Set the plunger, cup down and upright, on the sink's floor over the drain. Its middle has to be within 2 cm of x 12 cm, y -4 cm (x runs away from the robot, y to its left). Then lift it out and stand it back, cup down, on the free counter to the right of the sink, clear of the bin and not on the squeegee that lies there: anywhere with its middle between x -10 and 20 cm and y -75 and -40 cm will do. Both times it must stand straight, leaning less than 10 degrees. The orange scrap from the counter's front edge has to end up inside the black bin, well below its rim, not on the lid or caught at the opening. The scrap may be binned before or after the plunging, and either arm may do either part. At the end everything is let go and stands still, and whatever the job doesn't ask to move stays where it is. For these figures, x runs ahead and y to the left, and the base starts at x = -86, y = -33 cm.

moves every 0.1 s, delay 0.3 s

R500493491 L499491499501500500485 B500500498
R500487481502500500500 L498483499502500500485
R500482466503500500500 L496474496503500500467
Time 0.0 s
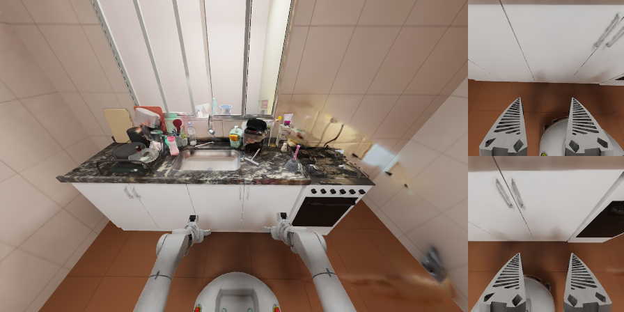C536 R565715351498585552600502499119e555611229 L450717348500588548600499502119e442611229 E500536

R500478458503500500500 L495469495503500500476
R499476454503500500500 L495466494503500500463
R499476454503500500500 L495466494503500500478
R499476454503500500500 L495466494504500500464
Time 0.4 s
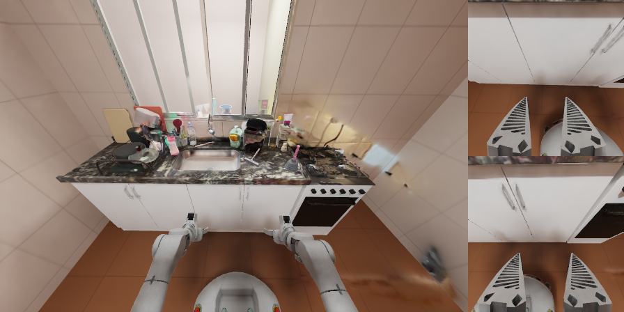C536 R565709343499583555600502499119e555609219 L449709348499586552600500502082e441610225 E500536

R499475454503500500500 L495466494504500499477
R499486470 L498481494502500499489
R499497486 L500495496
R499500498 L501501498
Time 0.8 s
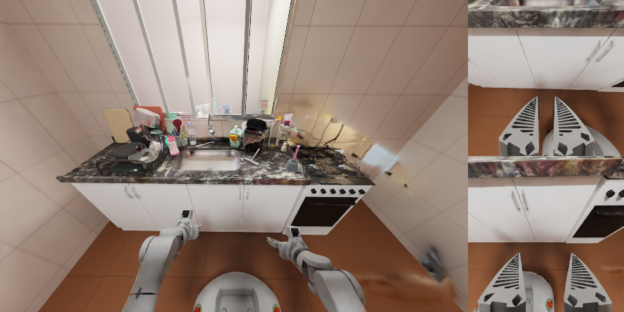C536 R565696325499580560600502499119e555601199 L447693346499582557600499502023e440609218 E500536

hold
hold
hold
L502499501e498500502
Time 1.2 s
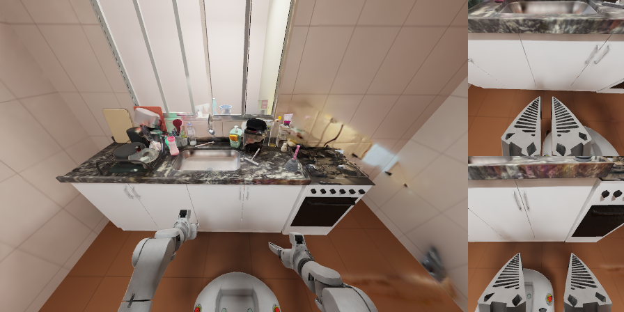C536 R565696322499580560600502499119e555597193 L446691345499582557600499502025e439608216 E500536

L504497504500501500500e495500504
L505495509501502500500e492500507
L508493514502503499500e489500509
L510491517502504498500e485500512
L512490519503504498500e481499515
L513489519502505499500e478498517
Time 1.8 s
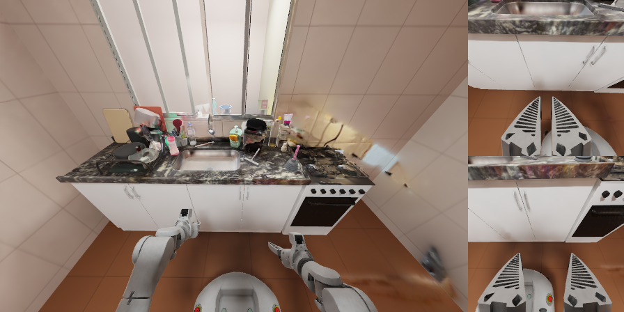C536 R565696322499580560600502499119e555597193 L450690348503582558600497499025e436608218 E500536

L513488520502505499500e476497520
L512487521502506499500e473495523
L511488518501506499500e471492524
L509488517501506500500e470490526
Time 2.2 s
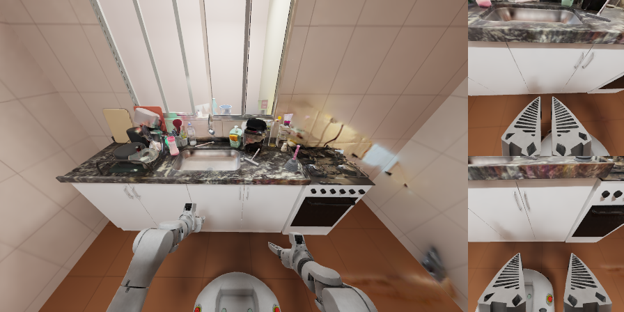C536 R565696322499580560600502499119e555597193 L456686354509580559600493493025e430607223 E500536

L506488514500506500500e469487527
L503489512499505501500e468484528
L498489510498505502500e469481529
L493490507497505502500e469478528
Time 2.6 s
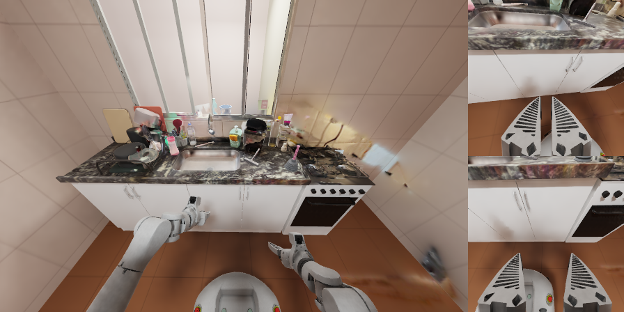C536 R565696322499580560600502499119e555597193 L463682359517580558598490485025e419604233 E500536

L487491504496504502500e469475527
L482493500495503503500e470472526
L476493498494502505500e472469525
L472491497494501505500e474467524
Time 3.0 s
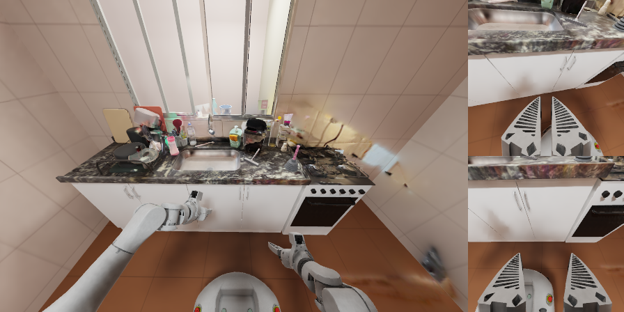C536 R565696322499580560600502499119e555597193 L466679360522582553597488478025e407597243 E500536

L467490496494500505500e476465521
L463490494493499506500e478464518
L460488495493498506500e480464517
L458486495494497506500e482464514
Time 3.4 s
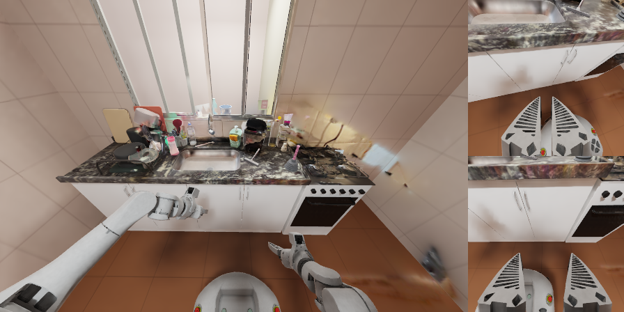C536 R565696322499580560600502499119e555597193 L460676357522588543596488475025e397585253 E500536

L458486492493496506500e484464511
L459485491493496506500e487466510
L459482495495495506500e489467508
L462483493495495506500e491469505
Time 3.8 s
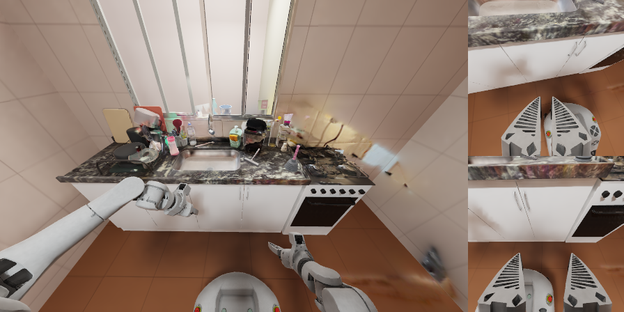C536 R565696322499580560600502499119e555597193 L447673352516593533597491479025e389571258 E500536

L465484493495495505500e493472504
L469484496496495504500e494476502
L473486497497496503500e495479501
L478488497498497503500e497483500
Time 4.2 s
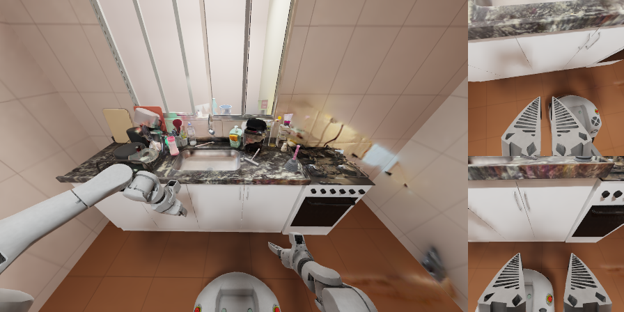C536 R565696322499580560600502499119e555597193 L434667346508597524599495485025e385559261 E500536

L483492497498497503500e498488500
L489495498e499493500
L494497502e499497500
L496499502
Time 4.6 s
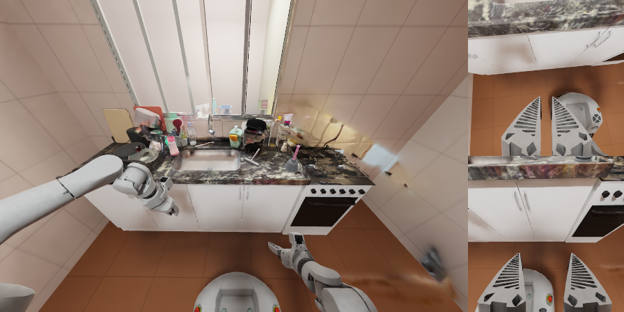C536 R565696322499580560600502499119e555597193 L425662344504598519599498490025e383552262 E500536

L498500501
L498500501
L499500501
hold
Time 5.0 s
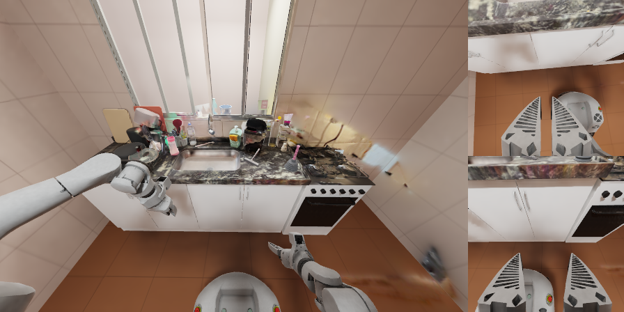C536 R565696322499580560600502499119e555597194 L424661344503598520600499490025e383551262 E500536

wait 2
B504497500
B508494500
B512492500
B516489500
B518488500
B518487500
B519487500
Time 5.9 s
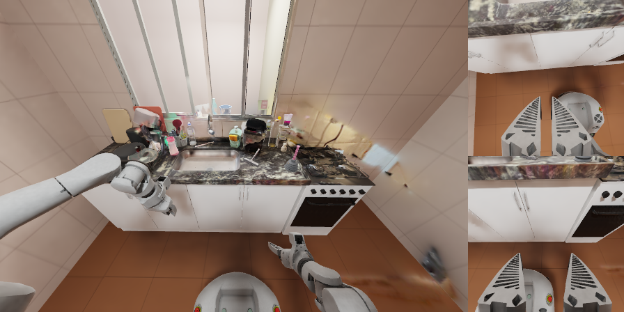C536 R565696322499580560600502499119e555597194 L424661344502598520600499491025e383550262 E500536

B519487500
B519486500
B519486500
B519486500
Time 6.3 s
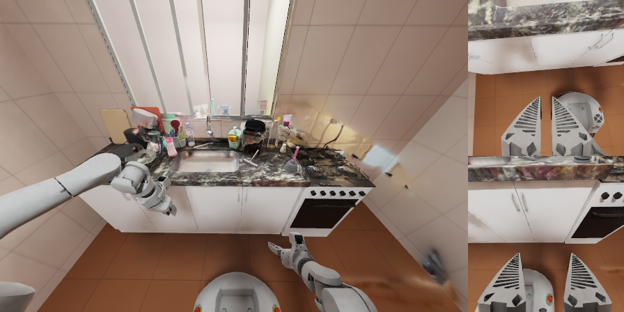C536 R561691319499580560600502499119e550592191 L420657342503598520600499490025e379546260 E500536

B519486500
B519487500
B518487500
B518487500
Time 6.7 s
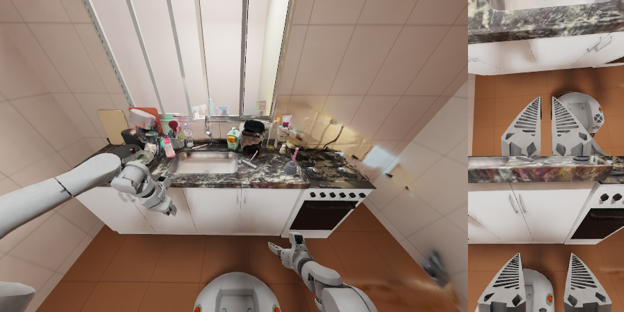C536 R563695324499580560600502499119e552596195 L422660347503598520600499490025e381549265 E500536

B518487500
B519487500
B519486500
B519486500
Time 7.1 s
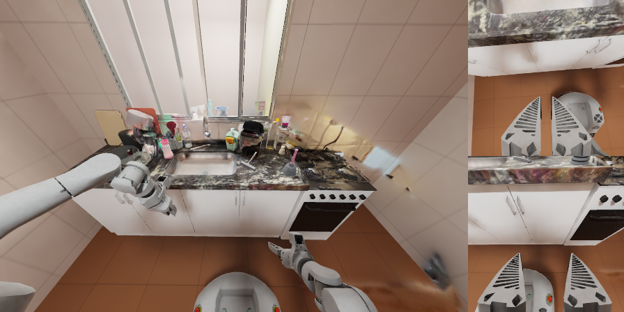C536 R564690322499580560600502499119e553592194 L423656345503598520600499490025e382545264 E500536

B519486500
B519486500
B519487500
B519487500
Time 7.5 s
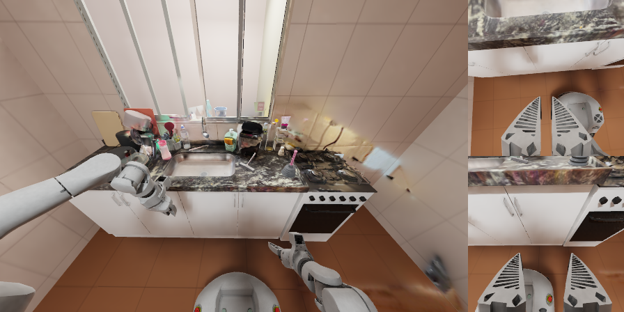C536 R564690323499580560600502499119e553592195 L423656346503598520600499490025e382545264 E500536

B519487499
B518487500
B518486500
B518486500
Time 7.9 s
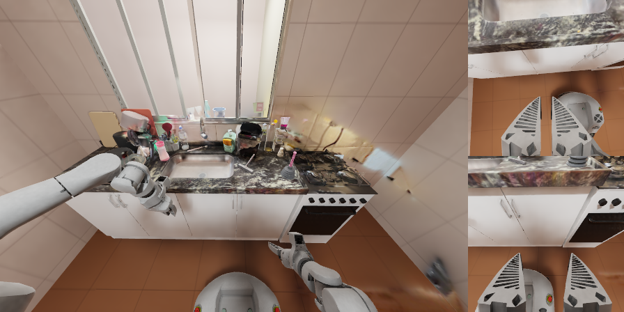C536 R561691322499580560600502499119e551592194 L420657345502598520600499491025e379546263 E500536

B519486500
B519486500
B519487500
B519487500
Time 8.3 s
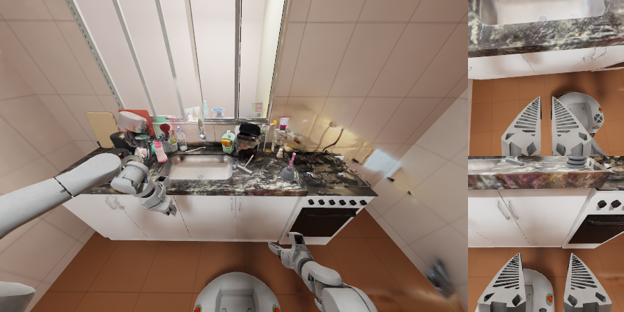C537 R562693319499580560600502499119e551595191 L422659342503598520600499490025e380548261 E500536

B519487500
B519487500
B519486500
B519486500
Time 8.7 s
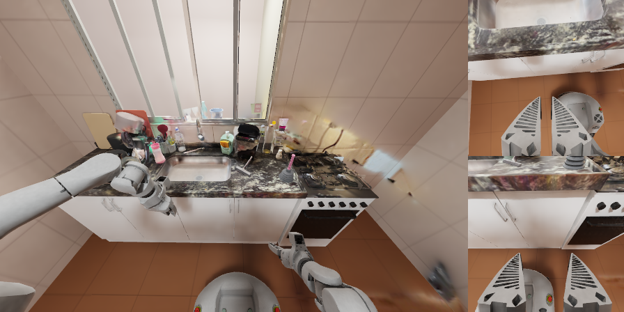C536 R563690324499580560600502499119e553591195 L422656346502598520600499491025e381545264 E500536

B519486500
B519486500
B518487500
B518487500
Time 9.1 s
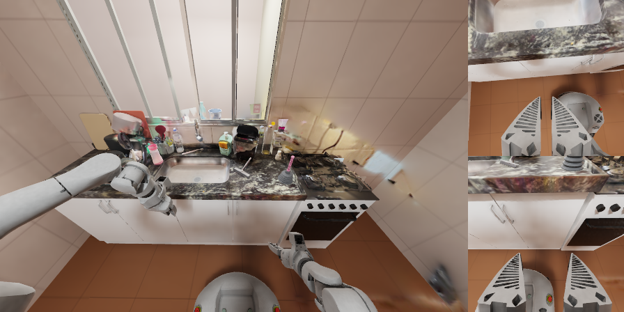C536 R564693322498580560600502500119e555594194 L423659344502598520600499492025e383548262 E500536

B518487500
B519487500
B519487500
B519486500
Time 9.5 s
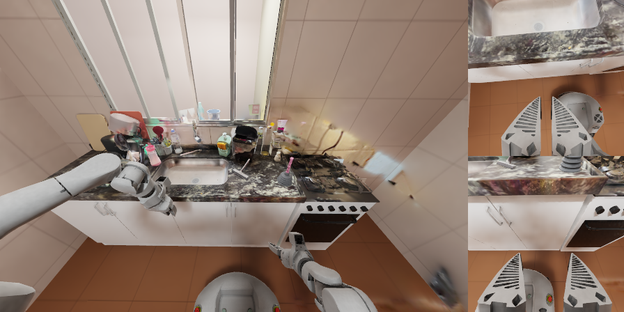C536 R564690322499580560600502499119e552591194 L423656346503598520600499490025e381545264 E500536

B519486500
B519486500
B519486500
B519487500
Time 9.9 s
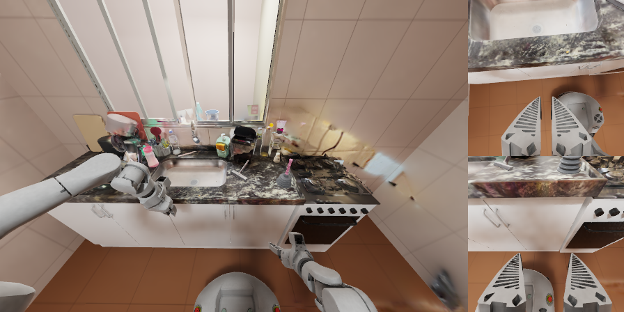C535 R561691321499580560600502499119e549592193 L420657344503598520600499490025e378546262 E500536

B519487500
B518487500
B518487500
B518486500
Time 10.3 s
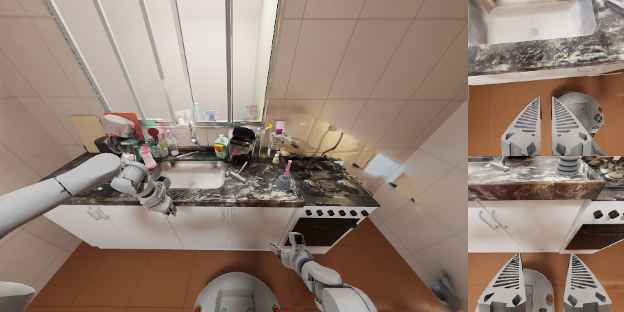C536 R562691321499580560600502499119e551592193 L421657344503598520600499491025e380546262 E500536

B519486500
B519486500
B519486500
B519487500
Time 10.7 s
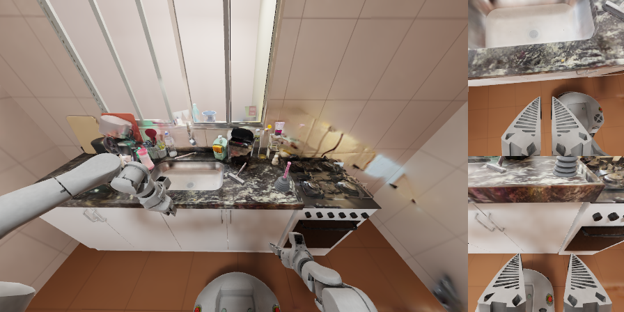C537 R565694321499580560600502499119e554595192 L424659343502598520600499491025e383548261 E500536

B519487500
B519487500
B519487500
B519487500
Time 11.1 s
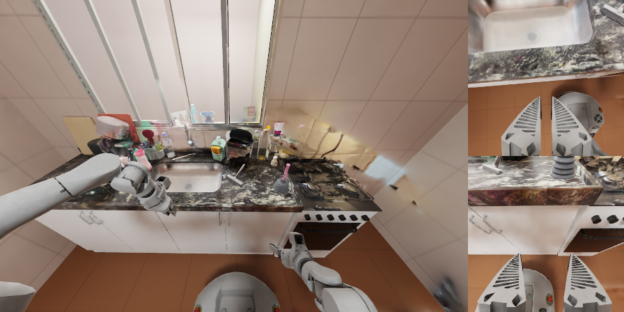C537 R560693322499580560600502499119e549595194 L419659346503598520600499490025e378548264 E500536

B519486500
B518486500
B518486500
B518486500
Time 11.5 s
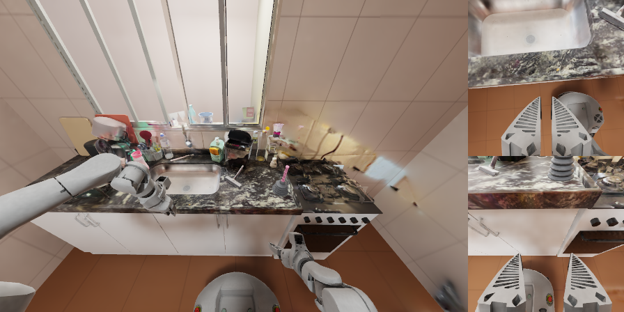C536 R565691322499580560600502499119e554593194 L424657345503598520600499490025e383546263 E500536

B519487500
B519487500
B519487500
B519487500
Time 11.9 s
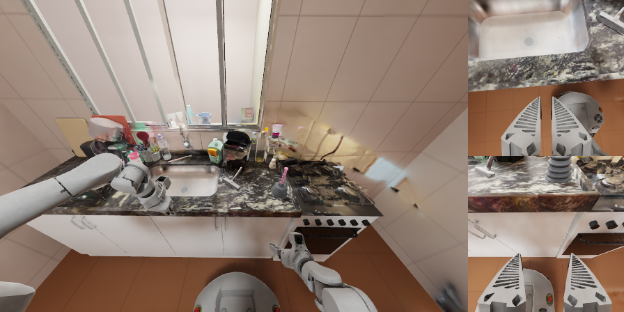C536 R569695322499580560600502499119e557596194 L428661345503598520600499490025e386550263 E500536

B519487500
B519486500
B519486500
B519486500
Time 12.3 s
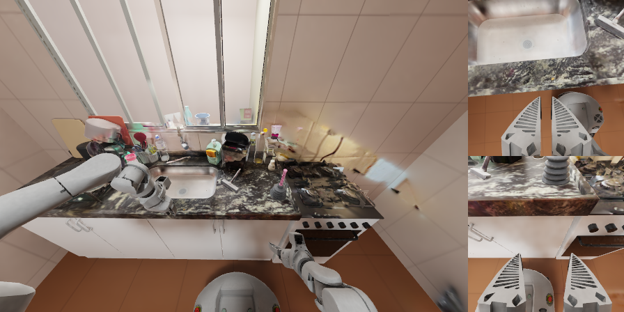C535 R566689323499580560600502499119e555590195 L425655346503598520600499490025e384544264 E500536

B519486500
B518487500
B514489500
B510492500
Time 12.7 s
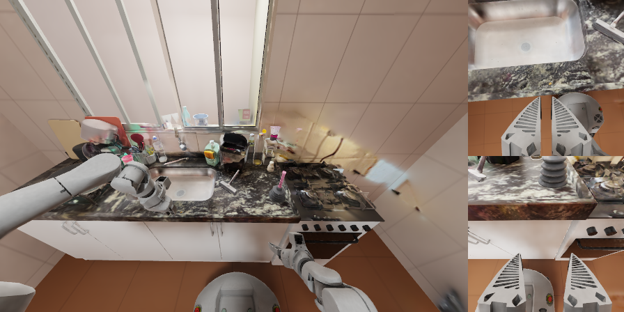C536 R560694319500580560600502498119e548595191 L420660344503598520599499489025e378549262 E500536

B506495500
B504497500
hold
hold
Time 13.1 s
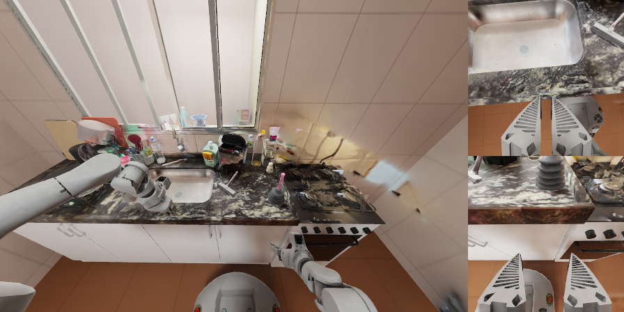C536 R560694320499580560600502499119e550595191 L419659342502598520600499491025e379548260 E500536

hold
L500501501e500500501
L502503503499500499500e501500505
L505506507e502500511
L506507512500501499500e503499515
L507506515500501499500e504497519
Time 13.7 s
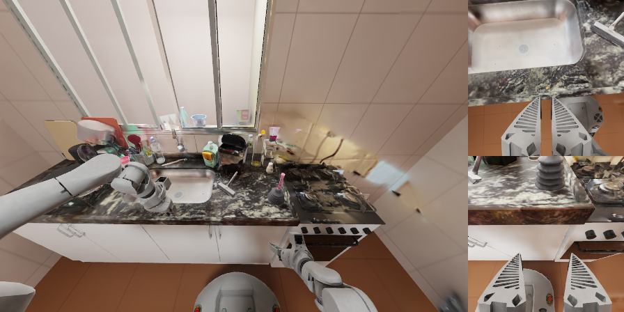C536 R560694319499580560600502499119e550595191 L419660341503598519600499491025e379548260 E500536

L505505518499501499500e505496522
L503503521500501500500e506494523
L500501522501502500500e506492521
L498499521501501501500e505491519
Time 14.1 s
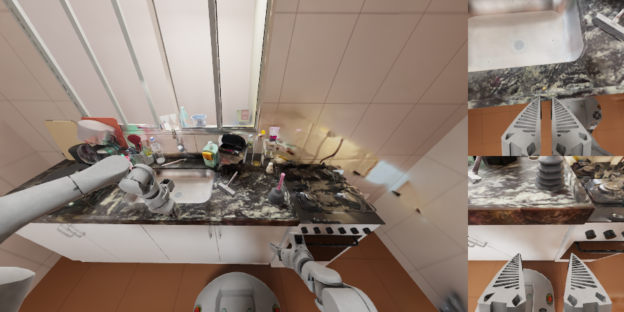C536 R560694319499580560600502499119e550595191 L422666342504599515599498489025e380548266 E500536

L496499518501501501500e505491517
L497497517e504492513
L497496513501500501500e503494508
L497496508e502497505
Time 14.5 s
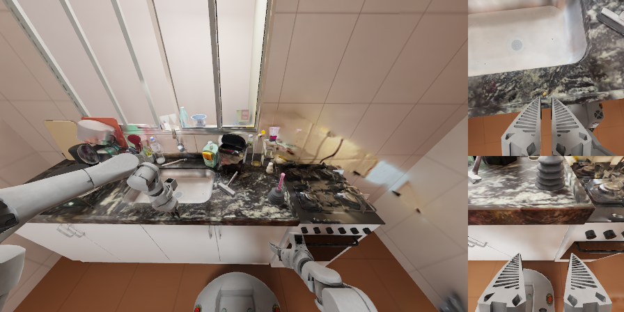C536 R560694319499580560600502499119e550595191 L422669346503599513599498487025e382546274 E500536

L500497505
hold
hold
hold
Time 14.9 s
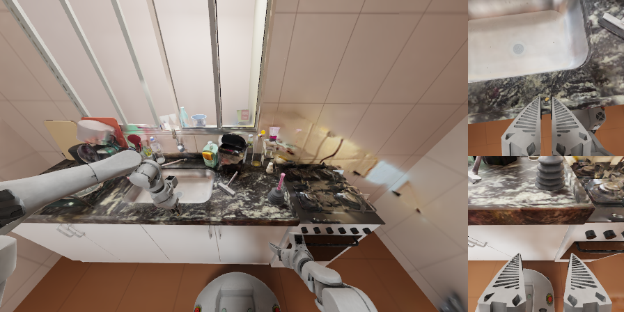C536 R560694319499580560600502499119e550595191 L421668349502599514599499487025e383544276 E500536

hold
L500501500
L500502501
L500503501
L501503501
L501503500
L501503500
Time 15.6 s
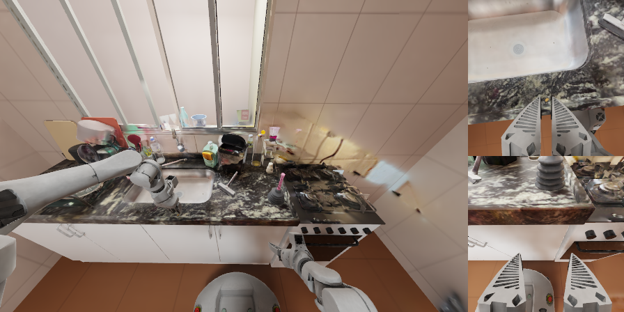C536 R560694319499580560600502499119e550595191 L421669350502599514599499487025e383544277 E500536

L501504500
L501504500
L501504501
L501503501
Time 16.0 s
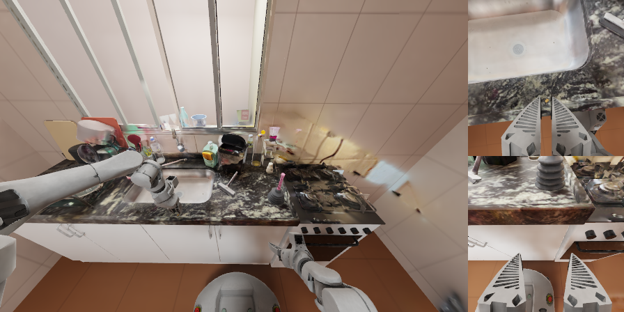C536 R560694319499580560600502499119e550595191 L421670350502599513599500487025e383545277 E500536

L501503501
L501504501
L501504501
L501503501
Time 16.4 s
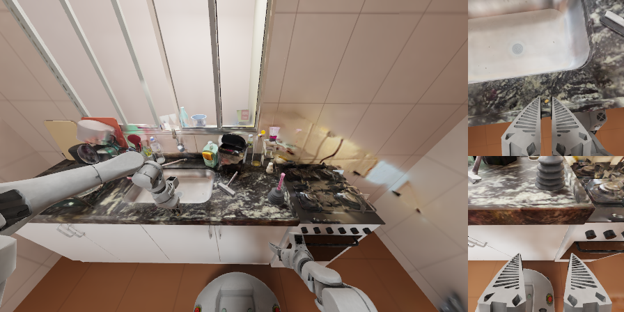C536 R560694319499580560600502499119e550595191 L421671350502599513599500487025e384545278 E500536

L501502501
L501502500
L500503500
L500503500
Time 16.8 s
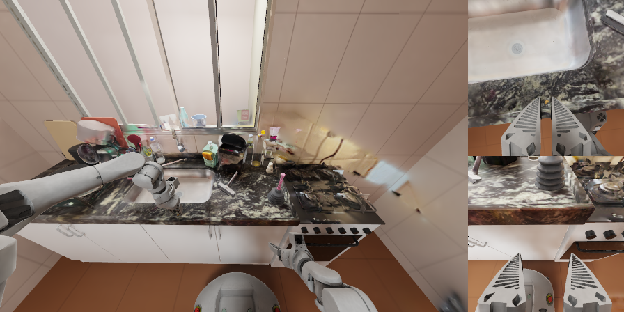C536 R560694319499580560600502499119e550595191 L421671350502599513599500487025e384546278 E500536

L500502500
L500502501
L500502501
L501502500
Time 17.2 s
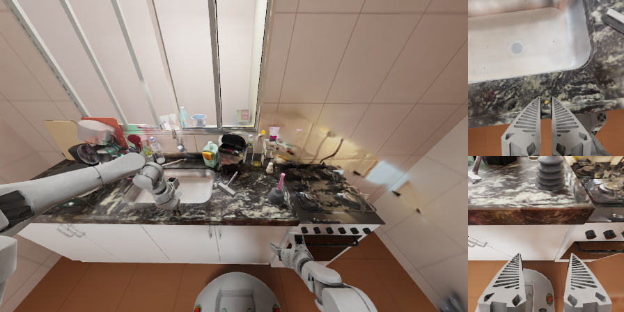C536 R560694319499580560600502499119e550595191 L421672350502599513599500487025e384546278 E500536

L501502500
L501502500
L501502500
L500503501
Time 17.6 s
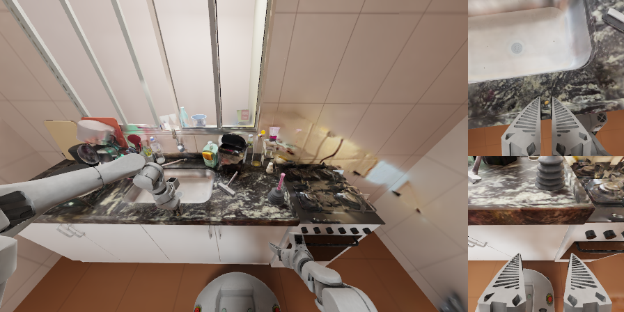C536 R560694319499580560600502499119e550595191 L421673350502599513599499487025e384546278 E500536

L500503501
L500502500
L500502500
L500500500
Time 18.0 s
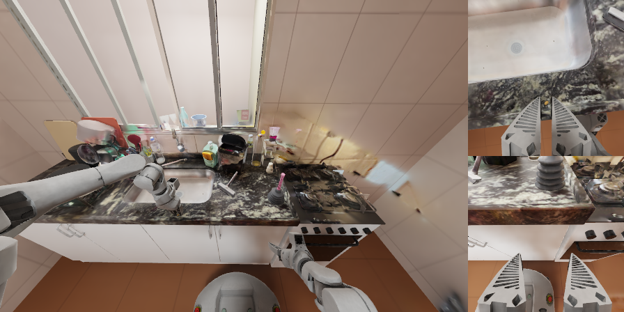C536 R560694319499580560600502499119e550595191 L421673350502599513599499487025e384547278 E500536

hold
L500499500
L499498499
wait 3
L500501500500500500491
L500502501500500500491
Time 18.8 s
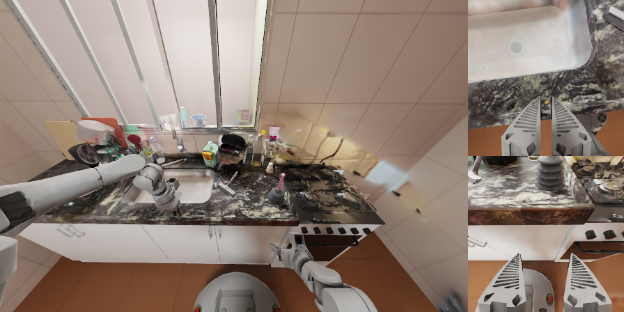C536 R560694319499580560600502499119e550595191 L421673350502599513599499487025e384547278 E500536

L500503501500500500495
L500502501500500500492
L501501500500500500491
hold
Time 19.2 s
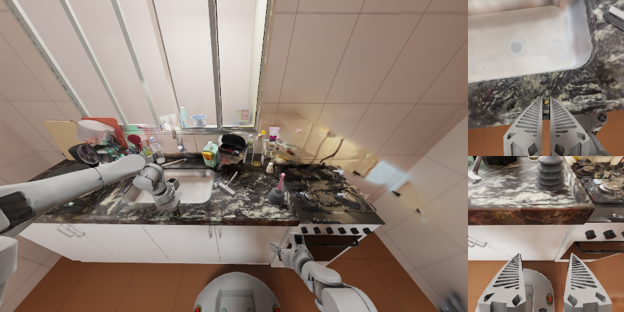C536 R560694319499580560600502499119e550595191 L421674350502599513599499487016e384547278 E500536

hold
hold
hold
hold
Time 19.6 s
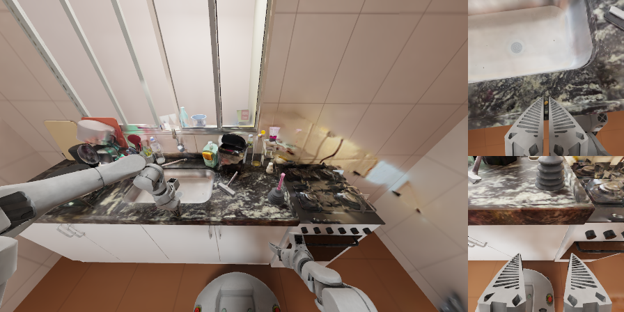C536 R560694319499580560600502499119e550595191 L421674350502599513599499487009e384547278 E500536

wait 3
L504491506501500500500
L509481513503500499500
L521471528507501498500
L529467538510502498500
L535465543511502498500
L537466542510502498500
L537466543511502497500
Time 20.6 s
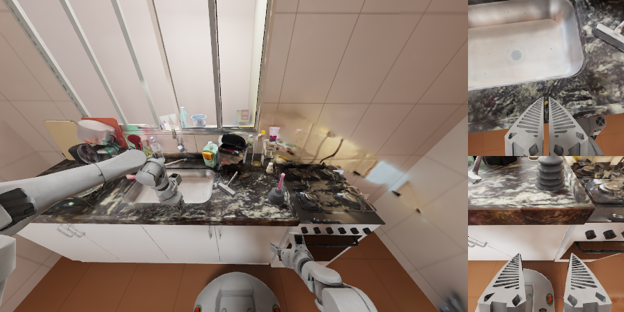C536 R560694319499580560600502499119e550595191 L426667357504598519599499486009e385546279 E500536

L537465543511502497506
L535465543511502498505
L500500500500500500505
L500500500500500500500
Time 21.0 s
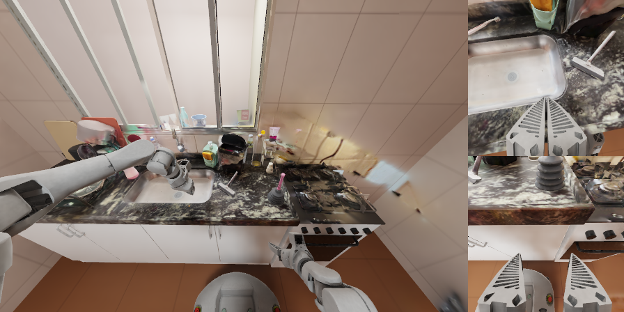C536 R560694319499580560600502499119e550595191 L441652375508594534599498484002e387546283 E500536

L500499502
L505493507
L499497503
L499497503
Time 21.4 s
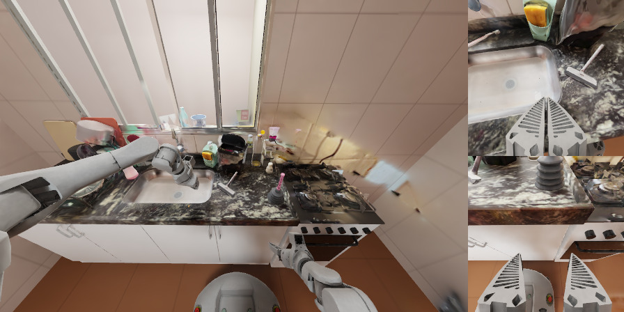C536 R564692323499580560600502499119e553593194 L448649381508593536598498483003e391545289 E500536

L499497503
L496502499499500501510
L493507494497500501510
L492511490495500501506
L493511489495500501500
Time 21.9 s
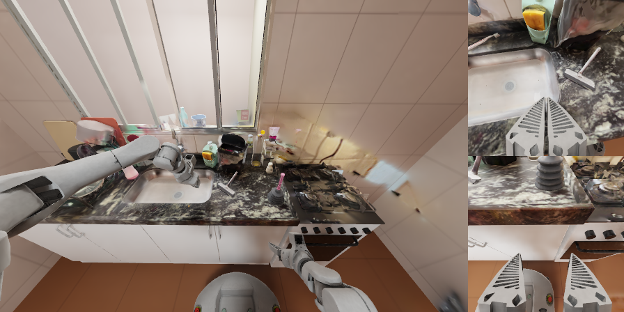C536 R564692323499580560600502499119e553593194 L449648382508592537598498483005e392545289 E500536

L494510490495501501513
L493511490495501501513e502494505
L494511490496501501508e502493505
L493506494497500501500
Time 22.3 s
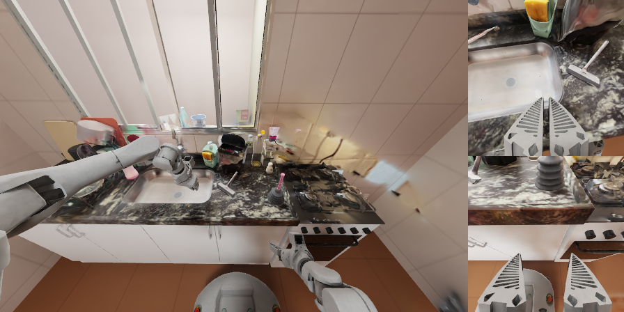C536 R564692323499580560600502499119e553593194 L446651380507594532599499483014e392545290 E500536

L492507494497499501500
L493510491496500500500
L494511490495500500500
L495508492496500501500
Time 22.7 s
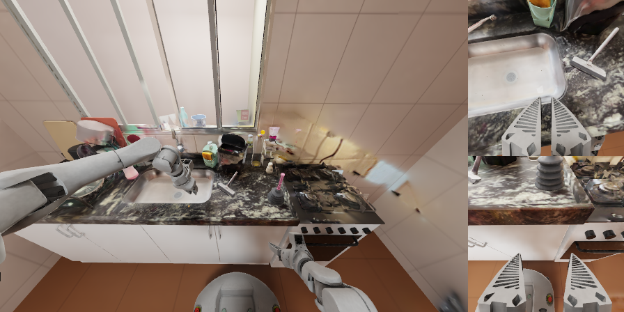C536 R564692323499580560600502499119e553593194 L443656376505596527599500483024e393543292 E500536

L497507493497501501500
L497507493e501494504
L496508493497501500500e501493504
L495501500
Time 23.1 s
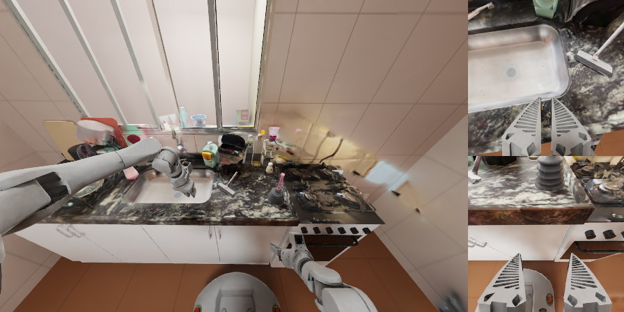C536 R564692323499580560600502499119e553593194 L441659374504597523599500484024e394544293 E500536

L495503499499500500500
L496506494498500501500
L496506493
L498506493497501500500
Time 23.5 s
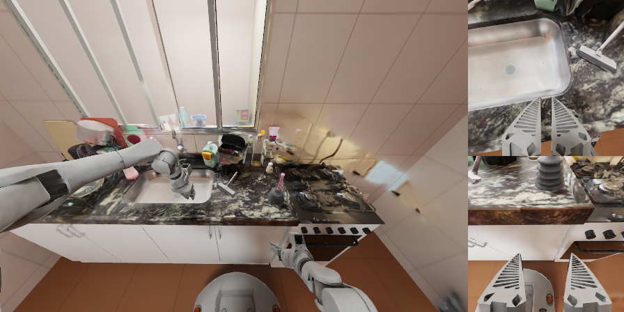C536 R564692323499580560600502499119e553593194 L439662372504598521599499483024e394542294 E500536

L498506494e502496504
L498505495
L498500501
L498501500500500500500
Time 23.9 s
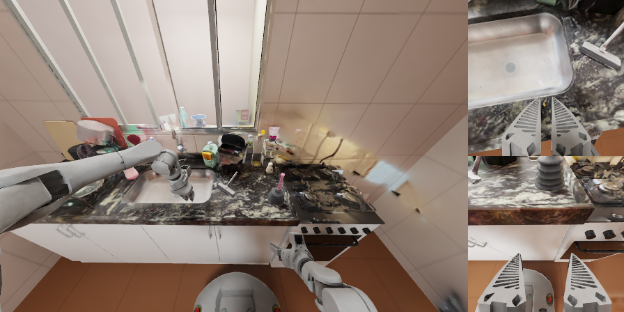C536 R564692323499580560600502499119e553593194 L438664370504598518599499483024e395543294 E500536

L499502498
L498502497499500500500
L498503497
L498503497498500500500
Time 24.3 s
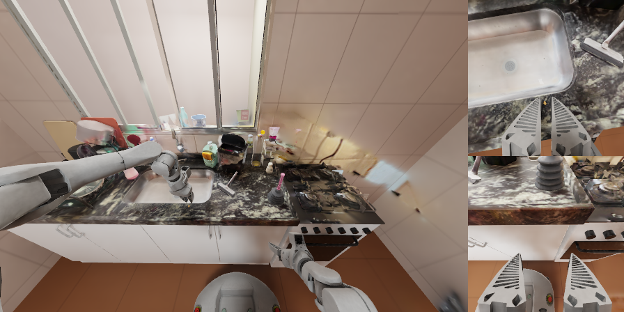C536 R564692323499580560600502499119e553593194 L437665370504598517598500483024e395542295 E500536

L499503496e502496504
L500503496
L500499501
L499500500
L499502499499500500500
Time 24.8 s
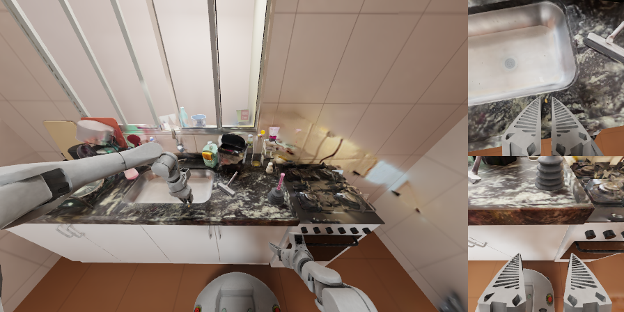C536 R564692323499580560600502499119e553593194 L436667368503599515598500483024e396542296 E500536

L499502498
L500502497
L500502496
L500502497
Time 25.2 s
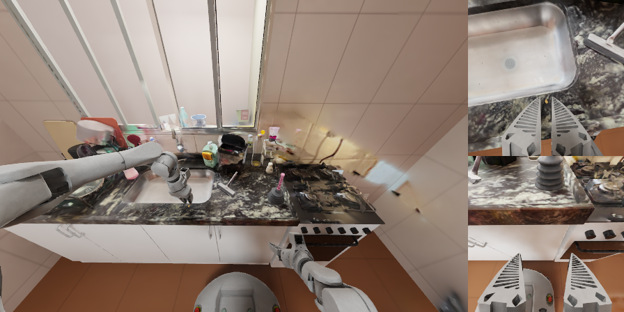C536 R564692323499580560600502499119e553593194 L436667369503599515599500483024e396541296 E500536

L499502497
L499501497
L499501496
L499501497
L500501498
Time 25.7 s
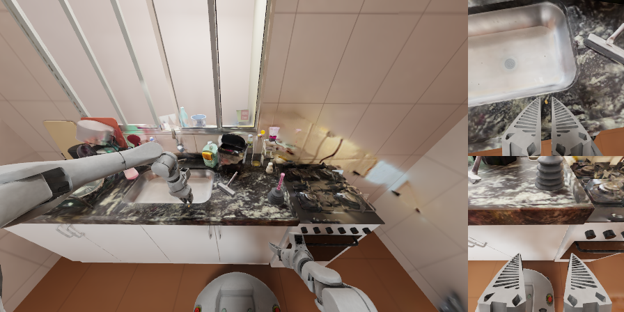C536 R564692323499580560600502499119e553593194 L436667369503599515599499483024e396541296 E500536

hold
hold
hold
L500501499
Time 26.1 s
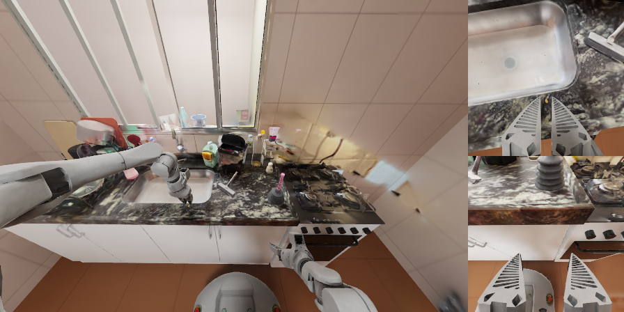C536 R564692323499580560600502499119e553593194 L436667368503599515598499483024e396541296 E500536

L500502499
L500503499
L500503500
L500503501
L500502501
L500502501
L500502502
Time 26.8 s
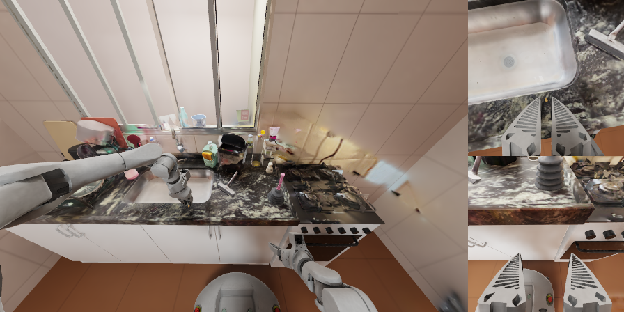C536 R564692323499580560600502499119e553593194 L436668367503599514598499482024e396542296 E500536

L501503502
L501503502
L501502502
L501502502
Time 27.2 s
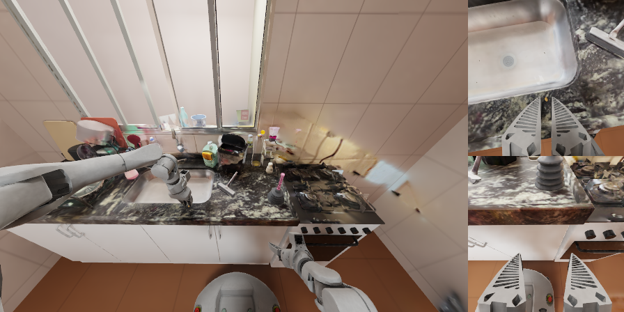C536 R564692323499580560600502499119e553593194 L436669366503599514598499482024e396542296 E500536

L501502502
L501502503
L501501503
L501501503
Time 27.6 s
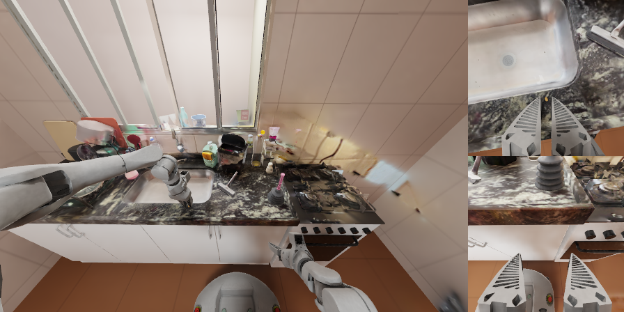C536 R564692323499580560600502499119e553593194 L436670366503599514598499482024e396542295 E500536

L500501503
L501502503
L501502504
L500502504
L500501503
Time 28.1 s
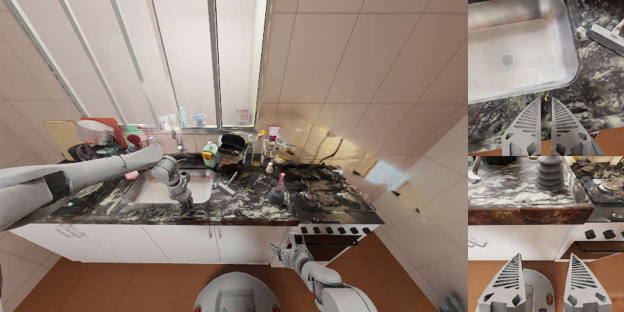C536 R564692323499580560600502499119e553593194 L436671366503599514598499482024e396543296 E500536

L500501503
L500501503
L501501503
L501502503
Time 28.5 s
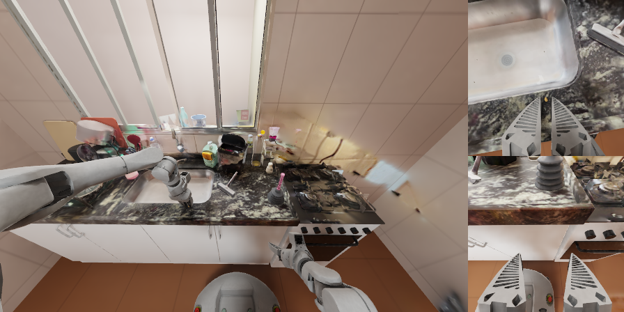C536 R564692323499580560600502499119e553593194 L436672366503599514598499482024e396543296 E500536

L500500500500500500500
hold
L500499500
L500498500
hold
hold
L499499501
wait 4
L500500502500500500495
L500500503500500500495
L500501503
L501501503
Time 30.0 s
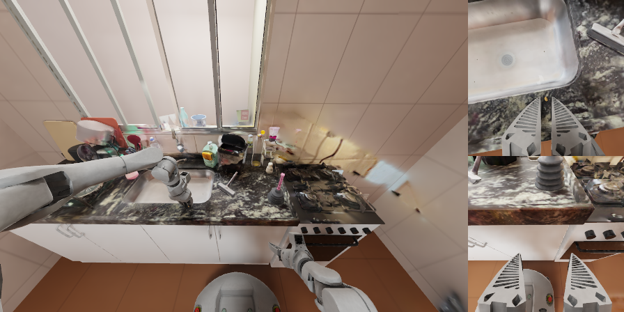C536 R564692323499580560600502499119e553593194 L436672366503599514598499482023e396543296 E500536

L501501503
L501500503
L500501502
L500502502
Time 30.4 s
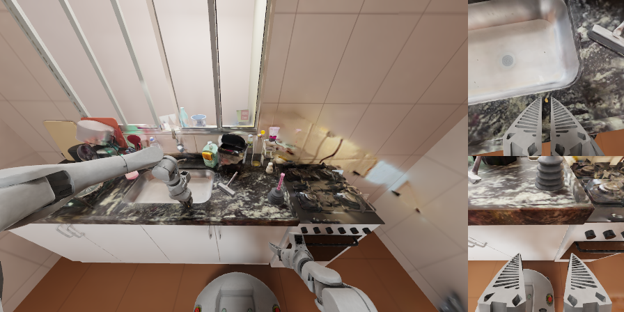C536 R564692323499580560600502499119e553593194 L436671367503599514598499482019e396543296 E500536

L501503501
L501503500
L500503500
L500502500
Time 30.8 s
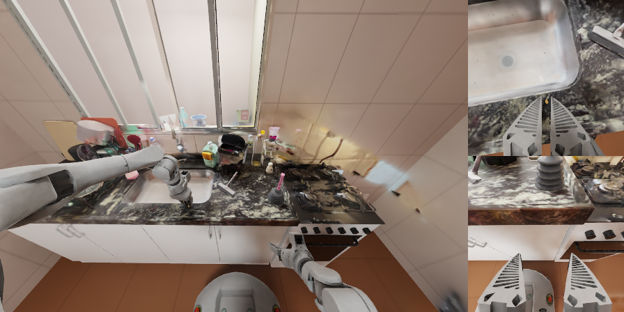C536 R564692323499580560600502499119e553593194 L436672367503599514598499482019e397543297 E500536

L501502500
L501502500
hold
hold
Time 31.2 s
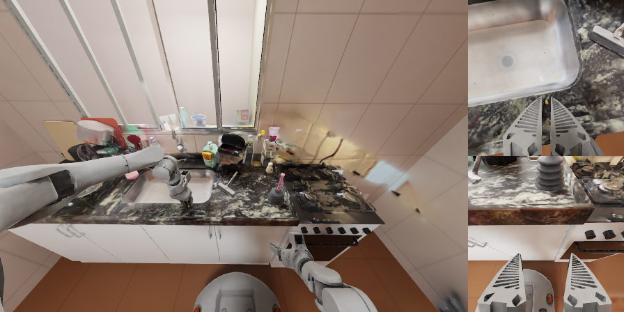C536 R564692323499580560600502499119e553593194 L436672368503599514598499482019e397543297 E500536

hold
L500501500500500500488
L500501500500500500488
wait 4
L500500500500500500508
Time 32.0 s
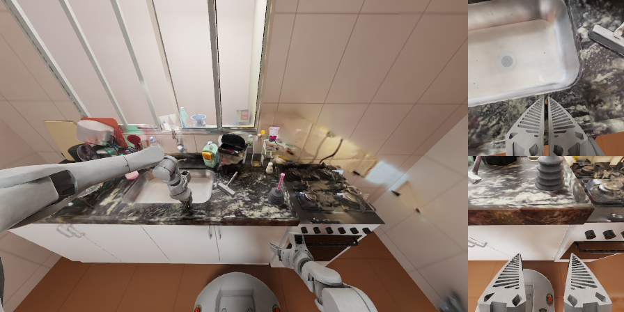C536 R564692323499580560600502499119e553593194 L436672367503599514598499482006e397543297 E500536

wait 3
L501495500
L502490500
L521478503505505498500
L540470505510509497500
L548467507513510496500
L547469507513510496500
L544467514513509497500
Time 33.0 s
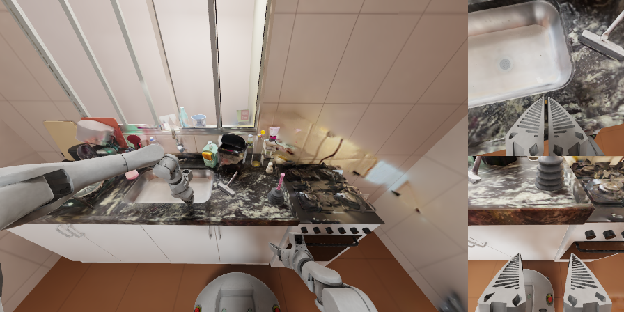C536 R564692323499580560600502499119e553593194 L442667368506598518597498478006e396542295 E500536

L543466520512507497500
L538465530512504496500
L534464538512502496500
L528465544511499497500
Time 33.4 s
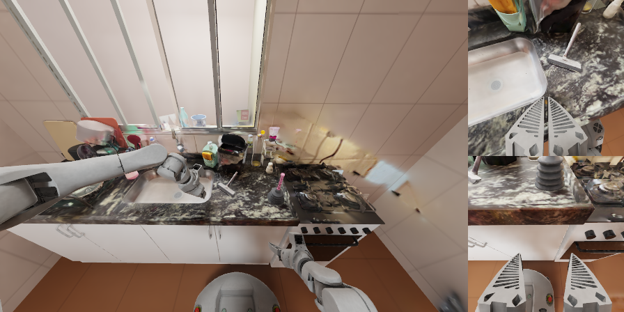C536 R564692323499580560600502499119e553593194 L463653372515593534593499463006e393540293 E500536

L525466547510498497500
L522466550510497496500
L521466550510497496500
L522466549510497496500
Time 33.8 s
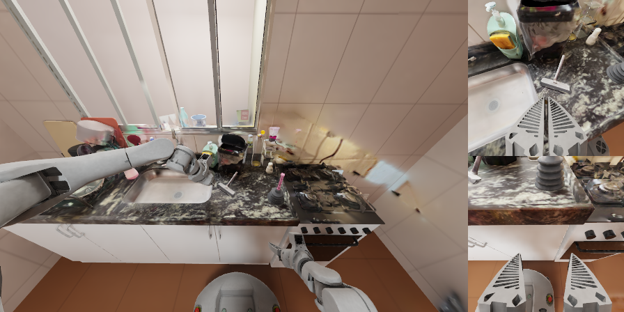C536 R564692323499580560600502499119e553593194 L473641385519587546593500463006e396540296 E500536

L523466549510497496500
L523466549509497496500
L524465548509497496500
L524464549510497496500
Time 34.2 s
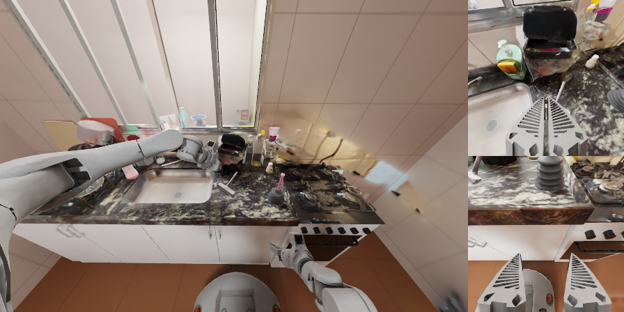C536 R564692323499580560600502499119e553593194 L481629404520579558594500466006e401540302 E500536

L524465548510497496500
L523466548510497496500
L524465548509497496500
L516477529506499497500
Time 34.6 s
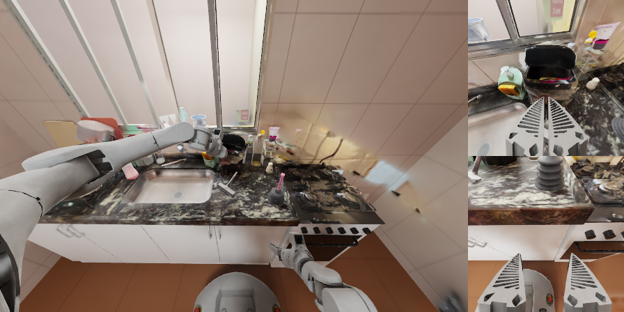C536 R564692323499580560600502499119e553593194 L489617422521570568596500471006e409540308 E500536

L508489510
L501497502
L500498501
L500498501
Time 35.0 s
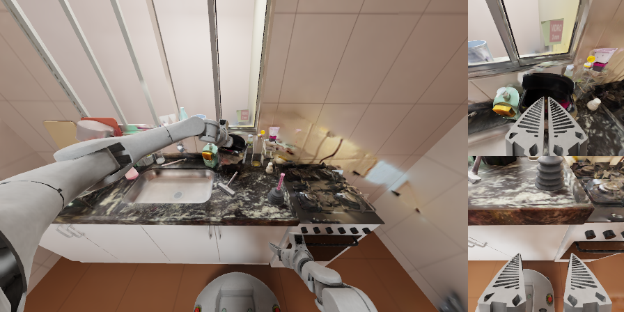C536 R564692323499580560600502499119e553593194 L496607436522562575596499473006e417539313 E500536

L499498501
hold
hold
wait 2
L501504504499499501500
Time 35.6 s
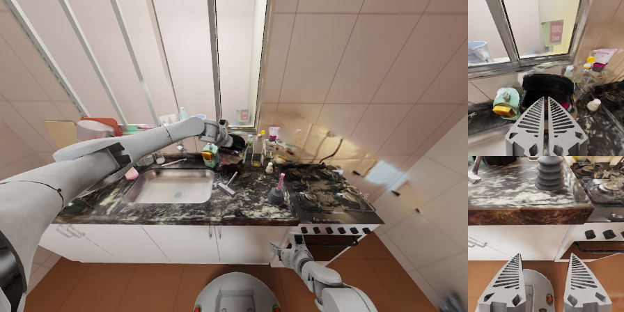C536 R564692323499580560600502499119e553593194 L495606436522562575596499473006e418539314 E500536

L503510507
L504513508498500501500
L504514507
L503513508497500501500
L503512506
L504511506
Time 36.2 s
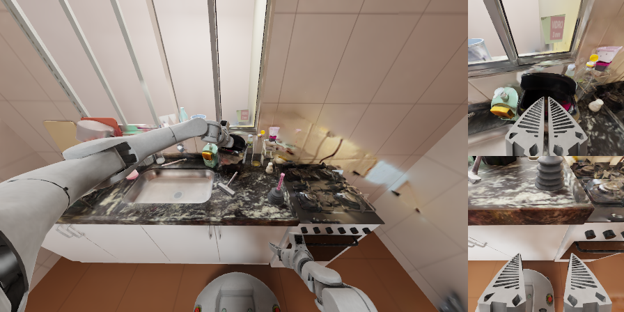C536 R564692323499580560600502499119e553593194 L496610439521563575596499474006e421539315 E500536

L503514506498500501500
L503514507
L504513507498500500500
L504513507497500500500
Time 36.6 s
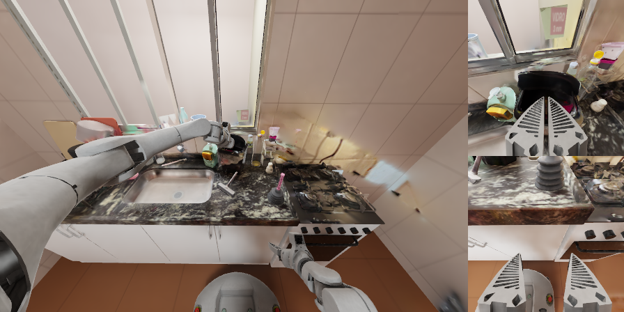C536 R564692323499580560600502499119e553593194 L497614442520565573596499474006e425539317 E500536

L503510507
L504511506498501501500
L504514506
L503514507498500501500
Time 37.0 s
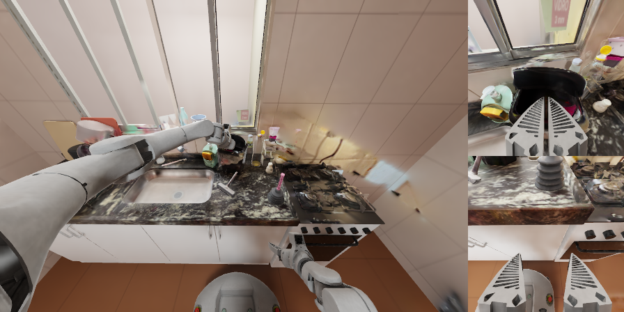C536 R564692323499580560600502499119e553593194 L498619445520567572597498474006e431539319 E500536

L504514507497500501500
L505513507
L504511505
L503506502499500501514
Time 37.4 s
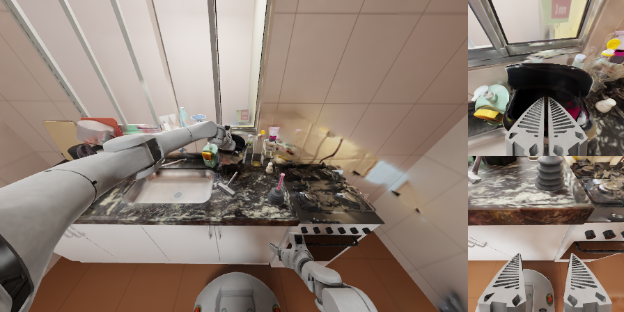C536 R564692323499580560600502499119e553593194 L499624449520569570596499474006e439538321 E500536

L502501501499499500513
L501500500499500500508
L500502499
L500502498
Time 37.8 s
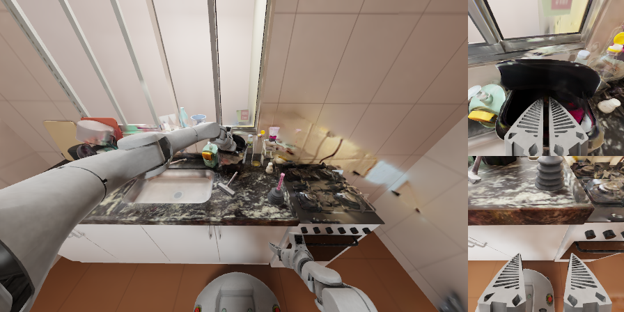C536 R564692323499580560600502499119e553593194 L500627450519570569596499474014e444537322 E500536

L500503497
L500502498
L499502499
L497493493
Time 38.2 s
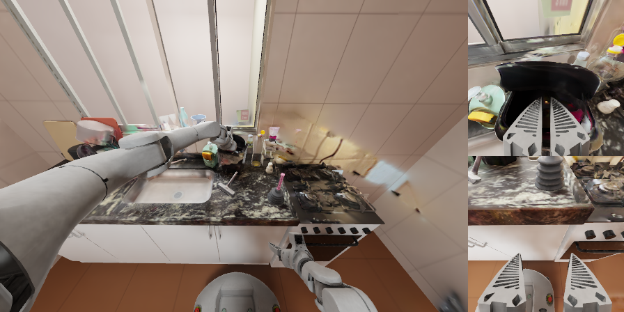C536 R564692323499580560600502499119e553593194 L500627451520570569596499473017e445537322 E500536

L495483487
L492471480501500500514
L488465475503500500514
L487462473507500498540
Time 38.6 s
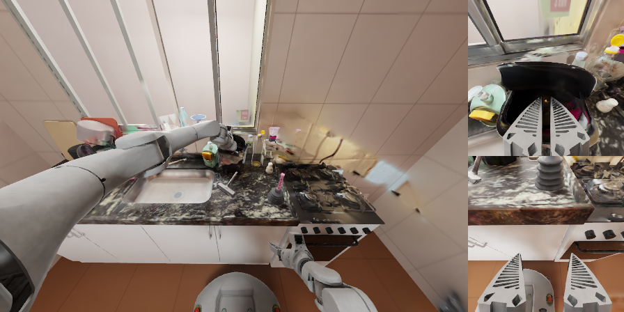C536 R564692323499580560600502499119e553593194 L500624449520570568596499473017e441537321 E500536

L486463472509500498537
L489479483506499498523
L494494494502499499506
L498501500
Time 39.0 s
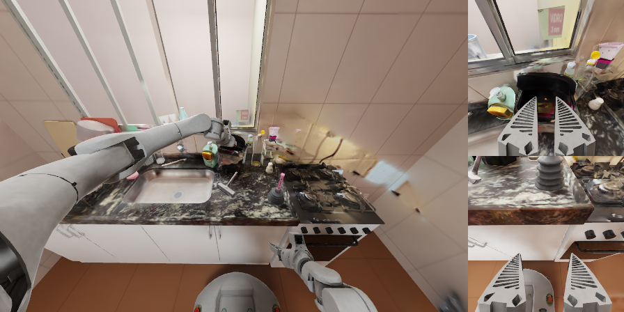C536 R564692323499580560600502499119e553593194 L497609439521565573596500473052e424537317 E500536

hold
hold
L501498501
L500499501
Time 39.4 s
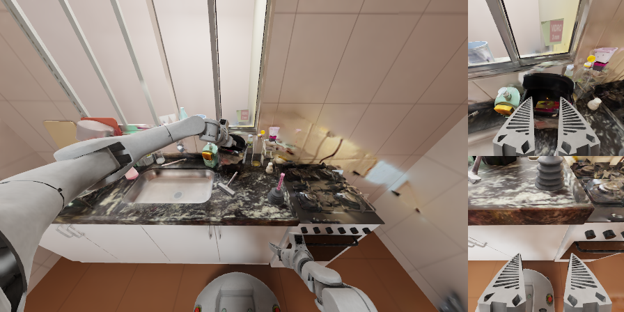C536 R564692323499580560600502499119e553593194 L495606436521563575596500473065e417539314 E500536

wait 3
L525505488500505500500e504503502
L584515452499518501500e515512505
L646523403499533501500e528522509
L607518423499525501500e521516506
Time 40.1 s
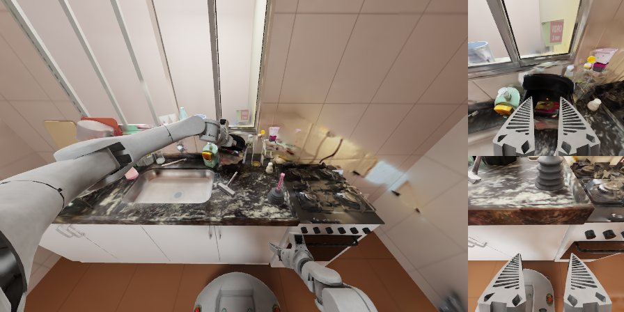C536 R564692323499580560600502499119e553593194 L497606435522563575596499472065e419540314 E500536

L606513405499526500500e524518505
L611506386501529499500e528520505
L580506412499522499500e520515503
L542501449500513499500e512508501
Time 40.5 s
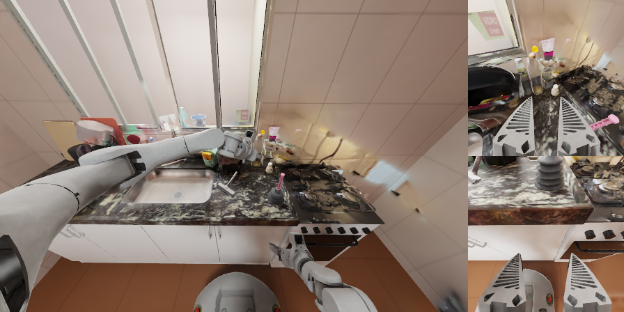C536 R564692323499580560600502499119e553593194 L542612404546563563581500441065e426546316 E500536

L518501477501506500500e506504501
L510503485500503501500
L501501498
L500502498
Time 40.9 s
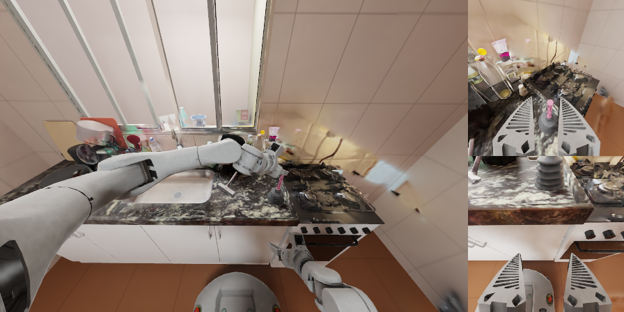C536 R564692323499580560600502499119e553593194 L565613379559562552566499425065e431550317 E500536

L499502499
L499502499
hold
hold
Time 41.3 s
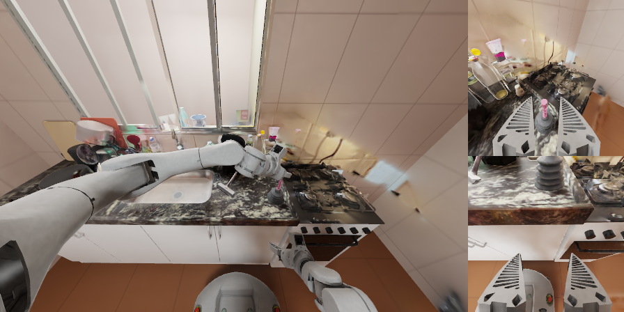C536 R564692323499580560600502499119e553593194 L566613377560562551565499424065e432550317 E500536

hold
L501506502499500500486
L503512503499500500486
L504514505500500500493
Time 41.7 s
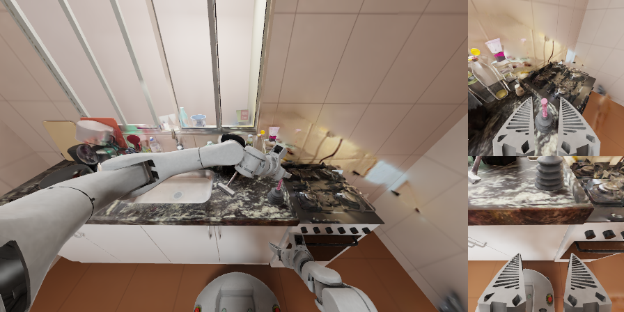C536 R564692323499580560600502499119e553593194 L566613377560562551565499424065e433550317 E500536

L505514505
L506513505
L506513505
L504509503
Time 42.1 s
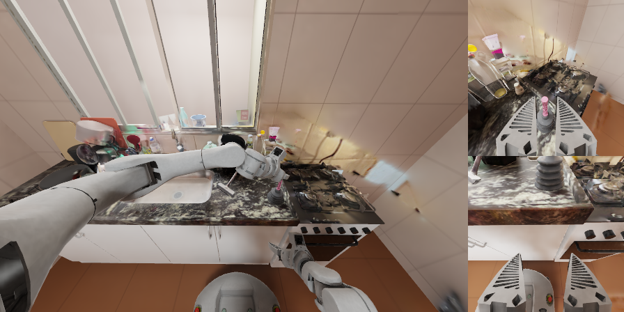C536 R564692323499580560600502499119e553593194 L567618378559563550565500424050e434551317 E500536

L504509504500500499486
L505511505500501499486
L505513505500500499493
L505512505
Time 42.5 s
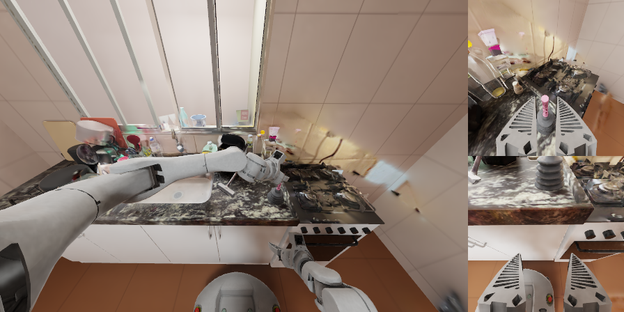C536 R564692323499580560600502499119e553593194 L568622379559563550565500424047e436553317 E500536

L506513504
L506513505
L504509504
L503503502499500499465
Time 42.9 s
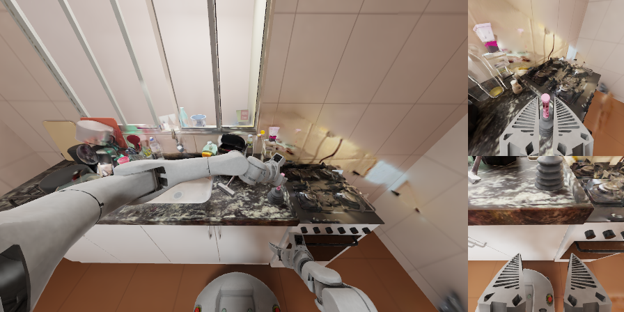C536 R564692323499580560600502499119e553593194 L569628381559563550565500424035e438554317 E500536

L502500501500500499465
L502499501500500499481
L502498500500500499482
L502499500500500499482
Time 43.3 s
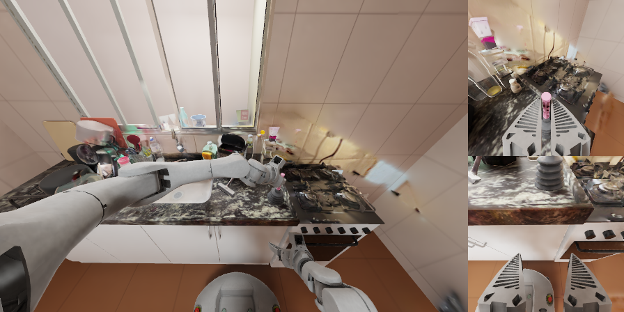C536 R564692323499580560600502499119e553593194 L570631382559563550565499424020e440555317 E500536

L496488501
L490477500
L469469502500497500490
L451469502501494501490
L443469502501494501490
L443470501500494501490
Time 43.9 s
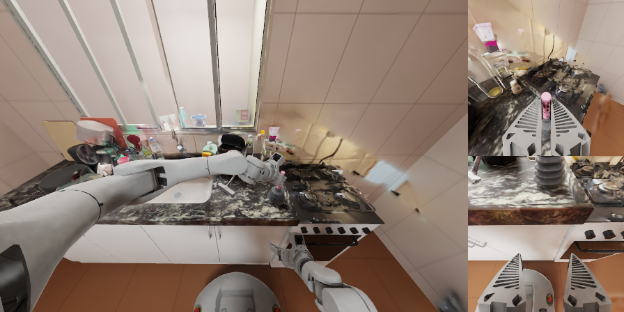C536 R564692323499580560600502499119e553593194 L568625381560562550565498424020e435554316 E500536

L442470503500494501490
L442470502501494501490
L442470502501494501490
L442470501501494501490
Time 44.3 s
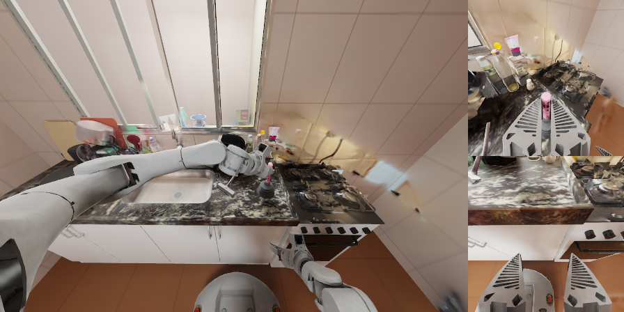C536 R564692323499580560600502499119e553593194 L548612381556562554571497430020e419548312 E500536

L442469502501494502490
L442469502501494502490
L442468503501494501490
L442469502500494501490
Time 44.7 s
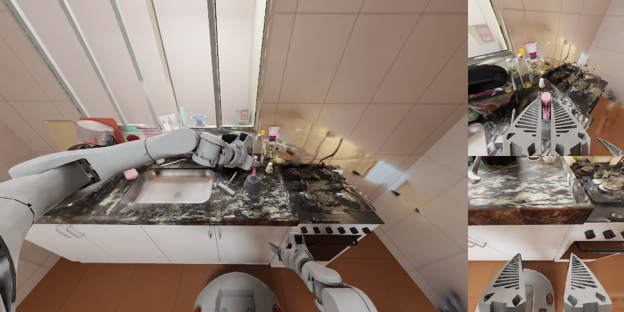C536 R564692323499580560600502499119e553593194 L527600381552562558576497435020e403540303 E500536

L442470501500494501490
L443469501501494501490
L463482501501496501490
L484494501
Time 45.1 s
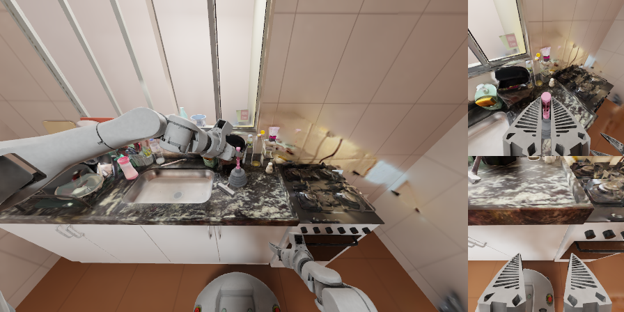C536 R564692323499580560600502499119e553593194 L503585381547562563581497442020e390530289 E500536

L498500498
hold
hold
hold
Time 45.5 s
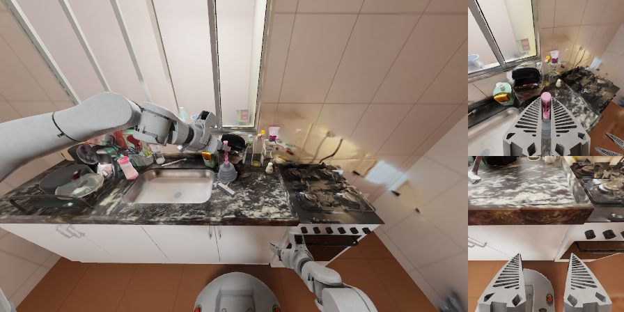C536 R564692323499580560600502499119e553593194 L494581381544562565583498445020e386525282 E500536

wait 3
L498501504500499500490e501501502
L493505514499496498490e501504503
L486511530498493495490e502509504
L477518544498490492490e502513504
L466528553498488490490e502517504
L453539558498485490490e502521504
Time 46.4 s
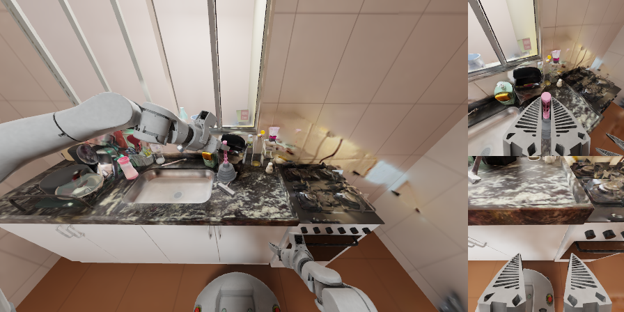C536 R564692323499580560600502499119e553593194 L492582385543562565585497447020e386525282 E500536

L440550559498484492490e503524504
L429561555499484494490e504526504
L418571547499484496490e504528502
L410579534499485499490e504528500
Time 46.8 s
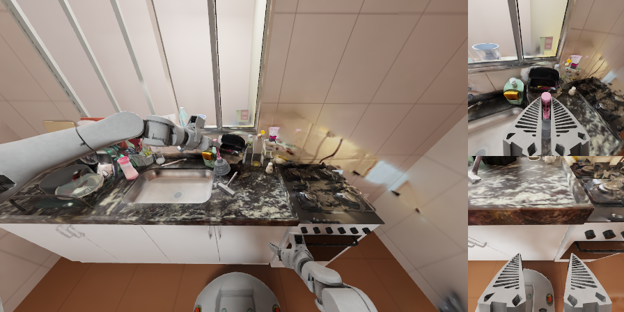C536 R564692323499580560600502499119e553593194 L476592406538558572592486462020e386532283 E500536

L406583520500487502490e504528498
L407583506500490505490e504528496
L412580493499492507490e504527495
L421575483498494508490e504524495
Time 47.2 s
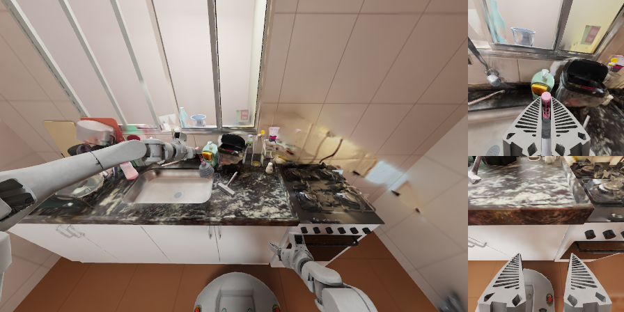C536 R564692323499580560600502499119e553593194 L443619424525557578597483482020e388542283 E500536

L432566477498496508490e504521495
L445554475498498507490e503518494
L460540478498499505490e502513495
L477524486498500503490e501508497
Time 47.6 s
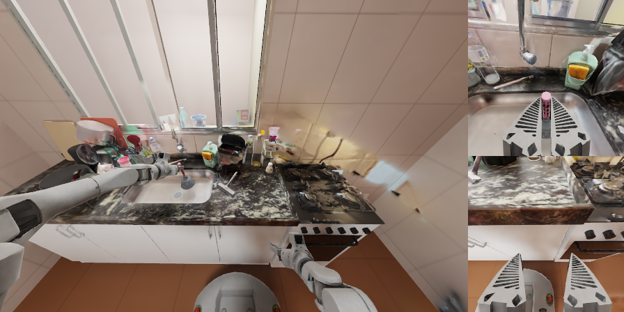C536 R564692323499580560600502499119e553593194 L406651420510560579600494492020e389551281 E500536

L491510494e501504499
L499503499
L501503499
L501502499
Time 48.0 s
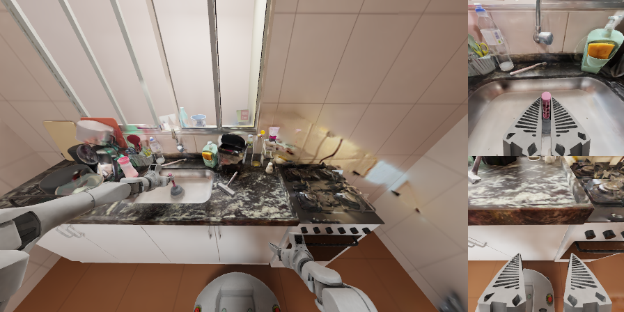C536 R564692323499580560600502499119e553593194 L395661415506562578600499493020e390555280 E500536

L500502499
L500502499
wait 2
L501502500
L502502501
L502502501
L502501502
L502501502
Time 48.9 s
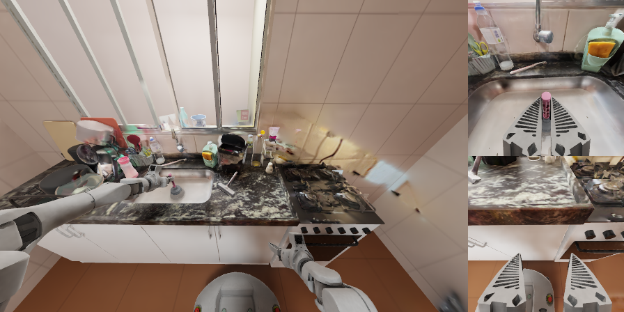C536 R564692323499580560600502499119e553593194 L396662414507563578600499492020e390556280 E500536

hold
L500500501
L499500501
L499501501
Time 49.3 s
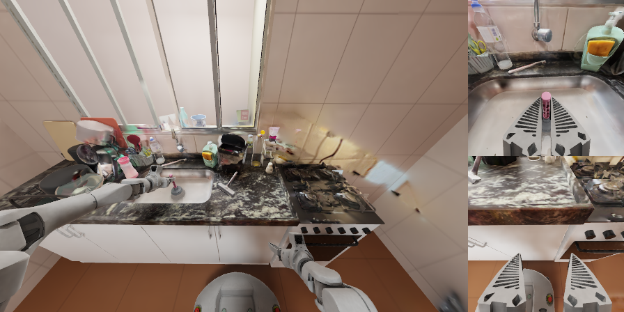C536 R564692323499580560600502499119e553593194 L396663414507563577600499492020e390556280 E500536

L499502501
L500502501
L500502501
L500502501
L500502501
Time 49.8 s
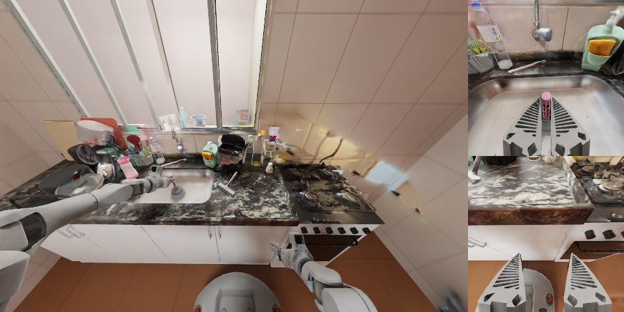C536 R564692323499580560600502499119e553593194 L396664414507563578600499492020e391557281 E500536

L501502501
L501502501
L500502501
L500500500
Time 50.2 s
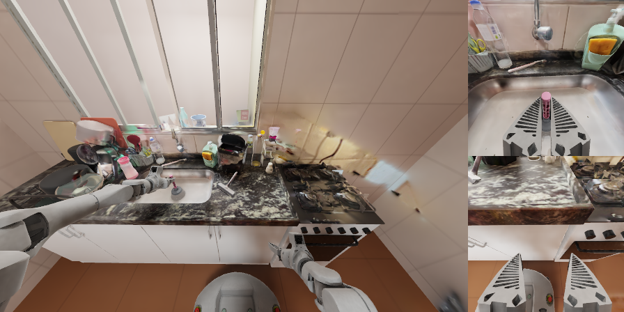C536 R564692323499580560600502499119e553593194 L396665414506563578600499493020e391557281 E500536

hold
hold
hold
L500501500500500500526
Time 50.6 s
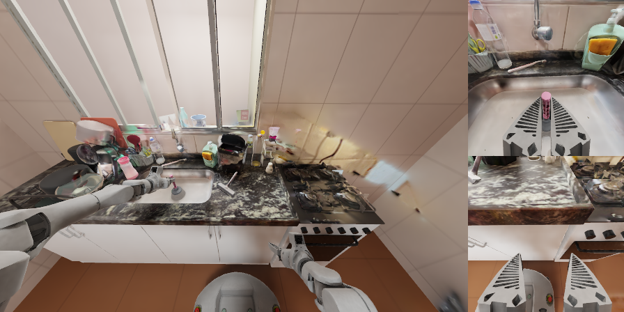C536 R564692323499580560600502499119e553593194 L396665415507562578600499492020e391558281 E500536

L499501500500500500526
L499500500500500500523
L500500501500500500505
hold
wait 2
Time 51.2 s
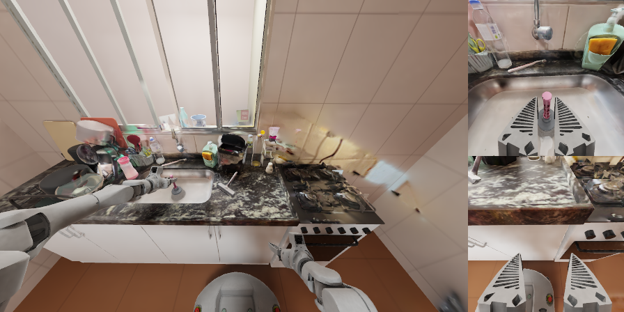C536 R564692323499580560600502499119e553593194 L396665415507563578600499492043e391558281 E500536

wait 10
L501500500500500500491
L502500501500500500491
L501500501500500500461
L501500501500500500467
L500500500500500500481
L500501500500500500481
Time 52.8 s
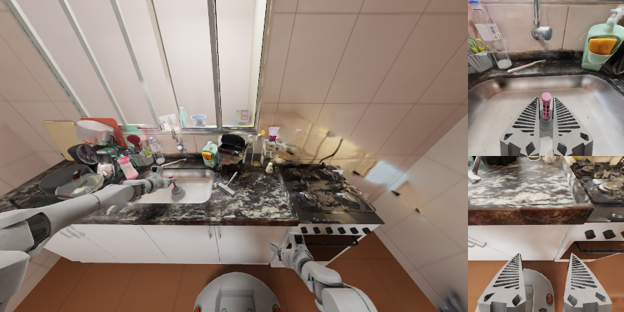C536 R564692323499580560600502499119e553593194 L397665415507562578600499492020e391558282 E500536

L499501500500500500481
L501488499
L504475499
L518463496500503500490
L531458494500506500490
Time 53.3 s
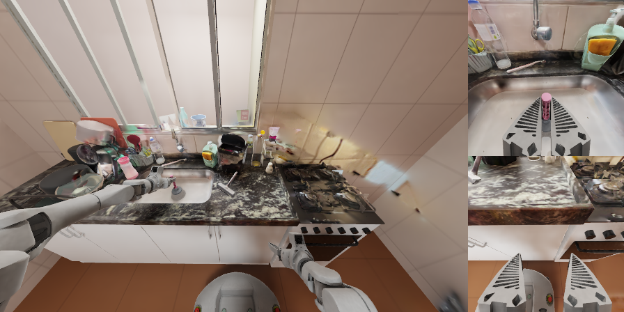C536 R564692323499580560600502499119e553593194 L397664415507562578600499492020e391557281 E500536

L539456492500507500490
L540457492500507501490
L541458492500507501490
L541457492500507500490
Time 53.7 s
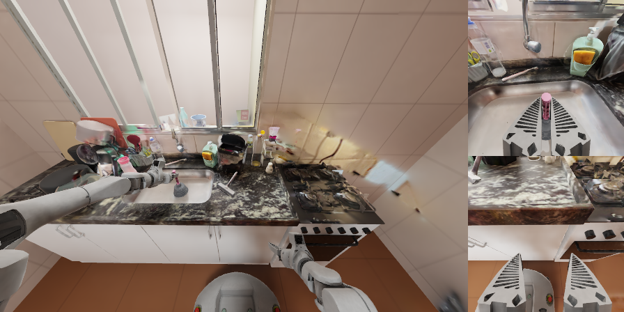C536 R564692323499580560600502499119e553593194 L407651413512563577599498486020e387549277 E500536

L541457492501508500490
L541457492501508500490
L541458492500507500490
L542458492500507501490
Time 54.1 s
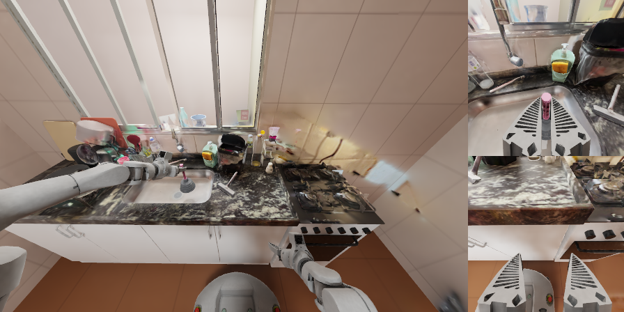C536 R564692323499580560600502499119e553593194 L424635410520563575597498476020e383541273 E500536

L544459491501508501490e499494497
L545460489501508500490e499497498
L548473482498508500490
L549473482498509500490
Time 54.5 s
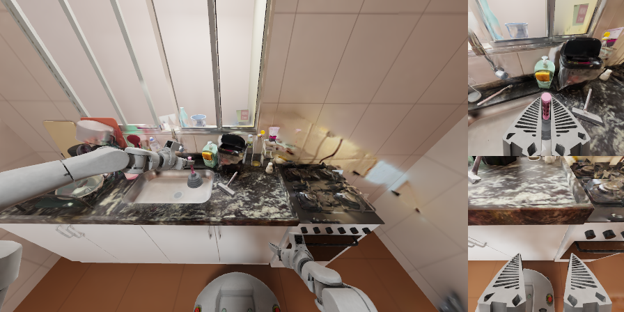C536 R564692323499580560600502499119e553593194 L441618407527562574594499466020e382535272 E500536

L550465485501509500490
L550465485501509500490
L551467484500509500490
L550466485501509500490
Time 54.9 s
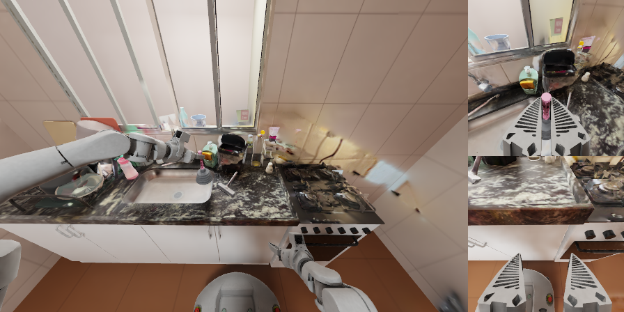C536 R564692323499580560600502499119e553593194 L459605401535563569590498456020e383534273 E500536

L532477491501506500490e504507510
L512490497e502507504
L502503497
L499503498
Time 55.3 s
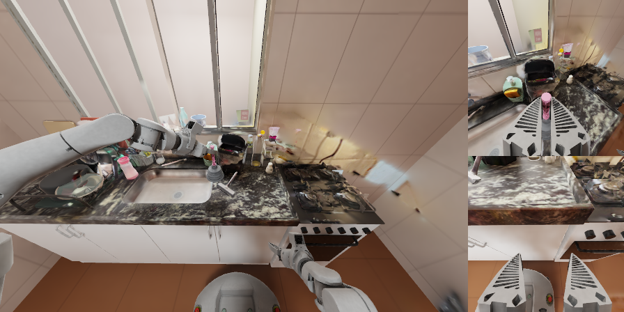C536 R564692323499580560600502499119e553593194 L478593395543562565584499446020e384534277 E500536

hold
hold
hold
L505505501e502503504
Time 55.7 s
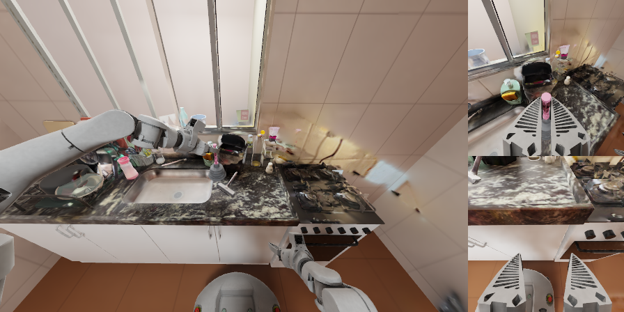C536 R564692323499580560600502499119e553593194 L480592394544562565583499445020e385536279 E500536

L521517502500500499490e507511514
L544530503499501497490e515520526
L566538501500502496490e524527537
L581542494501504497490e533529542
L590541484501505498490e540529543
L589535477502506499490e544525540
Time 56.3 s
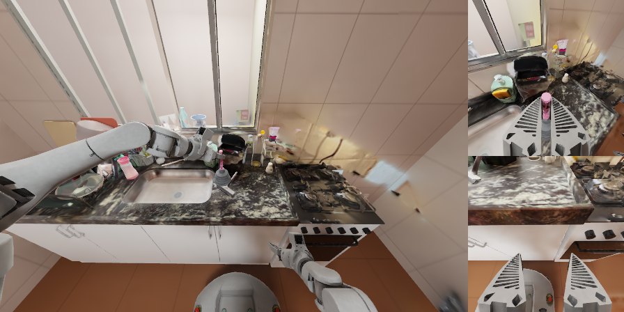C536 R564692323499580560600502499119e553593194 L493606394545564563583497444020e391543287 E500536

L581528472503506500490e543520534
L564518475503505500490e536513525
L541507484503504499490e523507515
L518498496e510502506
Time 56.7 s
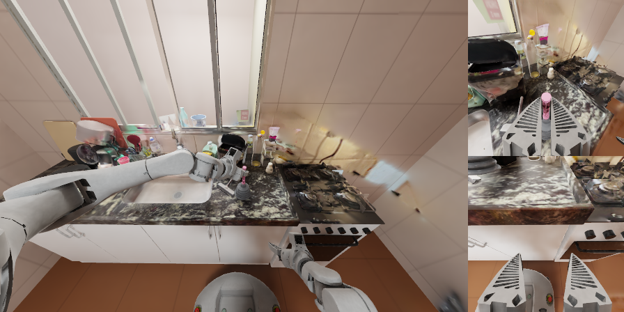C536 R564692323499580560600502499119e553593194 L522624385548564560579497439020e403552300 E500536

L505496502
L502496503
L502497503
L501497503
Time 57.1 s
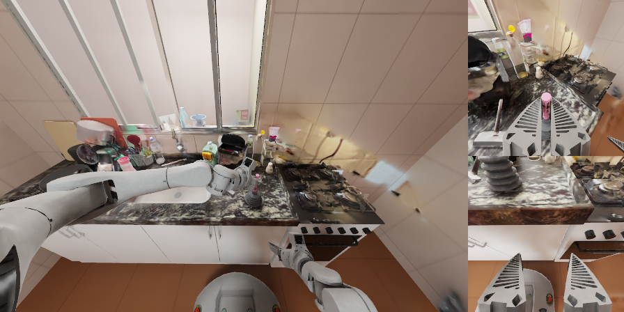C536 R564692323499580560600502499119e553593194 L535628378551563559576499435020e411555305 E500536

L501497503
L501498502
hold
hold
hold
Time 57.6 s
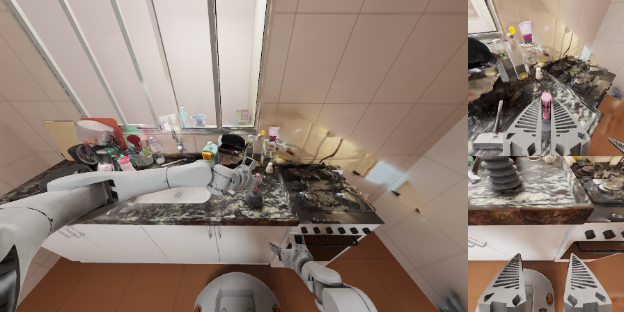C536 R564692323499580560600502499119e553593194 L535628379551562559576499435020e412555305 E500536

L500501500
L500502500
L500503500
L500504499
L501504498
L501505498
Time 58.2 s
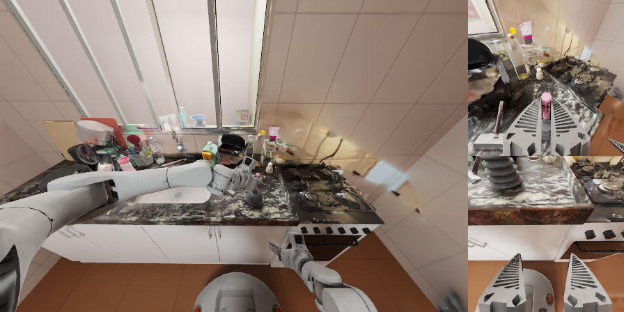C536 R564692323499580560600502499119e553593194 L535628380551562560576499435020e412555306 E500536

L501504498
L501504498
L501503498
L501504498
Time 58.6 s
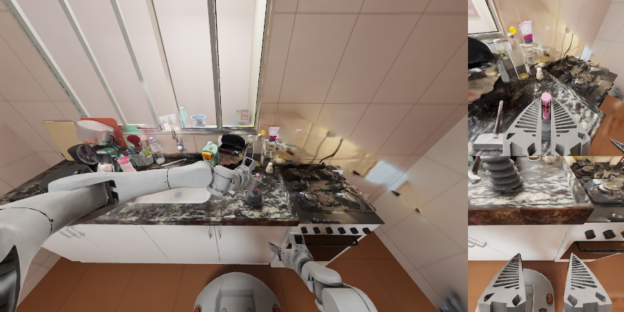C536 R564692323499580560600502499119e553593194 L535629379551562560576499435020e412555305 E500536

L501504499
L501504499
L501504498
L501504498
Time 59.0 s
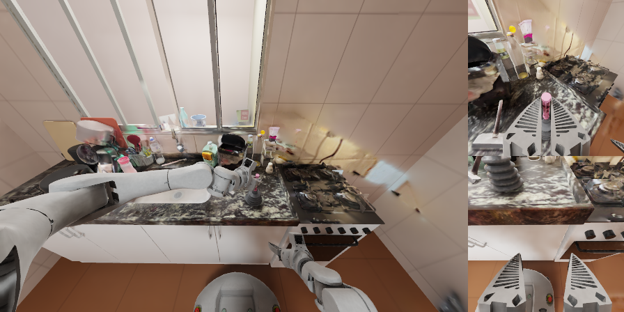C536 R564692323499580560600502499119e553593194 L535630379551562560576499435020e412556305 E500536

L501504498
L501504498
L501504498
L501504498
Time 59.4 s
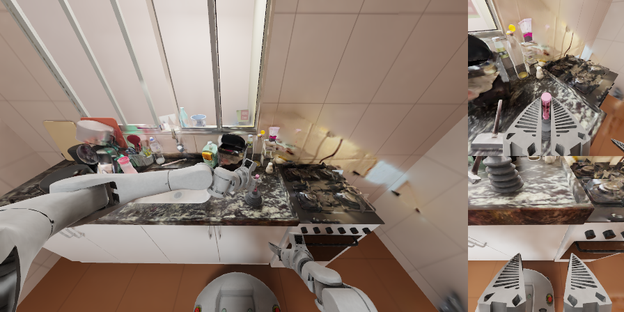C536 R564692323499580560600502499119e553593194 L535631380551562560576499435020e412556305 E500536

L500500500
hold
hold
hold
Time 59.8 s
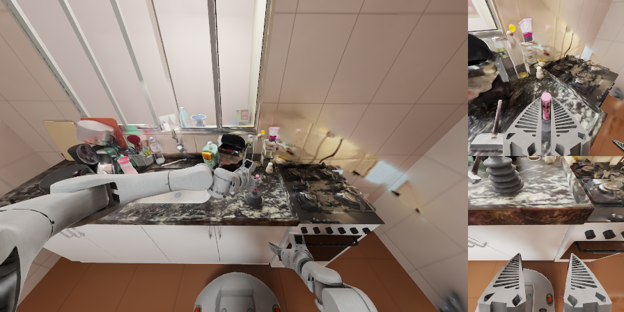C536 R564692323499580560600502499119e553593194 L535631380551562560576499435020e412557305 E500536

L500501499500500500531
L499502499500500500531
L499501500500500500528
L500501500500500500507
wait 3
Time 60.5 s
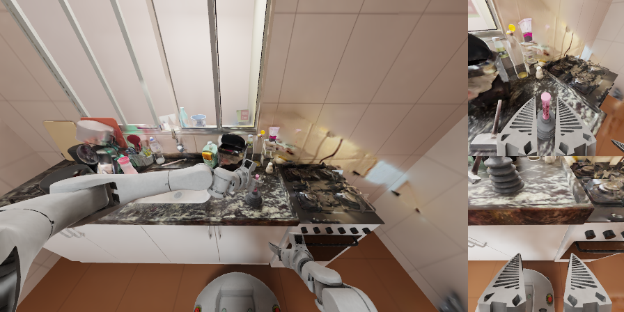C536 R564692323499580560600502499119e553593194 L535631380551562560576499435049e412557305 E500536

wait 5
L495491494500500500507
L489481487500500500507
L482470481500500501510
L478465478501500501507
L479465479
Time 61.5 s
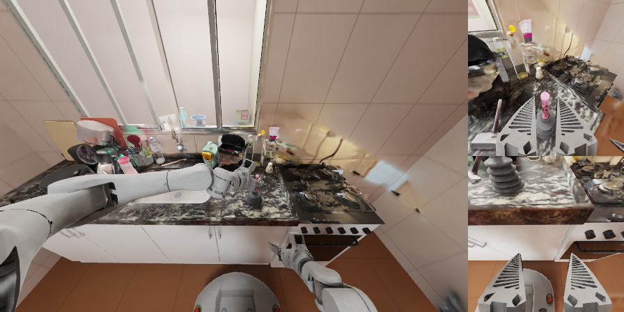C536 R564692323499580560600502499119e553593194 L534628377552561560576498435055e409555304 E500536

L480470480
L487483489
L493494497
L497500500
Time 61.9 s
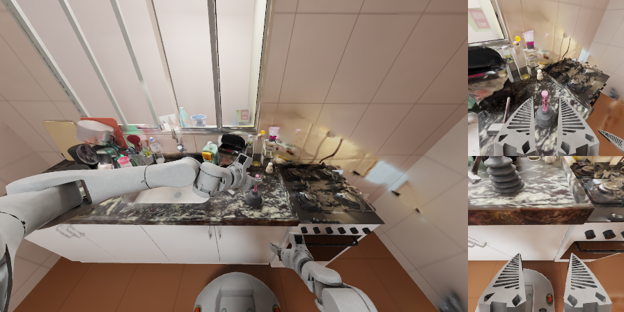C536 R564692323499580560600502499119e553593194 L528616369552561560576499435061e402550300 E500536

hold
hold
hold
hold
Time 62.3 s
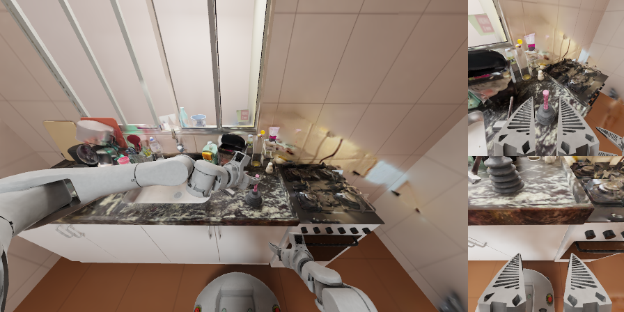C536 R564692323499580560600502499119e553593194 L526613368551561560576499435061e400547298 E500536

hold
hold
hold
hold
hold
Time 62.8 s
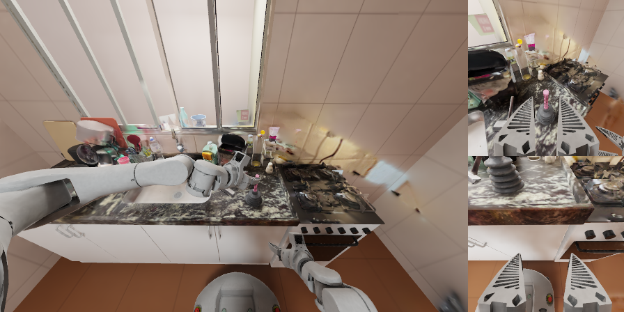C536 R564692323499580560600502499119e553593194 L525613368551561560576499435061e400547298 E500536

hold
hold
hold
hold
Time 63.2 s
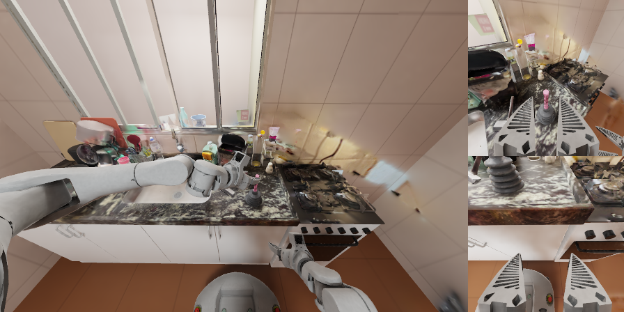C536 R564692323499580560600502499119e553593194 L525613368551561560576499435061e400547298 E500536

hold
hold
hold
hold
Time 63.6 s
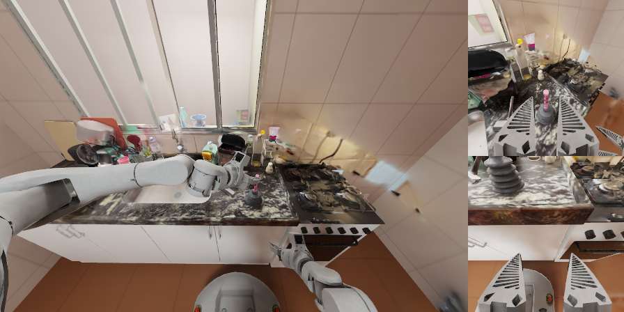C536 R564692323499580560600502499119e553593194 L525613368551561560576499435061e400547298 E500536

done
